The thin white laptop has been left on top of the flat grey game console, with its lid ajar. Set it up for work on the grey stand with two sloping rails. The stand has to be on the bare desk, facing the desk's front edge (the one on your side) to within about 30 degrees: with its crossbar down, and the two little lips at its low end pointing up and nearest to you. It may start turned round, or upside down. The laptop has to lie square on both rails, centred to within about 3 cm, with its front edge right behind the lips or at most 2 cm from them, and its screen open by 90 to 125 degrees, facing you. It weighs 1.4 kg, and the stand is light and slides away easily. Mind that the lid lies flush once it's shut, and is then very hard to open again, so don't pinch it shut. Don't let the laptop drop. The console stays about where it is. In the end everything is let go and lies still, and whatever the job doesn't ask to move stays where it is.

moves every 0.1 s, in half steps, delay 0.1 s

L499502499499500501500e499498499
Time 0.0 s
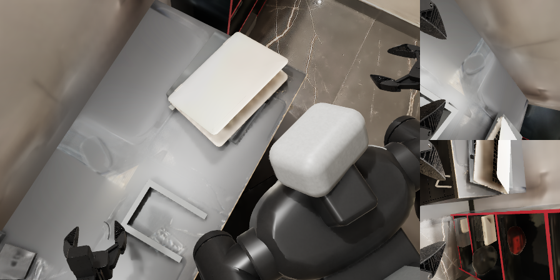C577 R618794378435560546560503580092e644771267 L426791266486560579599503516092e512771190

L497510492492502503500e497494492
L494522483483502506500e491488483
L492530476475504509500e488480475
L489536468469508512500e484474468
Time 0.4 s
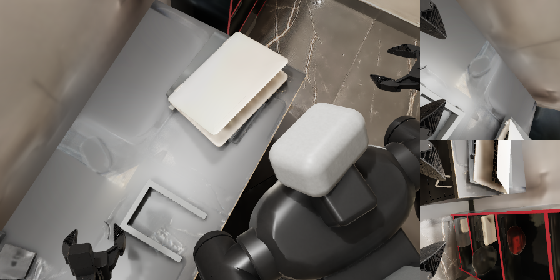C577 R618794378435560546560503580092e644771267 L424794262484568572599509514092e511769187

L486540462462510517500e481466462
L485546455455512518500e476460458
L487544452453518521500e473454455
L486542451450522524500e470448456
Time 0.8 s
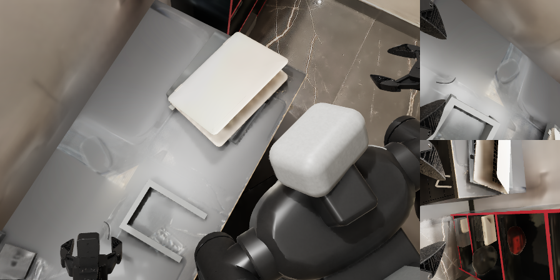C577 R618794378435560546560503580092e644771267 L420802254479582553597523503092e507762180

L487538449447526524500e465442456
L489534454446532526500e462438459
L490530458446536528500e459434462
L498528465447540527500e457430467
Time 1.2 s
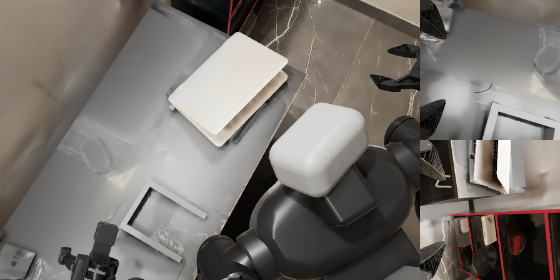C577 R618794378435560546560503580092e644771267 L416808244467591524588539473092e500751172

L505524474447546524500e452430472
L514524485450552524500e450432480
L521524498454554523500e450432486
L535528503455556518500e446436493
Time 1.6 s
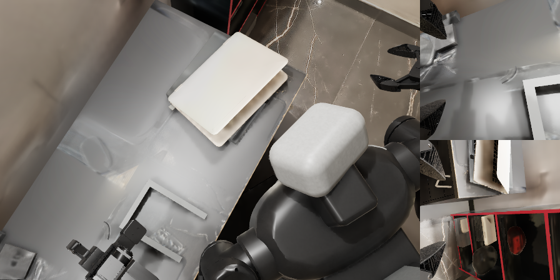C577 R618794378435560546560503580092e644771267 L415811239452588504563538433092e490737167

L548530513461560515500e446438499
L561534517465562511500e449442504
L573536519468562508500e451450508
L581536519470560505500e451456514
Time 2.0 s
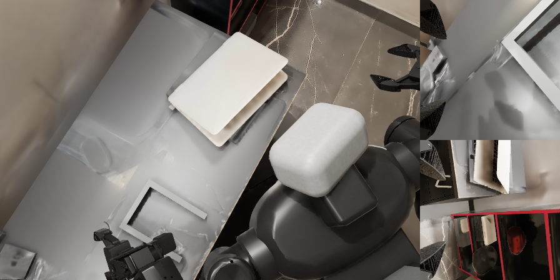C577 R618794378435560546560503580092e644771267 L423816242442581504523521405092e480725167

L592538516476558502500e454462517
L598536513480556498500e458466518
L601534507483550495500e461470518
L595526504487546496500e465478519
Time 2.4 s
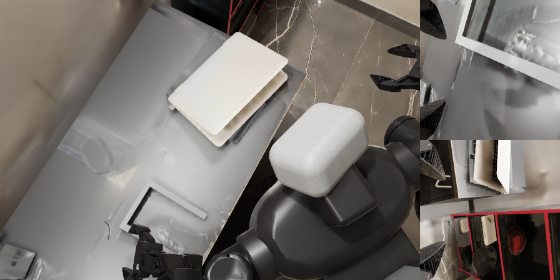C577 R618794378435560546560503580092e644771267 L441822247443581515482506402092e471718170

L591524500490540493500e469482518
L582520495490534493500e474486516
L566512497494528495500e479490513
L551510496497520494500e486494509
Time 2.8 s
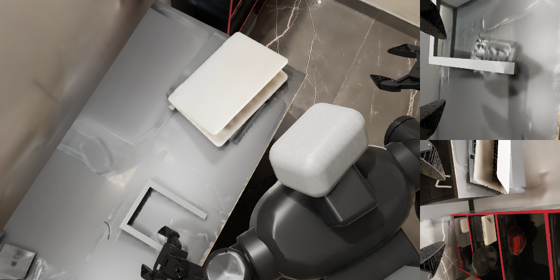C577 R618794378435560546560503580092e644771267 L457826248451583525456501410092e465715173

L532506495497510497500e492498506
L514504497e497500503
L506500500
hold
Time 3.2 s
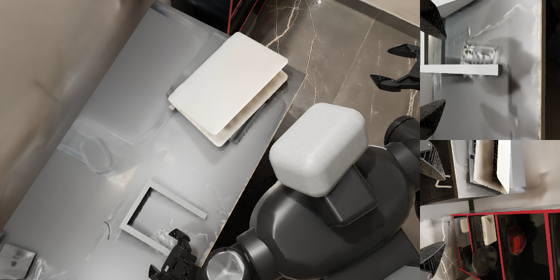C577 R618794378435560546560503580092e644771267 L462827247454585527450500413092e464714175

hold
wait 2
L499508501499500499492
L497518500499500499492
L494520503500500500477
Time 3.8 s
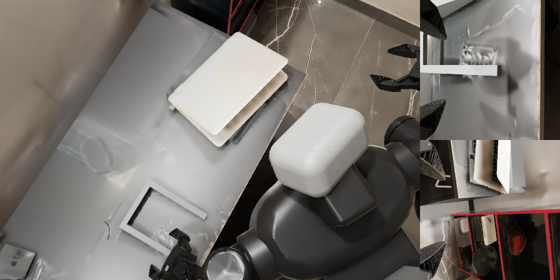C577 R618794378435560546560503580092e644771267 L462828247454585526450500413090e463715175

L496520504500500500480
L496518504501502501486
L496516504501500501494
L497514503
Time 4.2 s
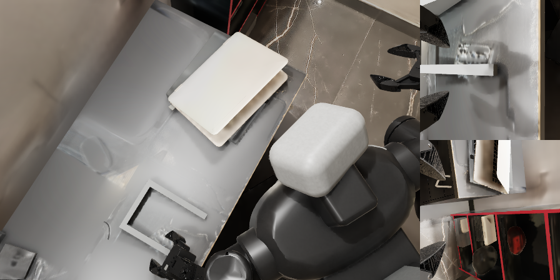C577 R618794378435560546560503580092e644771267 L462832247454585526450500414069e463718176

L497512503500500500483
L497512500500500500483
L497512503501500499487
L497510503500500500495
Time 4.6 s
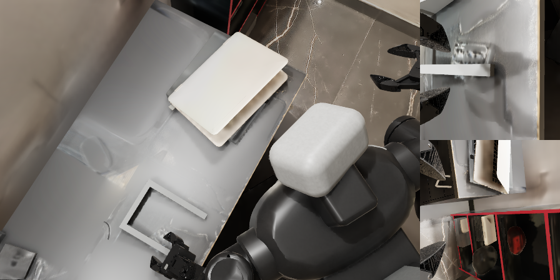C577 R618794378435560546560503580092e644771267 L461834248454585527450500414054e463721176

L496508502
L497508500
L497508500
L499508501
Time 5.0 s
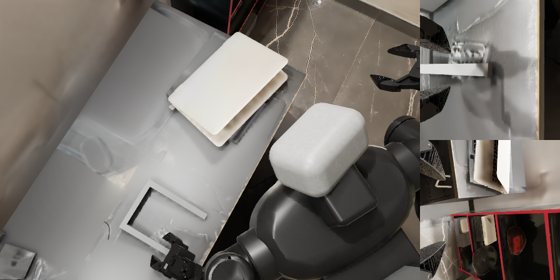C577 R618794378435560546560503580092e644771267 L461836248454585526450500414052e463722176

L497508503
L499506501
L499506501501500499491
L499506501501500499491
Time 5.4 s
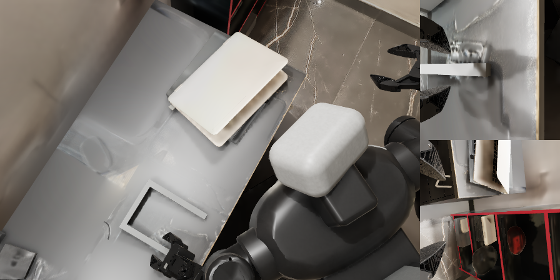C577 R618794378435560546560503580092e644771267 L461837248454585527450500414051e464723176

L496506502500500500493
L497508503
L499508501
L499506501
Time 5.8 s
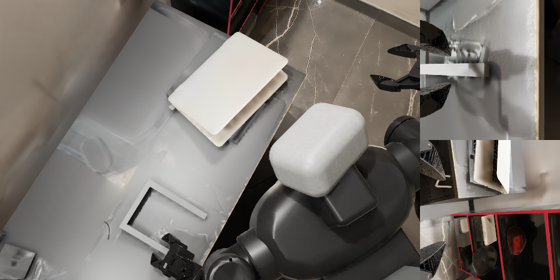C577 R618794378435560546560503580092e644771267 L461838248454585527450500414043e464724176

L499504501500500500460
L499502501500500500460
L500502500500500500468
L500500500500500500483
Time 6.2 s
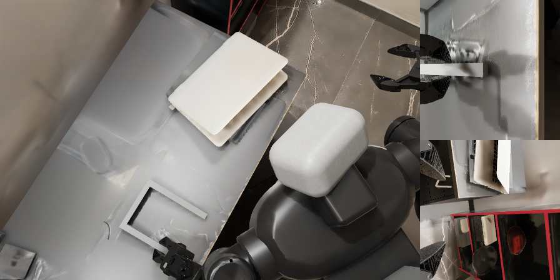C577 R618794378435560546560503580092e644771267 L460839248454585527450500414018e464725176

L499500499500500500483
L499500499500500500483
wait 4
L499482501501498499490
L499464504503498497490
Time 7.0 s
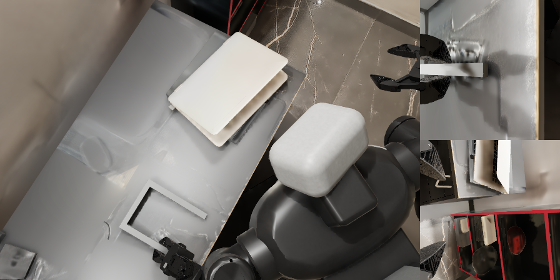C577 R618794378435560546560503580092e644771267 L460838248455585526450500413018e464724176

L499466518514494491490
L497476530524488487490
L495486520518490490490
L495486523519490488490
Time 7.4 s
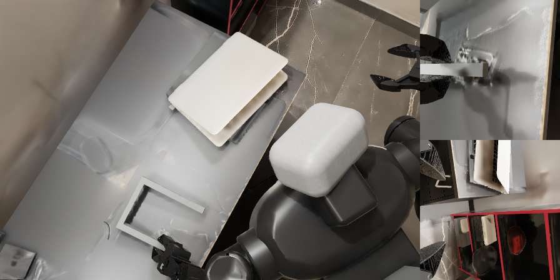C577 R618794378435560546560503580092e644771267 L460834251459585532455512411018e463718175

L495484528524486484490
L494482524518488490490
L494482524518490490490
L497482530525488485490
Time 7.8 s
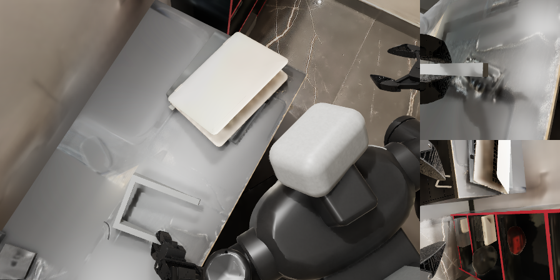C577 R618794378435560546560503580092e644771267 L460832254465585540465528410018e465716174

L491484524520490491490
L492484523518488490490
L494482530524486484490
L494484524518490490490
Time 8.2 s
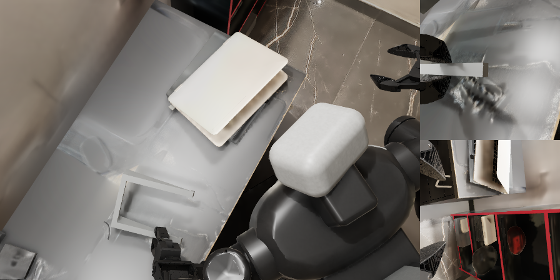C577 R618794378435560546560503580092e644771267 L459830259470582549477544413018e468714172

L494484524520490491490
L495482531525488485490
L491484524518490490490
L488482524520490491490
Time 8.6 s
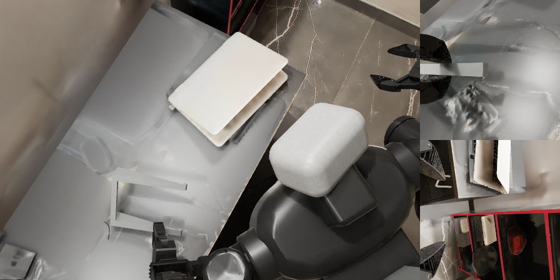C577 R618794378435560546560503580092e644771267 L459828263473577557489557418018e471714170

L494480530524488487490
L491484524518490490490
L491482527520490491490
L492480531524486487490
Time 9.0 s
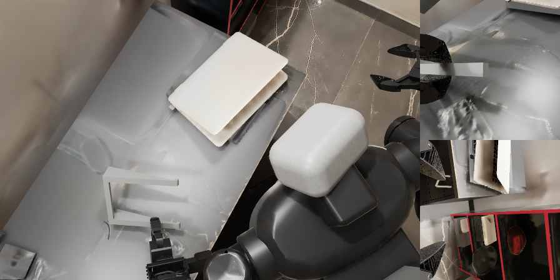C577 R618794378435560546560503580092e644771267 L458825267475572565502568426018e473714169

L494484524518490490490
L494484524521490489490
L491482530525486485490
L494486524518490490490
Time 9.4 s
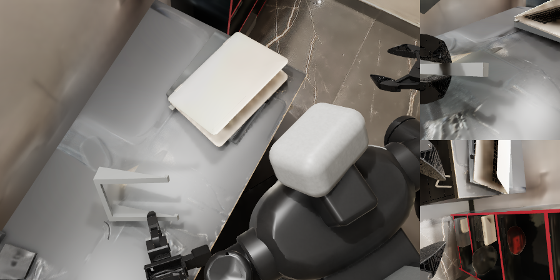C577 R618794378435560546560503580092e644771267 L457823271476564573516577438018e476717168

L494484524520490491490
L495482528525488485490
L495484523518490490490
L494484524518490490490
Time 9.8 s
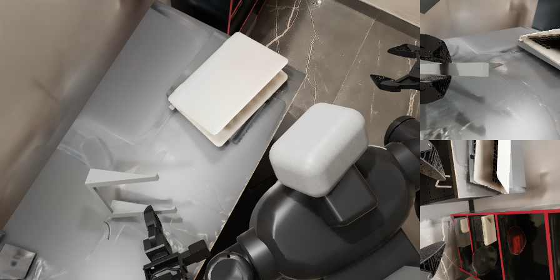C577 R618794378435560546560503580092e644771267 L456821275476556579528582450018e478720167

L497480530525486485490
L495484523518490490490
L495486523519490488490
L494480530525486485490
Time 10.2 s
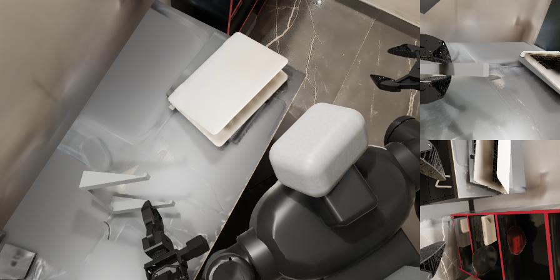C577 R618794378435560546560503580092e644771267 L456819279474548584540585464018e480724167

L495484523518490490490
L496484524519490488490
L495482528525486485490
L496484524521490489490
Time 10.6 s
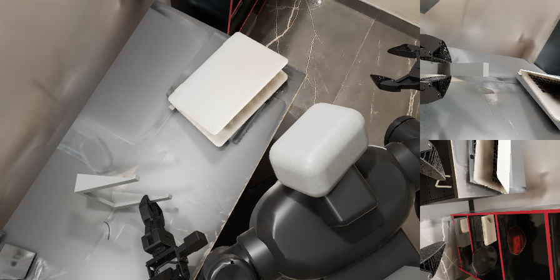C577 R618794378435560546560503580092e644771267 L454816284471538588551584480018e482729167

L496484524519490488490
L494482527524486484490
L495484523519490488490
L498484523518490490490
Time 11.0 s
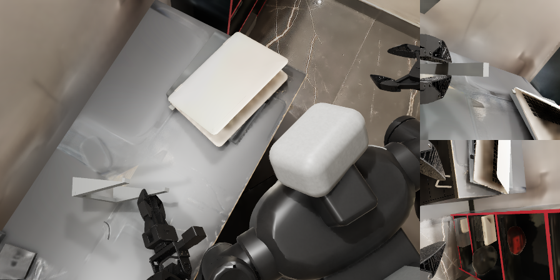C577 R618794378435560546560503580092e644771267 L454814288467529590560580497018e484735168

L497480527524486487490
L498482523521490489490
L496484524519490488490
L494482527524486484490
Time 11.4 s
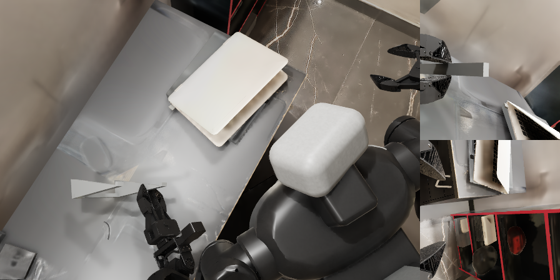C577 R618794378435560546560503580092e644771267 L453812292462521590567573512018e487741170

L496482524519490488490
L496482524521490489490
L497480527525486485490
L498484523519490488490
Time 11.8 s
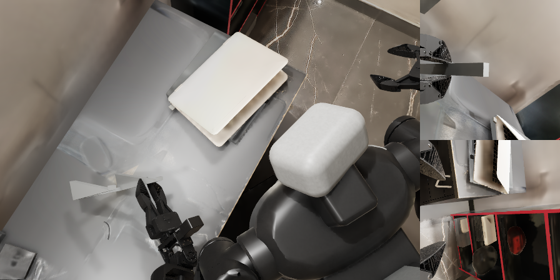C577 R618794378435560546560503580092e644771267 L452809296455512589572563528018e491748172

L498484523519490488490
L494480527525486485490
L498484523519490488490
L496484524521488487490
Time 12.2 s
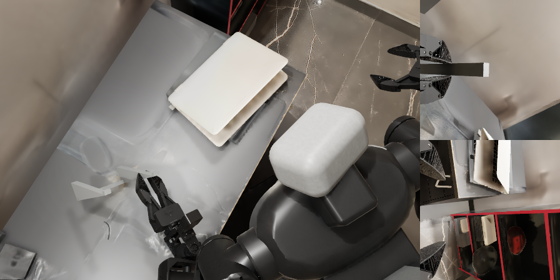C577 R618794378435560546560503580092e644771267 L451808300449505586575551542018e496755176

L494482527526486484490
L499484524521490489490
L498488523519488488490
L497486527526486484490
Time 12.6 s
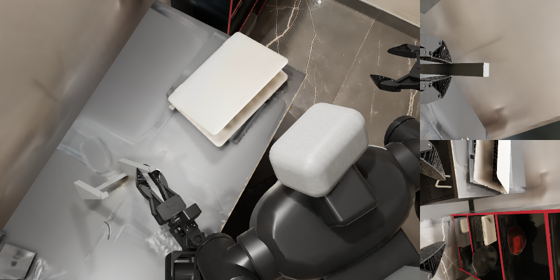C577 R618794378435560546560503580092e644771267 L450806303442499581575537554018e500762180

L498488523519490488490
L495494523519490488490
L494494527526486484490
L499494524518490490490
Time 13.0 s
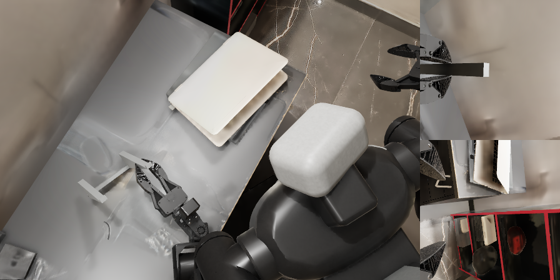C577 R618794378435560546560503580092e644771267 L449806307434494575573520565018e505768187

L501498523518490490490
L495502523522486485490
L499502524519490488490e494526538
L506504508507496493490e481508512
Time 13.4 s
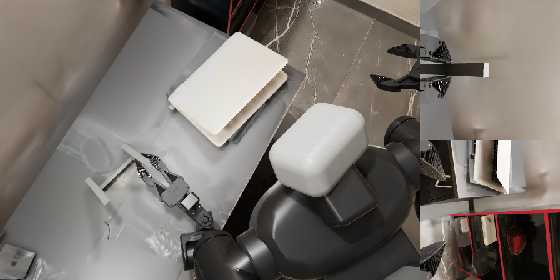C577 R618794378435560546560503580092e644771267 L448807311427491568568504573018e510774194

L514512500498502496490
L517516494497500492490
L515518492497500492490
L517520491496500493490e493494490
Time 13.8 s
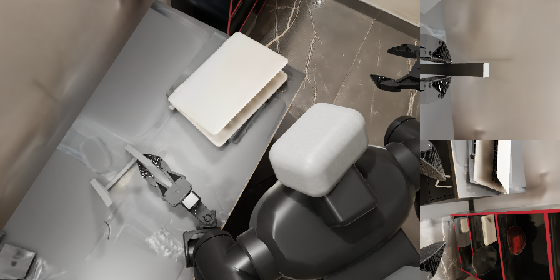C577 R618794378435560546560503580092e644771267 L450810311426495567567500574018e508774194

L521528487493500490490e491490483
L525532485490500488490
L525534482487500488490
L526534481485502486490
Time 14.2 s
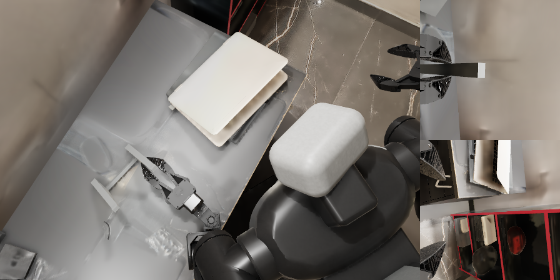C577 R618794378435560546560503580092e644771267 L453812308426501567567499574018e508773192

L525530482488502486490
L524526484490500488490
L521526487490500490490
L521528487490502490490
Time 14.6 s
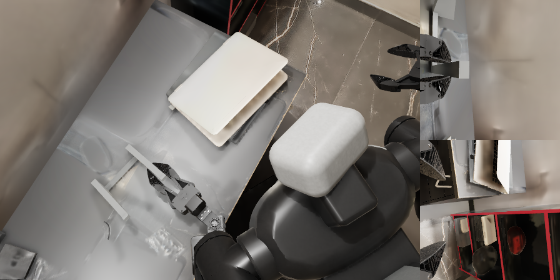C577 R618794378435560546560503580092e644771267 L456817305426512567567500574018e509770188

L521532487490502488490
L521532487490500488490
L519530488490500488490
L517528488490500488490
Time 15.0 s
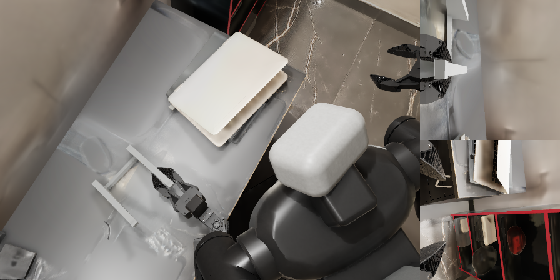C577 R618794378435560546560503580092e644771267 L460823302428523565567500574018e509768186

L515526490490502490490
L513526493491502492490
L511526494493500490490
L510524495494500492490
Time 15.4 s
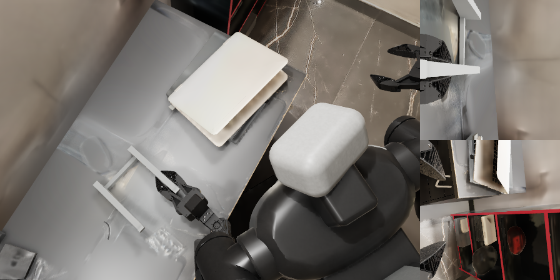C577 R618794378435560546560503580092e644771267 L461827301430530564567500574018e509767184

L510520495493500493490
L510520495493500493490
L507516496496500493490
L507516496497500494490
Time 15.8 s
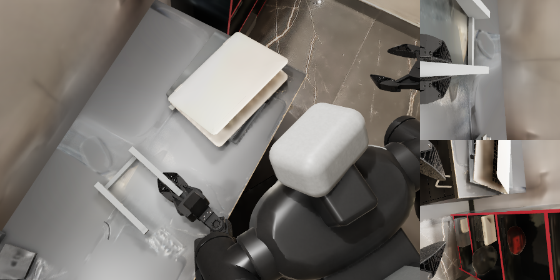C577 R618794378435560546560503580092e644771267 L462831300431536562567500574018e509766184

L507516496496500496490
L507516496496500496490
L506510497
L504510498497500497490
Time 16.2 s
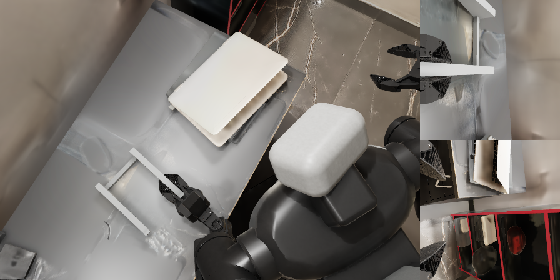C577 R618794378435560546560503580092e644771267 L463833299432539562567500574018e509766184

L504512498496500496490
L504510498
L503508500498500496490
L503510500
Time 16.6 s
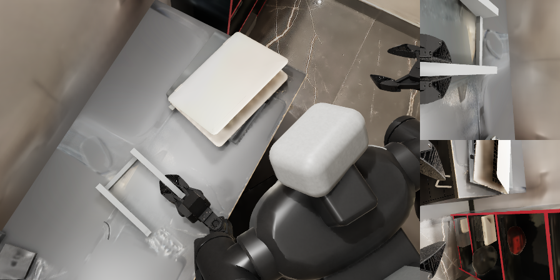C577 R618794378435560546560503580092e644771267 L464835299432542561567500574018e509766184

L503508500497502497490
L503508500
L503506500497500497490
L503508500
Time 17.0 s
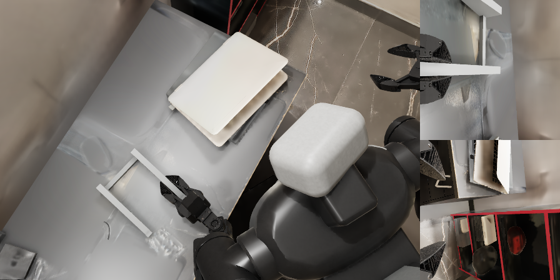C577 R618794378435560546560503580092e644771267 L464837298434544561567500574018e509766184

L501508501497500497490
L503510500
L503508500498500496490
L503506500
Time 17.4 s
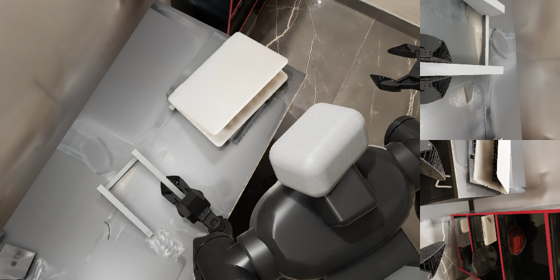C577 R618794378435560546560503580092e644771267 L464838298434546560567500574018e509766184

hold
hold
hold
hold
L500500503500500500527
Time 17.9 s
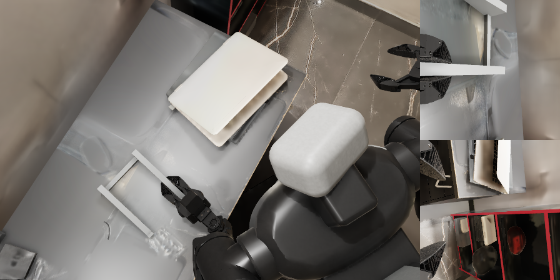C577 R618794378435560546560503580092e644771267 L464839298435547560567500574018e508766184

L500500503500500500527
L500498503500500500524
L501498501500500500510
hold
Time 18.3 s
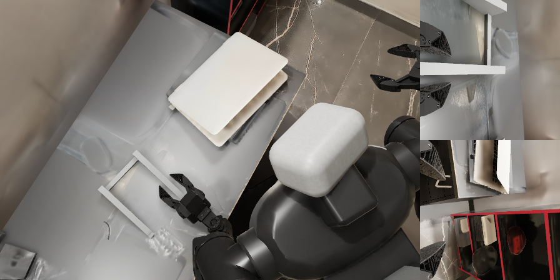C577 R618794378435560546560503580092e644771267 L465839298435547559567500574042e508766184

hold
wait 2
L500478500
L500458500
L499426499
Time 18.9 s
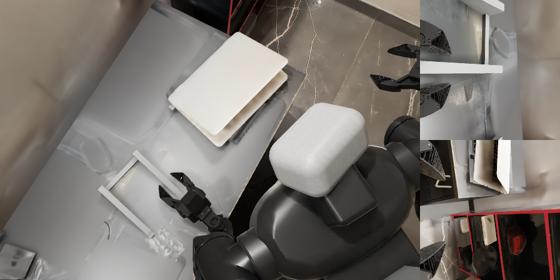C577 R618794378435560546560503580092e644771267 L465835299435547559567499574044e508765183

L497406497
L497414500
L499436499e507480481
L500470497e512490490
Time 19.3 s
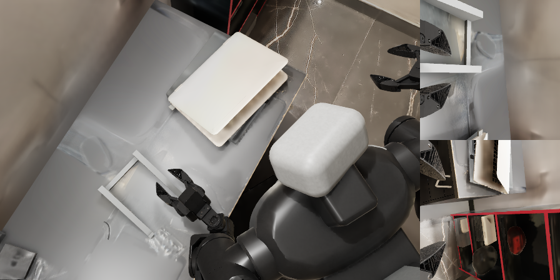C577 R618794378435560546560503580092e644771267 L465820298435547560567500574044e505761179

L499490499
hold
hold
hold
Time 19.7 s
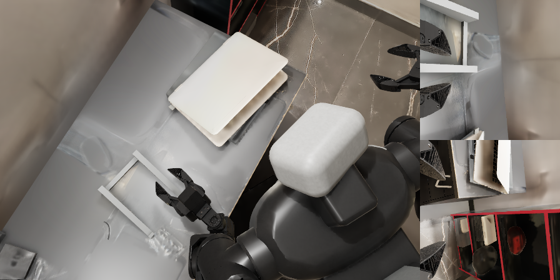C577 R618794378435560546560503580092e644771267 L465817298435547560567499574044e507760178

R497500500e500500500
R487498505502500504500e500500500
R472496506503498508500e501500501
R459494508503496511500e503500503
R448492511502496516500e504498504
R438488513503496520500e506498503
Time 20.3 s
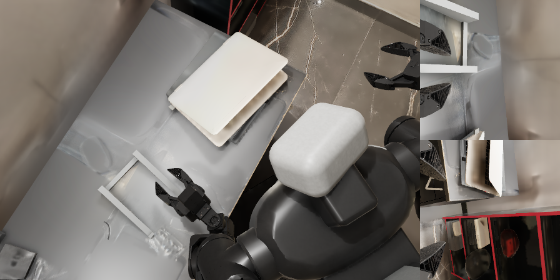C577 R612792380430554547559506581092e644771267 L464817298435547559567500574044e507760178

R428486512503498523500e504498501
R421484511502498527500e504498501
R417478507499498530500e507498504
R417478507495500531500e507498504
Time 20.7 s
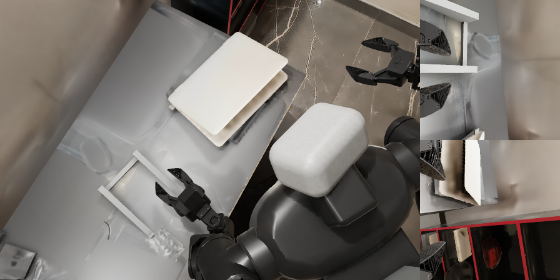C577 R596788383421539547556514581092e645770268 L464817298435547559567500574044e507760178

R415476502492502534500e507498504
R417476501488504536500e506498503
R419478498484504537500e507496504
R425480495480506536500e507496504
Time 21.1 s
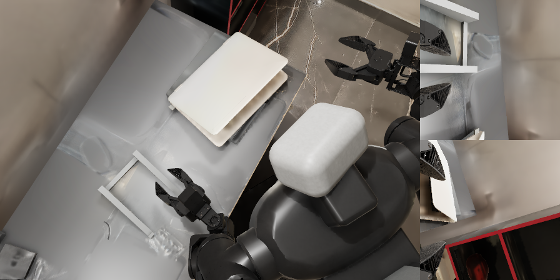C577 R579782384415521548552534578092e646770269 L464817298435547559567500574044e507760178

R430488492474508533500e507496501
R433492489468508533500e507496501
R439500486464508532500e506496503
R444510483461508529500e506496503
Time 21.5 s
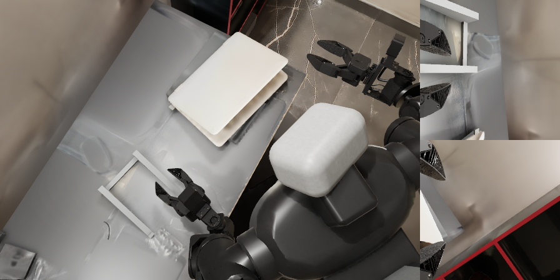C577 R565778383415508552545561565092e647769270 L464817298435547559567500574044e507760178

R446520479458506527500e506496503
R448528473454504523500e507496504
R452532469453502521500e506496503
R455536463454500517500e506496503
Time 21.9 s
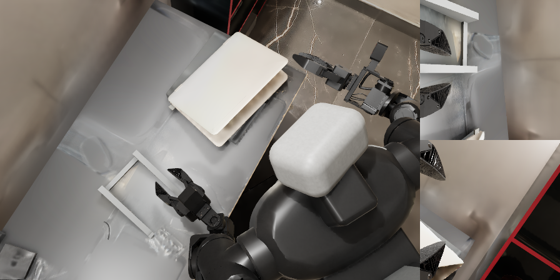C577 R555782379416509553534585539092e648769270 L464817298435547559567500574044e507760178

R459542459452500513500e506496500
R460540454454498511500e506496500
R463540452458496510500e506496500
R466538451461496507500e504496501
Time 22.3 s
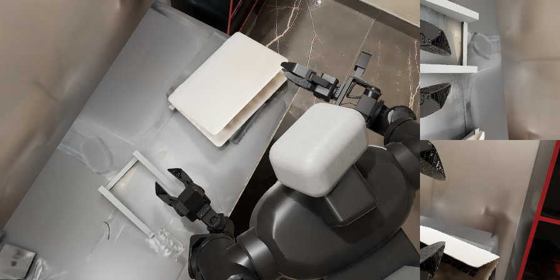C577 R546789371415518549525597508092e649768270 L464817298435547559567500574044e507760178

R470534453465494505500e503496500
R476526455470494505500e503498500
R482522464476496502500e503498500
R488518472483496500500e503498500
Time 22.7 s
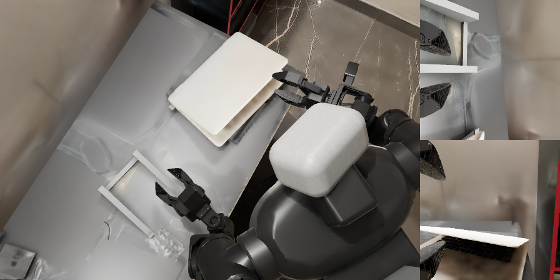C577 R541795362412525541521597485092e650768270 L464817298435547559567500574044e507760178

R492508482490496502500e501498501
R497506492e501498501
R497504497
hold
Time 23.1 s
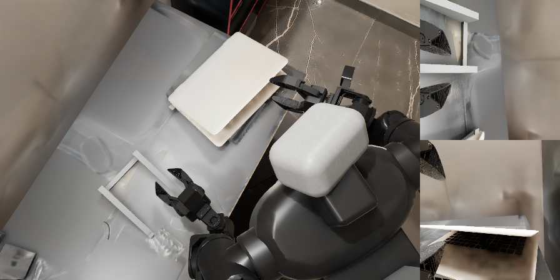C577 R540797359411527538520596480092e650768270 L464817298435547559567500574044e507760178

hold
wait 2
R493506507 L502502507501502496500
R485510516 L503504514504504490500
R484510517 L502502516505504491500
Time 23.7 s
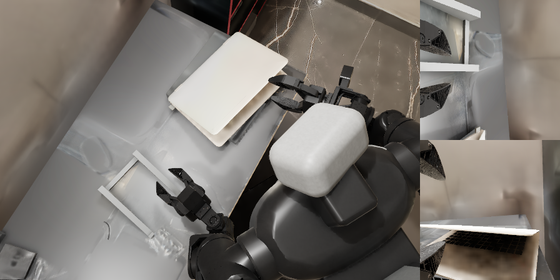C577 R539798360411527538521596479092e650768272 L465818299437549560568497573044e507760178

R482510516e504508528 L500500517505504491500
R481510518e504506531 L500502517505504489500
R478510515 L499500518504504490500
R483508512 L498498514503502494500
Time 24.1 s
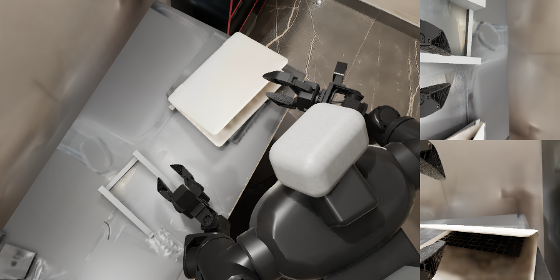C577 R535800364411527538521596480092e649771277 L466819302443552564569489571044e505760178

R485508513 L499498516504504493500
R482510516 L502502518505506489500
R482508519 L499500518507504490500
R486494515e501504520 L499500518507504490500
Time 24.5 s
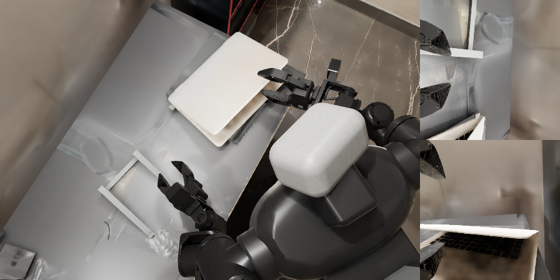C577 R531802367411527537521596480092e647773281 L467820306450554568570480568044e504761179

R489480509e508498515 L502502518505504489500
R489472503 L499502516504504490495
R489470506 L499502516504504490495
R489470509 L499502516503504491500
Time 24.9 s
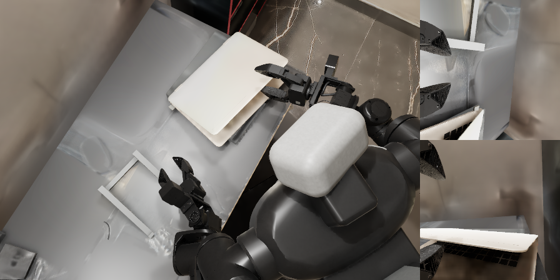C577 R530800369412528537521595479093e647774283 L468820309456556571570472565042e502762180

R489462512 L499502516504504493500
R488456513 L499502516505504491500
R485458513 L498504514504502490500
R485458513 L498502514503502491500e499510510
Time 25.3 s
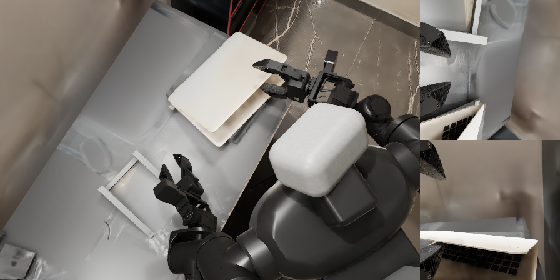C577 R528796370412529537522595478093e645775285 L469821312463557573570465563040e501763181

R485458516 L499502516504504493500
R485460516 L499502516505504491500
R485460516 L499502516504502490500
R489466512 L497502511503502494500
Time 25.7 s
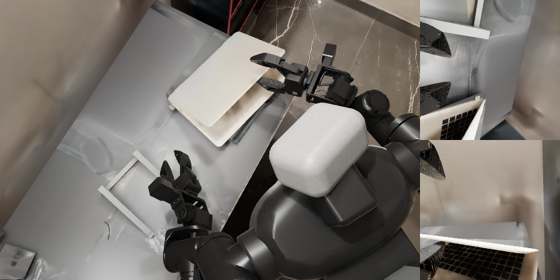C577 R526790372412529537522595479093e644776288 L470822315469557576568458560040e500764182

R488466513 L497500511503502494500
R483466515 L500504511503504491500
R481462518 L499502516504504493500
R481464518 L498504514503504491500
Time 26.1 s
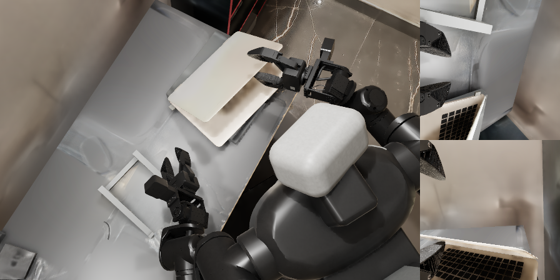C577 R523786375412529537522595479093e641777291 L471823317475557578567452557040e498765184

R482464516 L500502517504504490500
R486470512e496502521 L496500513503502494500
R485472513e495502523 L497502511503502494494
R482470516 L499504513504502493494
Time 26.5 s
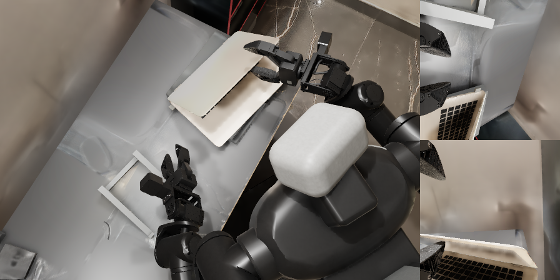C577 R521783378412529537522595479093e639778295 L472823320480557580565446554039e496766185

R481468518 L499504513503504491500
R481470518 L500504514504504490500
R481470518 L496502516505504491500
R485474513 L497504511503502494500
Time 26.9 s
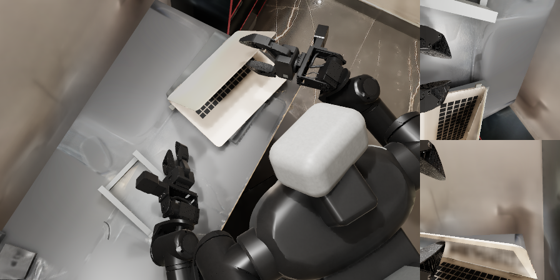C577 R518779381412529537522595479093e637779299 L473824322486555582562440551035e495767187

R483476515503502503493 L497502511501502496500
R482474519501502501493 L502502513503504491500
R479474519500500503494 L500502514504504490500
R478476520 L498504514504502493500
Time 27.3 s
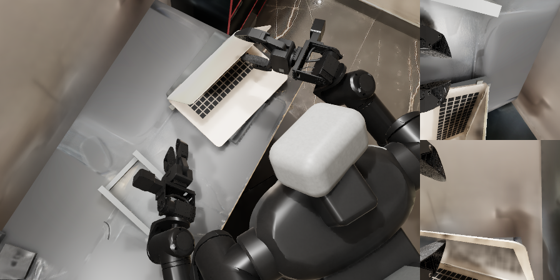C577 R515776384412529538522595479089e633780303 L473824325492554583559435548035e493768189

R478478520e487500532 L499504516504502493500
R482480516e491498527 L502504513503502491500
R483484515501500501484 L502502513503504491500
R481486520501500501484 L500502514503504491500
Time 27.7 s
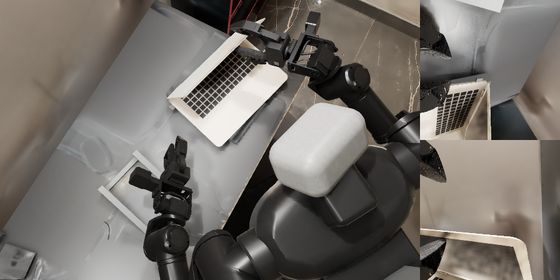C577 R511773387412528538521595479086e630780308 L474825327497553585555430545035e491770191

R478486523501500501487 L498504514504502493500
R478486520501500501494 L499504516504504493500
R478486520 L503504514504504490500
R478488520 L500502514504504490500
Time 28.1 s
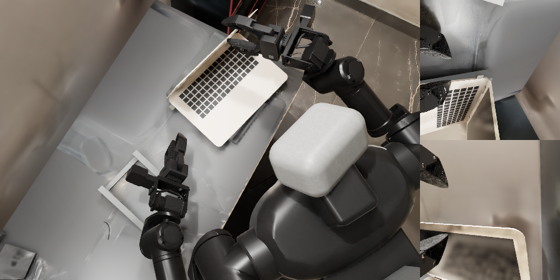C577 R507772391412528538522595479073e627780313 L475825330502550586552425542035e489771194

R477492522500500503484 L500506514503504491495
R478494523500500503484 L499506516503502491495
R479496522501500501487e488494527 L503504514503504491500
R478494520501500501495e490492529 L503504514503504491500
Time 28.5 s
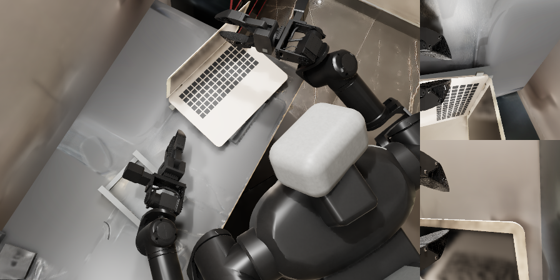C577 R503771396412528538521595479060e623780317 L475826333508548588547421539031e487772197

R477494522 L500504514504504490500
R477496522 L502504516504504490500
R482496516 L500504511503502494500
R484500517499500501484 L502504513503502494500
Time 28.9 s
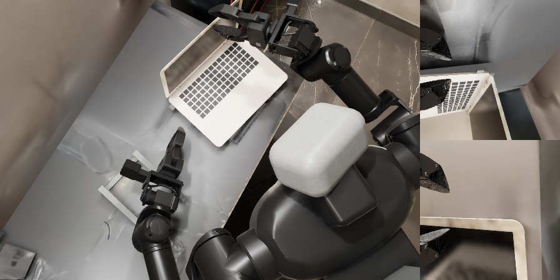C577 R499771400412528538521596480058e620779322 L476826335514544589542417535030e485773200

R481504520499500501484 L505504513503504491500
R478506520501500501488 L503504514504504490500
R478502520501500501495 L500504514503504491500
R479502519e489490523 L502506513503502491500
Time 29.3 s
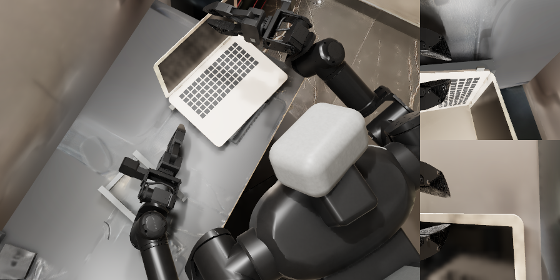C577 R496773404412528538521596480043e617778325 L477827338519541589538413532030e484774203

R481504518e492490523 L502502513504502493500
R483504515 L503504511501504493500
R485504513 L500502511501502493500
R497506506500500500483 L499502510503502494500
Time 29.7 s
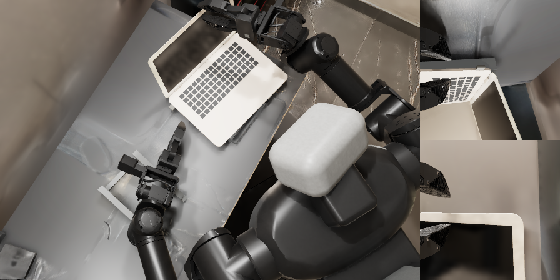C577 R492774407412528538521596480042e615776329 L477827340523538590533410530030e482775206

R508506500500500500483 L503504508
R513506498500500500487 L502504507501502496500
R513504498501500501495 L502502507
R511504497 L500504508501502496500
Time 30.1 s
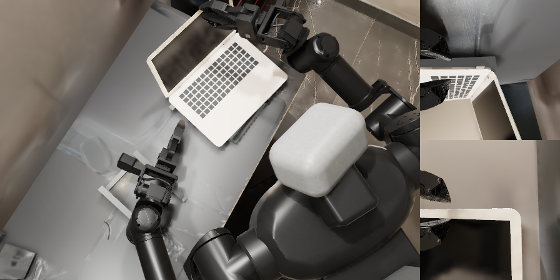C577 R493775407412528538521596480026e616776329 L478828341525536590530409528030e481776208

R511504497 L503502508
R510502498 L500502506501502496500
R508500500 L502500504
R508502500 L499502504
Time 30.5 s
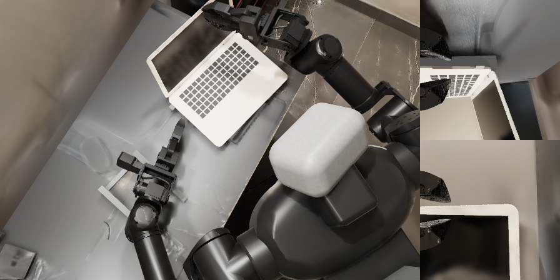C577 R495776407412528538521596480025e617777328 L478828343527534590528408527030e481776210

R507500498 L502502504501500499500
R507500498 L502502504500502497500
R507500498 L502504504500502497500
R507500498 L499502507
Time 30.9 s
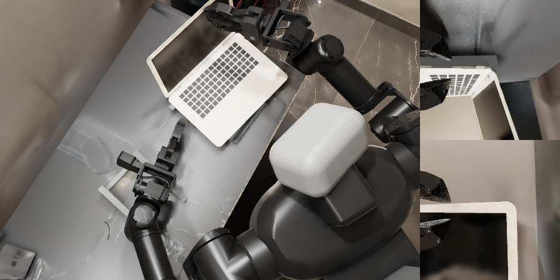C577 R497777407412528538521596480025e619777328 L478828343528533590526407526030e480776211

R507500498 L500502506501500499500
R507500498 L502502504
R507502498 L500504503500502497500
R507500498 L502502504
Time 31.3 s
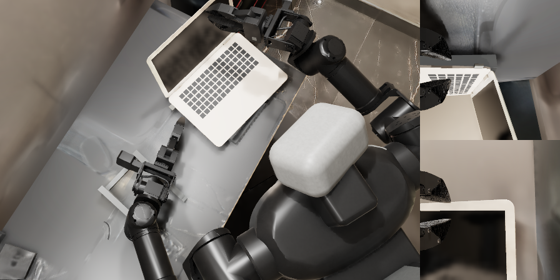C577 R498778407412528538521596480025e620777327 L478828344529532590525406525030e480777212

R507500498 L500500506501502499500
R507500498
R504500498
hold
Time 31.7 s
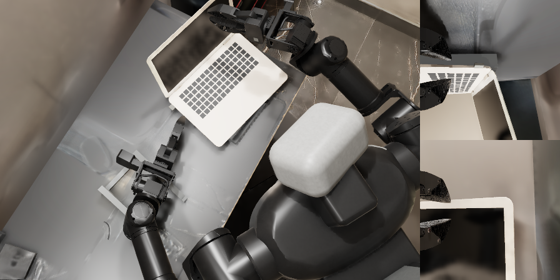C577 R499779407412528538521596480025e621777327 L479828345530531590524406524030e479777213

R500496500
R500496500
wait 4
R508508500501496499500
R517516500504492498500
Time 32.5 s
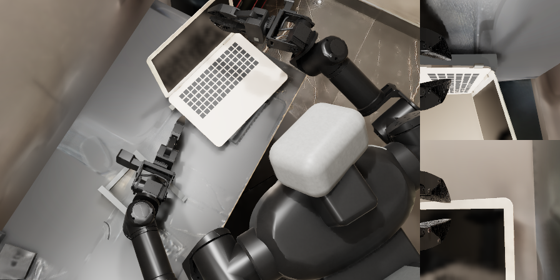C577 R499778406411527537521596481025e621777327 L479828345530531590524406524030e479777213

R526524505507494496500
R518522504504496496500
R517522502504494496500
R520522502506492497500
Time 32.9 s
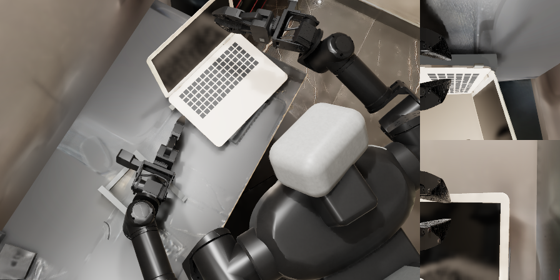C577 R503781406410527534523596486025e625775328 L479828345530531590524406524030e479777213

R524524506506494497500
R523524505506494497500
R524526504507492496500
R524526504505492494500
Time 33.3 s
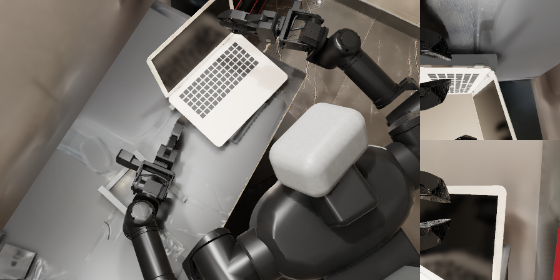C577 R507786406408527529526596492025e630772330 L479828345530531590524406524030e479777213

R520522505505494494500
R518522504506492497500
R520524502506492497500
R523526505505494494500
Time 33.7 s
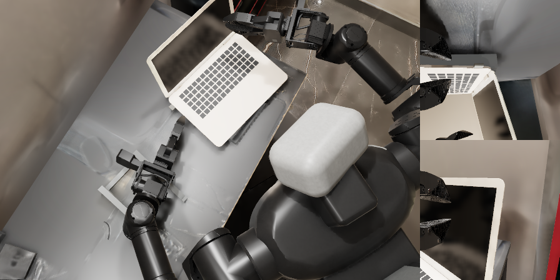C577 R511789406407528525528596497025e633770333 L479828345530531590524406524030e479777213

R521524501507492496500
R523524502507492496500
R523526505505492494500
R518524504506492497500
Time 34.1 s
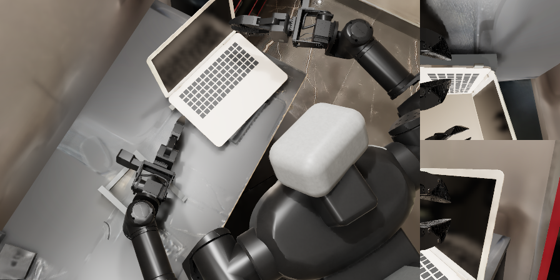C577 R515793406407529521530595504025e635767335 L479828345530531590524406524030e479777213

R518524504506494497500
R521526501505494494500
R523524502507492496500
R521524504506492497500
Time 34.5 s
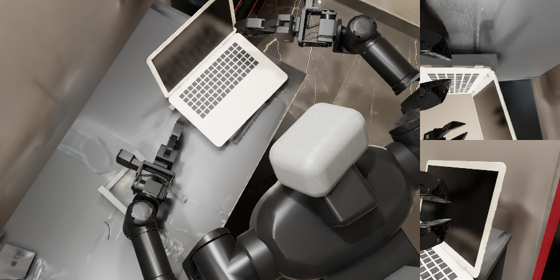C577 R520798406406530517532594511025e637764337 L479828345530531590524406524030e479777213

R521526504504494496500
R520526502505494494500
R520526502507492496500
R514518502506494497500
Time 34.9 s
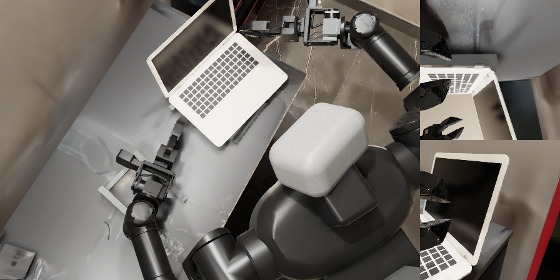C577 R523802406406531513533593516025e637762339 L479828345530531590524406524030e479777213

R516520504503496497500
R516524501503494497500
R520528502504494496500
R520526502506494497500
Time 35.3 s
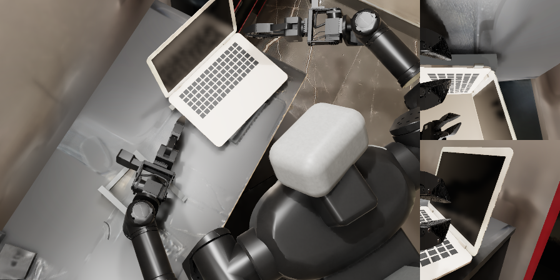C577 R527806407406532510533592520025e637761341 L479828345530531590524406524030e479777213

R520526502506494497500
R520528502504494496500
R518526501504494496500
R517524502504494496500
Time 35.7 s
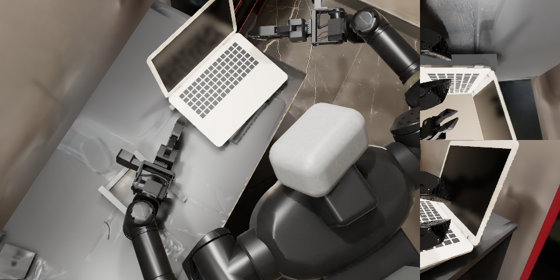C577 R530810407406533507534591525025e637759343 L479828345530531590524406524030e479777213

R516524501504496496500
R514526502504496498500
R516530501
R514530502503498497500
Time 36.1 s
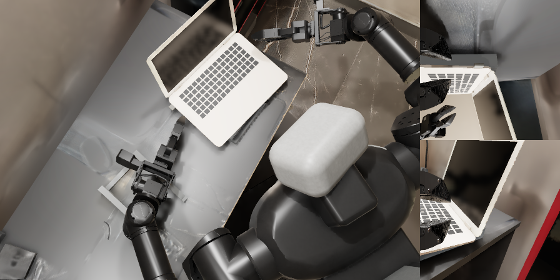C577 R534815407406534504534589529025e636758344 L479828345530531590524406524030e479777213

R510524501
R508520500503496497500
R508520500
R506518500
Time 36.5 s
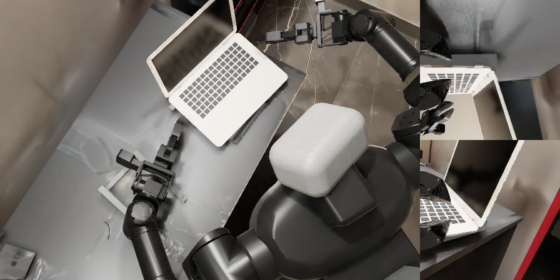C577 R536819407407535503535588532025e636758345 L479828345530531590524406524030e479777213

R506518500501498499500
R506516500
R503512503
R503512500501498499500
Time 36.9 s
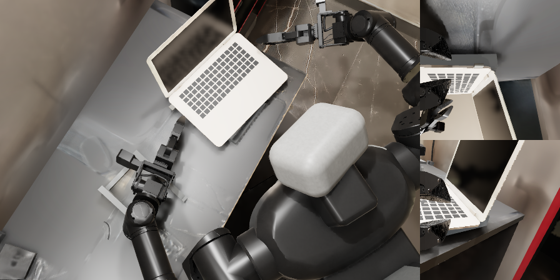C577 R538822407407536502535588533025e635758345 L479828345530531590524406524030e479777213

R501512499
R503512500
R503512500
R503510500501498499500
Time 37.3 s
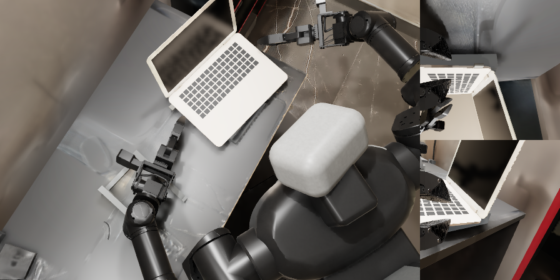C577 R539824407407536502535588534025e634758346 L479828345530531590524406524030e479777213

R500508500
R500508500
R501510499
R503512500
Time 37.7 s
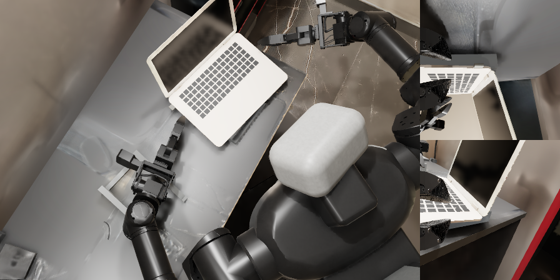C577 R540825407407537501535587534025e633758346 L479828345530531590524406524030e479777213

R503510500501498499500
R501510499
R500508500
R501510499
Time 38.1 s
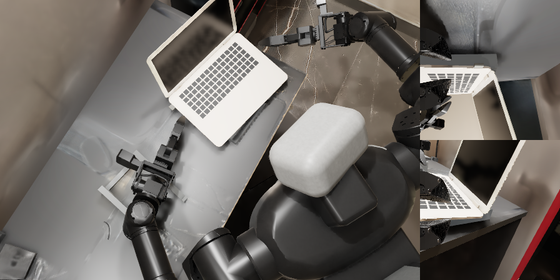C577 R540826407407537501535587535025e633758346 L479828345530531590524406524030e479777213

R501510501
R500506500
hold
hold
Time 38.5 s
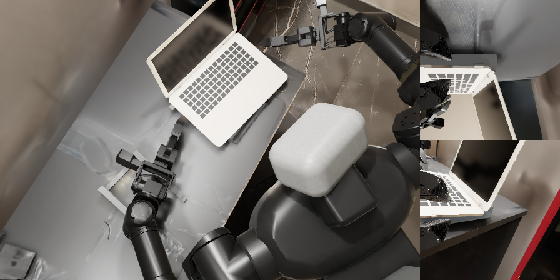C577 R541827407407537501535587535025e632758346 L479828345530531590524406524030e479777213

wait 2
R492508500 L502502504
R484512499 L502504510
R482512499 L503504511
R484510502 L505502510
R490506502 L503502506
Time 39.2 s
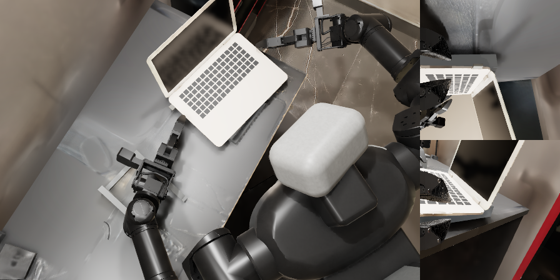C577 R538830407407537501535587535025e629759347 L479829346531531590524406524030e479777215

R492504500 L503502508
R490504502 L503504511
R489504500 L505504513
R489504500 L505504510
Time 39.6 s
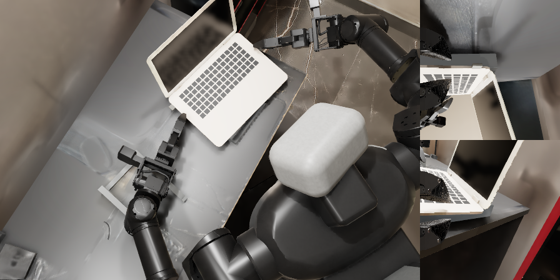C577 R536831407407537501535587535025e627759347 L480830348531531590524406524030e479778216

R489504500 L503502508
R489504500 L503502508
R492504500 L503502508
R494504500 L503504508
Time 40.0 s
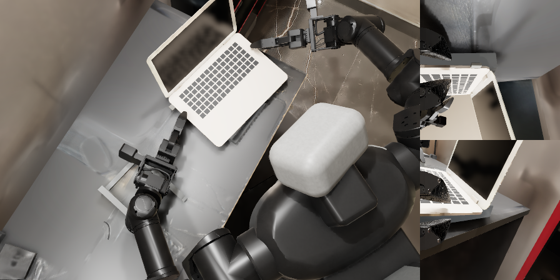C577 R534831407407537501535587535025e626760347 L480830349531531590524406524030e480778217

R494504500 L502504507
R493502502 L502502507
R493502502 L502502507
R493504502 L502502507
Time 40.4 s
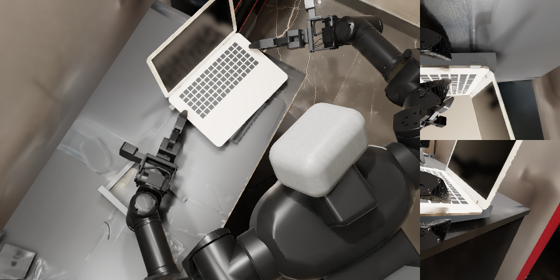C577 R533832407407537501535587535025e625760348 L480831350531531590524406524030e480779219

R492504500 L503504506
R492502500 L503504506
R494502500 L504502507
R494504500 L503500508
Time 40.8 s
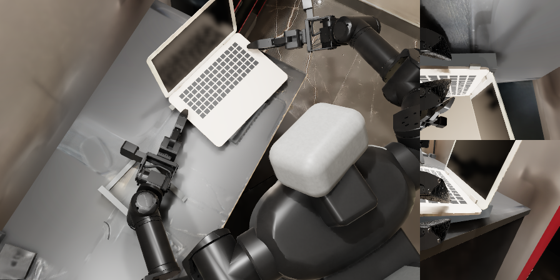C577 R531832407407537501535587535025e623760348 L481831352531531590524406524030e480779220

R494504500 L502502507
R494502500501498501475 L502502504499500499471
R497500500501500501475 L501500501499500499471
R499500501500500500483 L501500501500500500480
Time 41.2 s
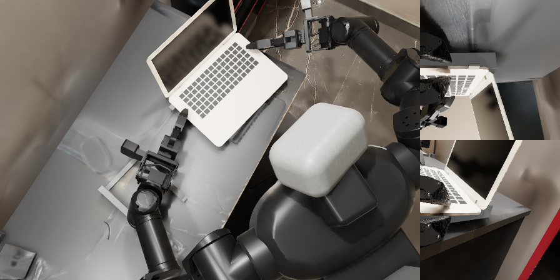C577 R530833407407537500534587536016e622760348 L481832352531532590524406525016e480779220

R500502500501500499485 L501498501501500499490
R500502500501500499485 L501498501501500499490
R500500500500500500485 L501498501500500500490
R499500501
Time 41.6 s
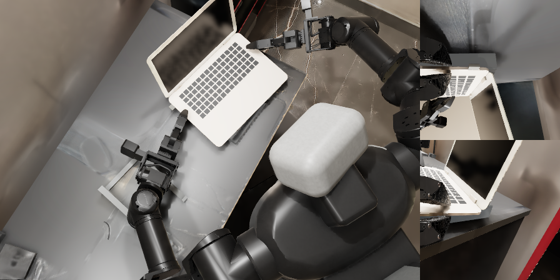C577 R530833407407537501534587536016e622760348 L481832352531532590524406525011e480779221

hold
hold
hold
R500488500 L501486501
R500476500 L501474501
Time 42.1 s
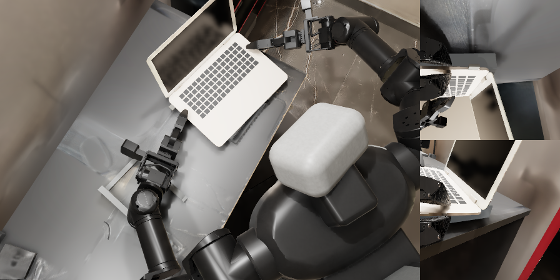C577 R530833407407537500535587535016e623760348 L481832352531532590524406525011e480779220

R491448492 L494446495
R481422488 L483420489
R464418471503498506490 L467416471507498501490
R452428455503498506490 L456428456507498501490
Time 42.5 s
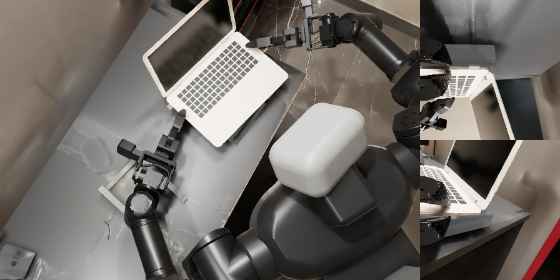C577 R529824405408539501536586535016e629760346 L479823349531533589524407527011e479777216

R447438445503498506490 L450440448
R449436446502498507490 L449438449506500503490
R447436445502498507490 L448436448506500503490
R447436445503500506490 L449436446
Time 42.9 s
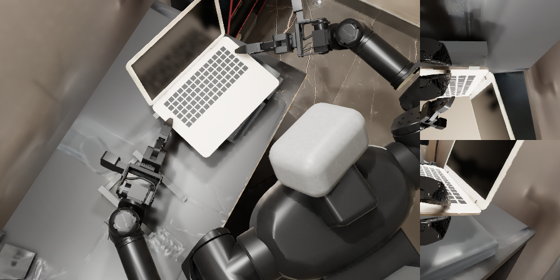C577 R519814394407538500535586536016e635762341 L470813339530532590525406525011e475772206

R456446456503500506490 L456448459
R468456467502498507490 L467458471
R474468475 L474470478504500501490
R474474478 L475478479506500503490
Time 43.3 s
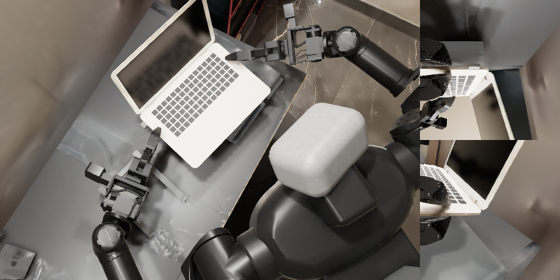C577 R512807386407537501534586537016e636765337 L463805330530532590525406525011e471766199

R475478479 L477482481506498503490e503494489
R477480478503500506490 L477484481
R475480479503500506490e492516485 L477484481
R475482479 L477484481
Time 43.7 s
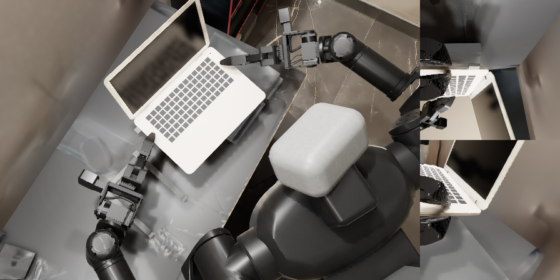C577 R508806381407536501534586538016e635766335 L459804326529531590527407524011e471764197

R475480479502498507490 L477484481504500501490
R478480482502498507490 L480482484507500501490
R478486479 L477490484
R477490478 L475494482
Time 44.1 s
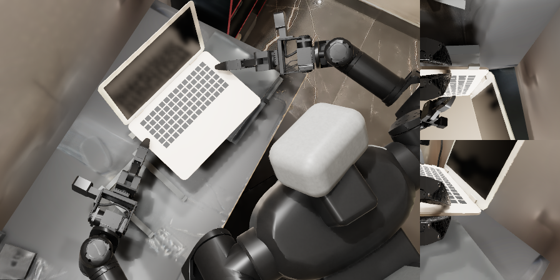C577 R504805377406535501532586539016e634769333 L455803322529530591527406522011e470762195

R475492477503500506490 L475496479503498503490
R474492478503500506490 L475496479
R475494477502498507490 L477496481504498501490
R475492479502498507490 L477496481
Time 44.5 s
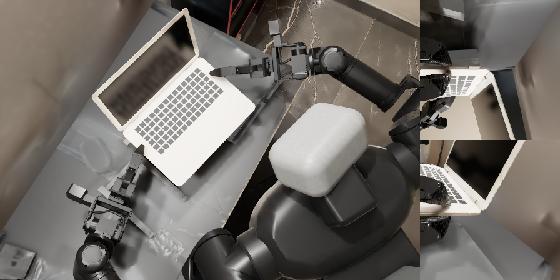C577 R500806373406534501532586540016e632771330 L451804317528530591528407522011e470760193

R477492478 L477496481504500501490
R477490478 L477496484
R477492481 L477496484506500503490
R475494479503500506490 L477498481
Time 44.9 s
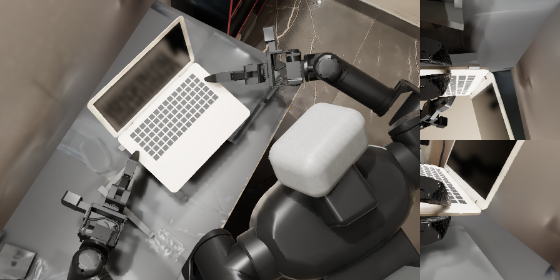C577 R496807369406533501531586541016e630773328 L448806313528529592529406520011e469759192

R477494478503500506490 L477500481
R477496478502498507490 L478498482503498503490
R475494479502498507490 L478498482
R475496477 L477500481
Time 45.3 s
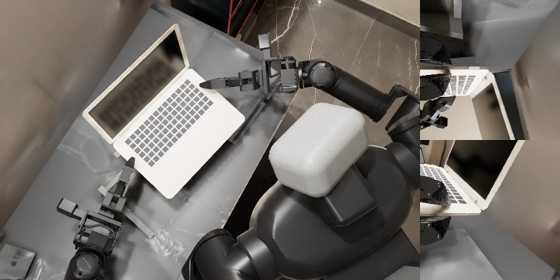C577 R493809365405532502529586543016e628775326 L444808309528528592530407519011e469758191

R475496477 L475500482504498501490
R478494479 L477498484
R477494481502500507490 L477498484506500503490
R475494479502498507490 L475498482
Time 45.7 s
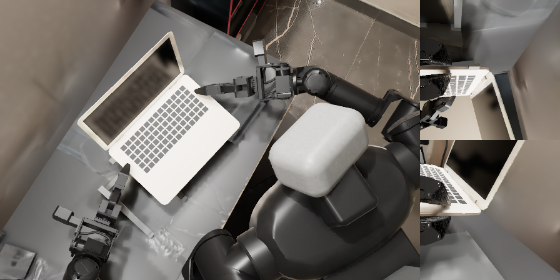C577 R488811360405530502528586544016e626777324 L440810304527527592531407518011e468756190

R477496478 L477500481
R475496479502500504490 L478500482503498503490
R475496479503500506490 L478500482
R477496478502500507490 L478500482
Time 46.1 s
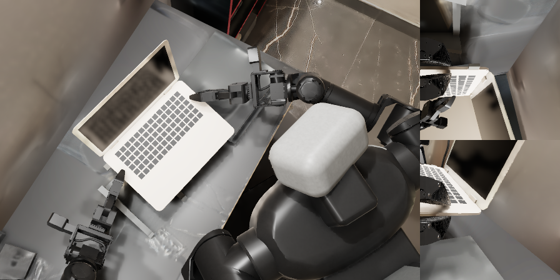C577 R485813357404530502527585544016e624778322 L437811300526527593532407518011e467755190

R477496478500498506490 L478498482504500501490
R477496481 L478498482
R477494481502498504490 L480498484506498503490
R477494481503500506490 L477498484506498503490
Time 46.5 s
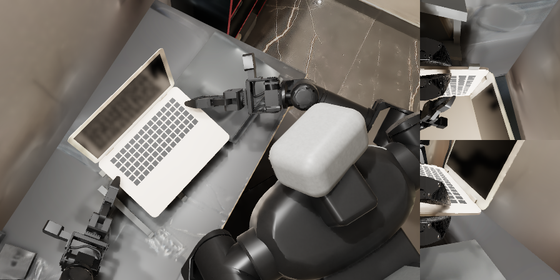C577 R481815353404529502526585545016e621780320 L433813296526526593533407517011e466754190

R475496479502500507490 L478500482
R475498479 L478500482504500501490
R477496481 L477498484
R477496481503500506490 L477498484506500503490
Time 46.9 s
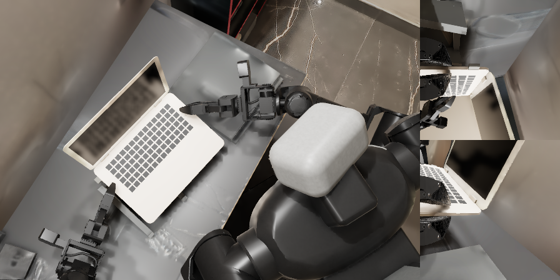C577 R477817348404527502525585546016e618781317 L430815292525525593534407516011e465753190

R477496481503500506490 L477500484
R478496482 L480500486
R477496484500498506490 L478498488503500503490
R475496482502498507490 L477498487
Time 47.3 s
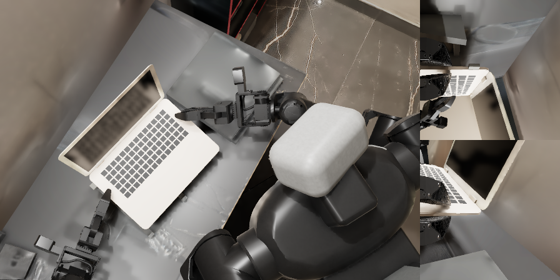C577 R474818344403526502524585547016e616782315 L426817288525524594535407515011e464752191

R475496479 L477498484504500504490
R475494479 L477498484506498503490
R475496479e487500505 L477500484
R475496479502500507490e487498507 L477498484
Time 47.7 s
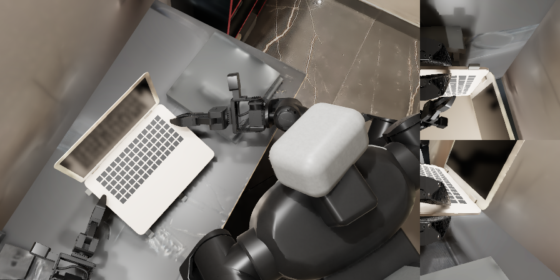C577 R470820340403525502523585548016e613783314 L422819283524524594536408514011e462752192

R475494479503498506490 L476498485504500504490
R477496481 L478498485504500504490
R478494482 L478496488
R480494484502500504490 L480496489
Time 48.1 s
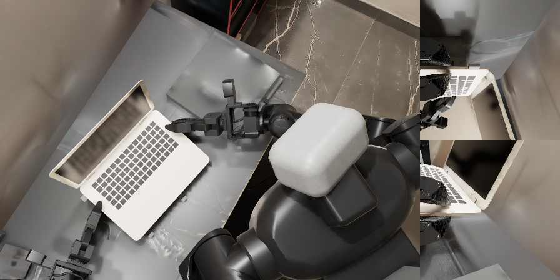C577 R466822337403524502522584549016e610783314 L419821279524523594537408513011e461752194

R483494486503500506490 L481496491506500503490
R484494488e490498510 L483496492
R484494488e492496517 L484494493
R484492491 L486492495
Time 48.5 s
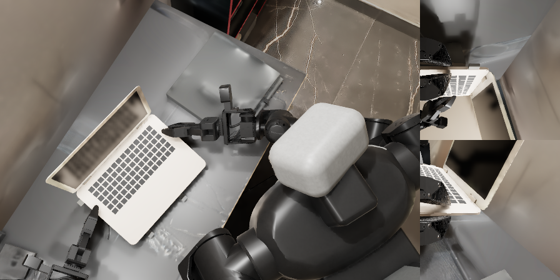C577 R464823334403523502521584550016e608783313 L416822276523522595538408512011e459752196

R487490490 L487492496
R487492490502498504490 L487492496
R487490493 L486492498504500504490
R488490492 L487492499e500506506
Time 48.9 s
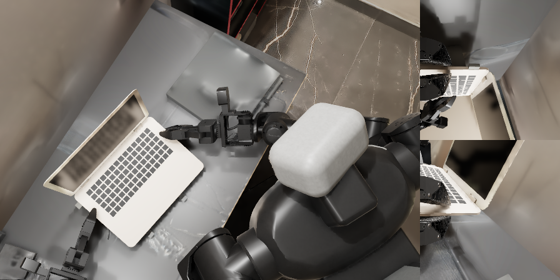C577 R462824332403523502521584550016e607783314 L415823275523522595538408512011e458753197

R489490495 L487490499
R489488495e493496516 L487488499
R489488495e495494520 L489488500
R490490493 L492490500
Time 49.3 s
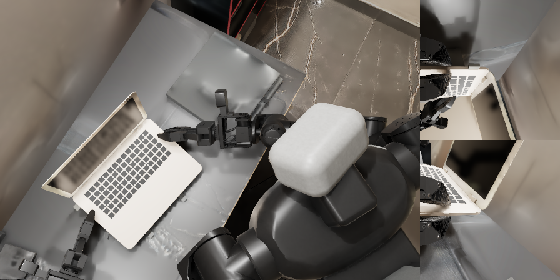C577 R461824331403522502520584550016e606783315 L414824273523522595539409512011e458753198

R491490495502498504490 L492492500
R490490493 L490490499
R489490495 L489490500
R489488495 L489488500
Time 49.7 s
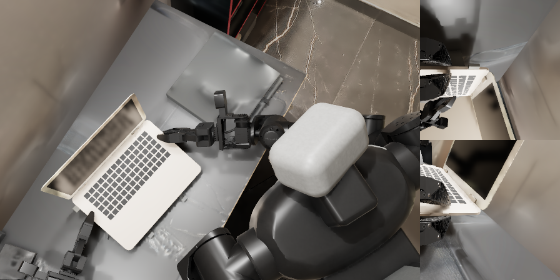C577 R460825330402522502520584551016e605782316 L413824272523522595539409512011e458754199

R490488493e493496513 L489490500
R490488493e493494516 L489490500506500503490
R490490493502498504490 L490490499
R493490496 L493490502
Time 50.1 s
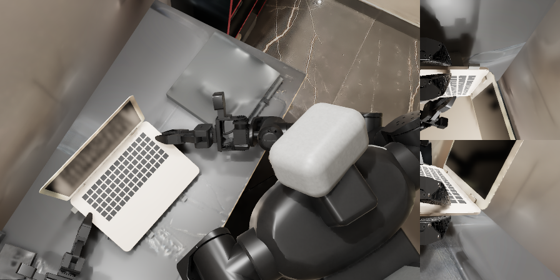C577 R459825329402522502520584551016e604782317 L412825271523522595539409511011e457754201

R493490499 L494488503
R493488499 L493488504
R493488499 L493488504
R494486500 L495488506
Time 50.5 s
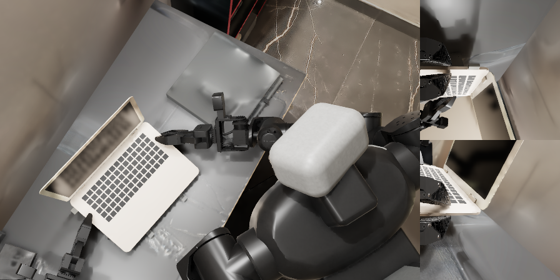C577 R459826329402521502519584551016e604782317 L412825271523522595539409511011e457754201

R494486500 L496486504
R496488499 L496488504
R497492497 L497494503
R497496497 L499496501
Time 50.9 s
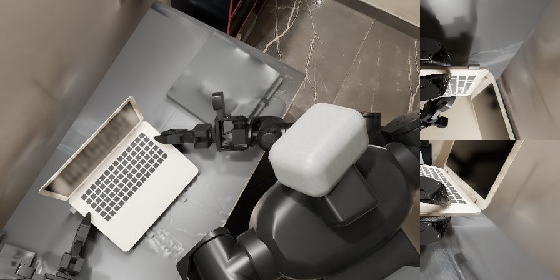C577 R458824329402521502519584551016e603782317 L411824272523521595540409510011e457754201

R498496496
R498498496
hold
R503502494501502501490 L501504499
R504508493 L503510497
R507512490 L504516496
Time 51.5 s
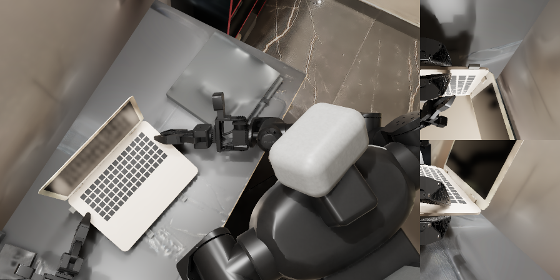C577 R458824329402520502518584552016e603782317 L411823272523520595540409510011e457754202

R504510493 L504514498
R503510494 L503512497500502500490
R504510493 L503512497
R505512494e500498508 L504514498
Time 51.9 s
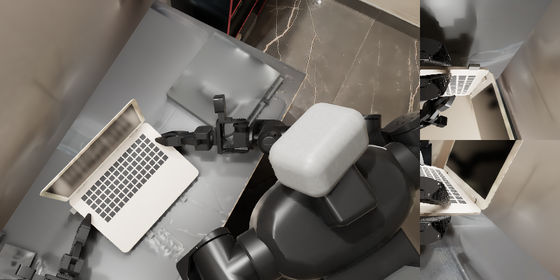C577 R459826328402519503518584552016e604782316 L411825271523519595540409509011e456755204

R505512494500502500490e500496511 L504514498
R504510496 L504514498
R504510496 L504512498
R504510496 L504512498500502500490
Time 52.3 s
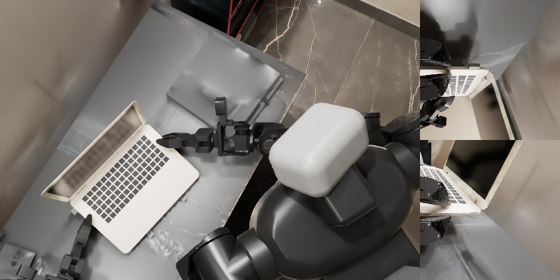C577 R460827327402519504518584551015e604782317 L411827271523519595540409509011e456756205

R504510496 L504512498
R503512497 L504512498
R503512497 L503512500
R503512497 L503512500
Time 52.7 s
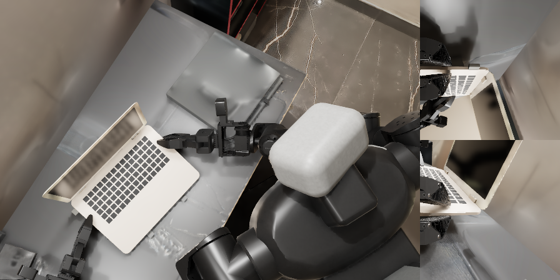C577 R460828327402519504518584551015e604782317 L411828270524519595541409508011e456757207

R503512497 L504512501
R500508497e497496511 L503510500
R500508497e496496513 L503510500
R501508499 L506510500
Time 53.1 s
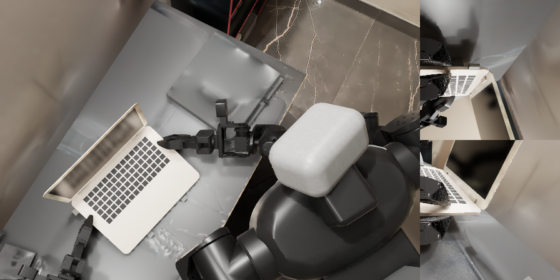C577 R460829326402519504518584551015e603782317 L411829270524519595541409508011e455758209

R504508498 L506510500
R503506497 L506508500e496502510
R503506497 L506508500
R503506497 L506508500
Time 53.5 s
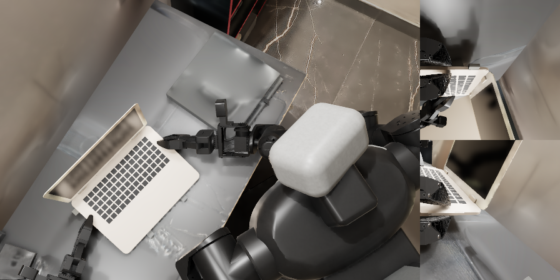C577 R460830327402519504518584551015e603782318 L411829270524519595541409508011e455758210

R503506497 L506508500
R503506497 L506508500
R503506497 L506508500
R503506497 L506508500
R503506497501500499514 L506508500499502499514
R503506497501500499513 L506508500499502499514
R503508497500500497511 L504508498497500497512
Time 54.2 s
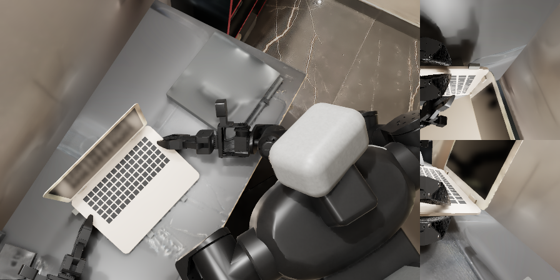C577 R460830326402519504518584552020e603782318 L411829271524518595541409507016e455758210

R503508503 L504512493496500499505
R504510504 L503508494
R504508504 L501506496
R504508504
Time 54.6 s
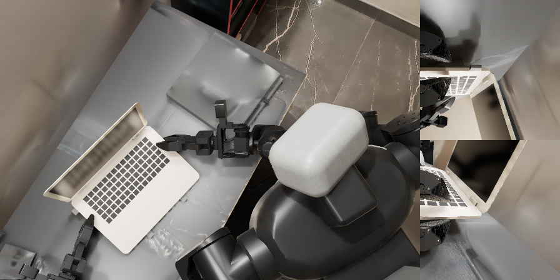C577 R460829326402519503518584552027e603782318 L412830271525519595540409508023e455758211

R504506504
R513502504 L498498490
R523500502 L495496482
R528496499 L492496476
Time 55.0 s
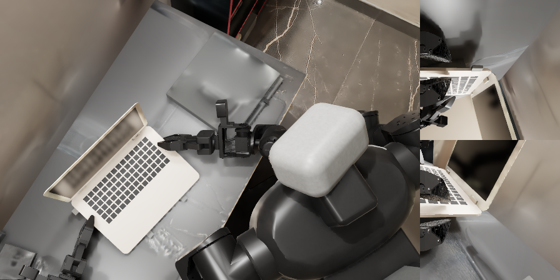C577 R461830326402520504519583552027e604782318 L412830269525519595540409507024e455758211

R530496498 L491496475
R530494501 L491496475
R523496499 L491496480
R530476501 L491472475
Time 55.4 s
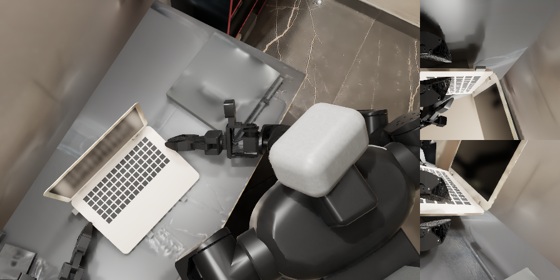C577 R467829326402520504519583552027e611781319 L411829265525519595540409507024e454757211

R541458500 L489448468
R540432499 L492430462
R532412498 L493422466
R523418499 L496434472
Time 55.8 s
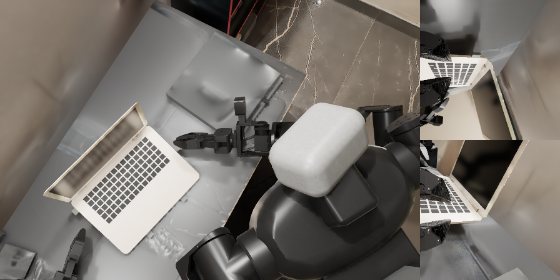C577 R474819325402521504520583552027e620779321 L408818259524518595540409507024e454750201

R517440502 L498454479
R508472500 L500478489
R503488500 L498492496
R501500501
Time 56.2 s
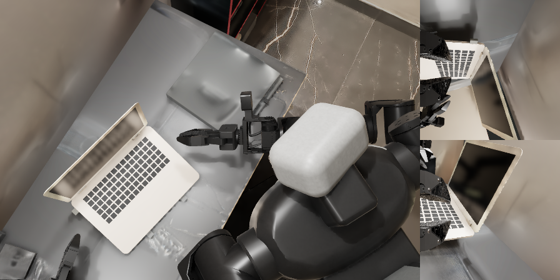C577 R477809325402520504519584552027e625777324 L408810256525519595540409508024e455743193

hold
hold
hold
hold
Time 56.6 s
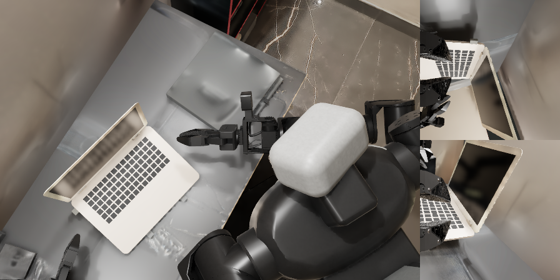C577 R477809325402520504519584552027e625777324 L408810256525519595540409508024e455743193

hold
hold
hold
hold
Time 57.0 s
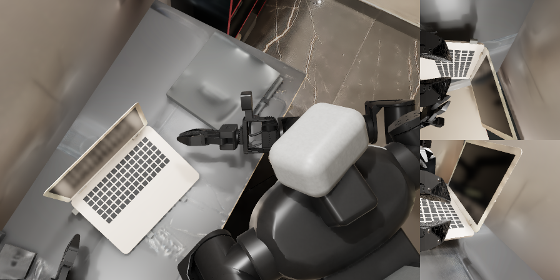C577 R477809325402520504519584552027e625777324 L408810256525519595540409508024e455743193

hold
hold
hold
hold
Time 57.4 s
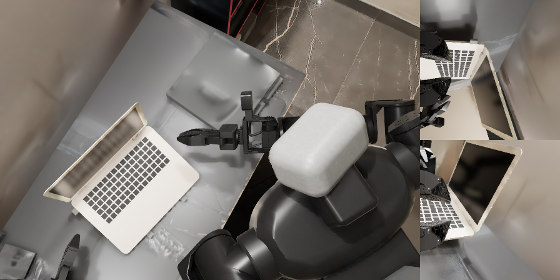C577 R477809325402520504519584552027e625777324 L408810256525519595540409508024e455743193

done
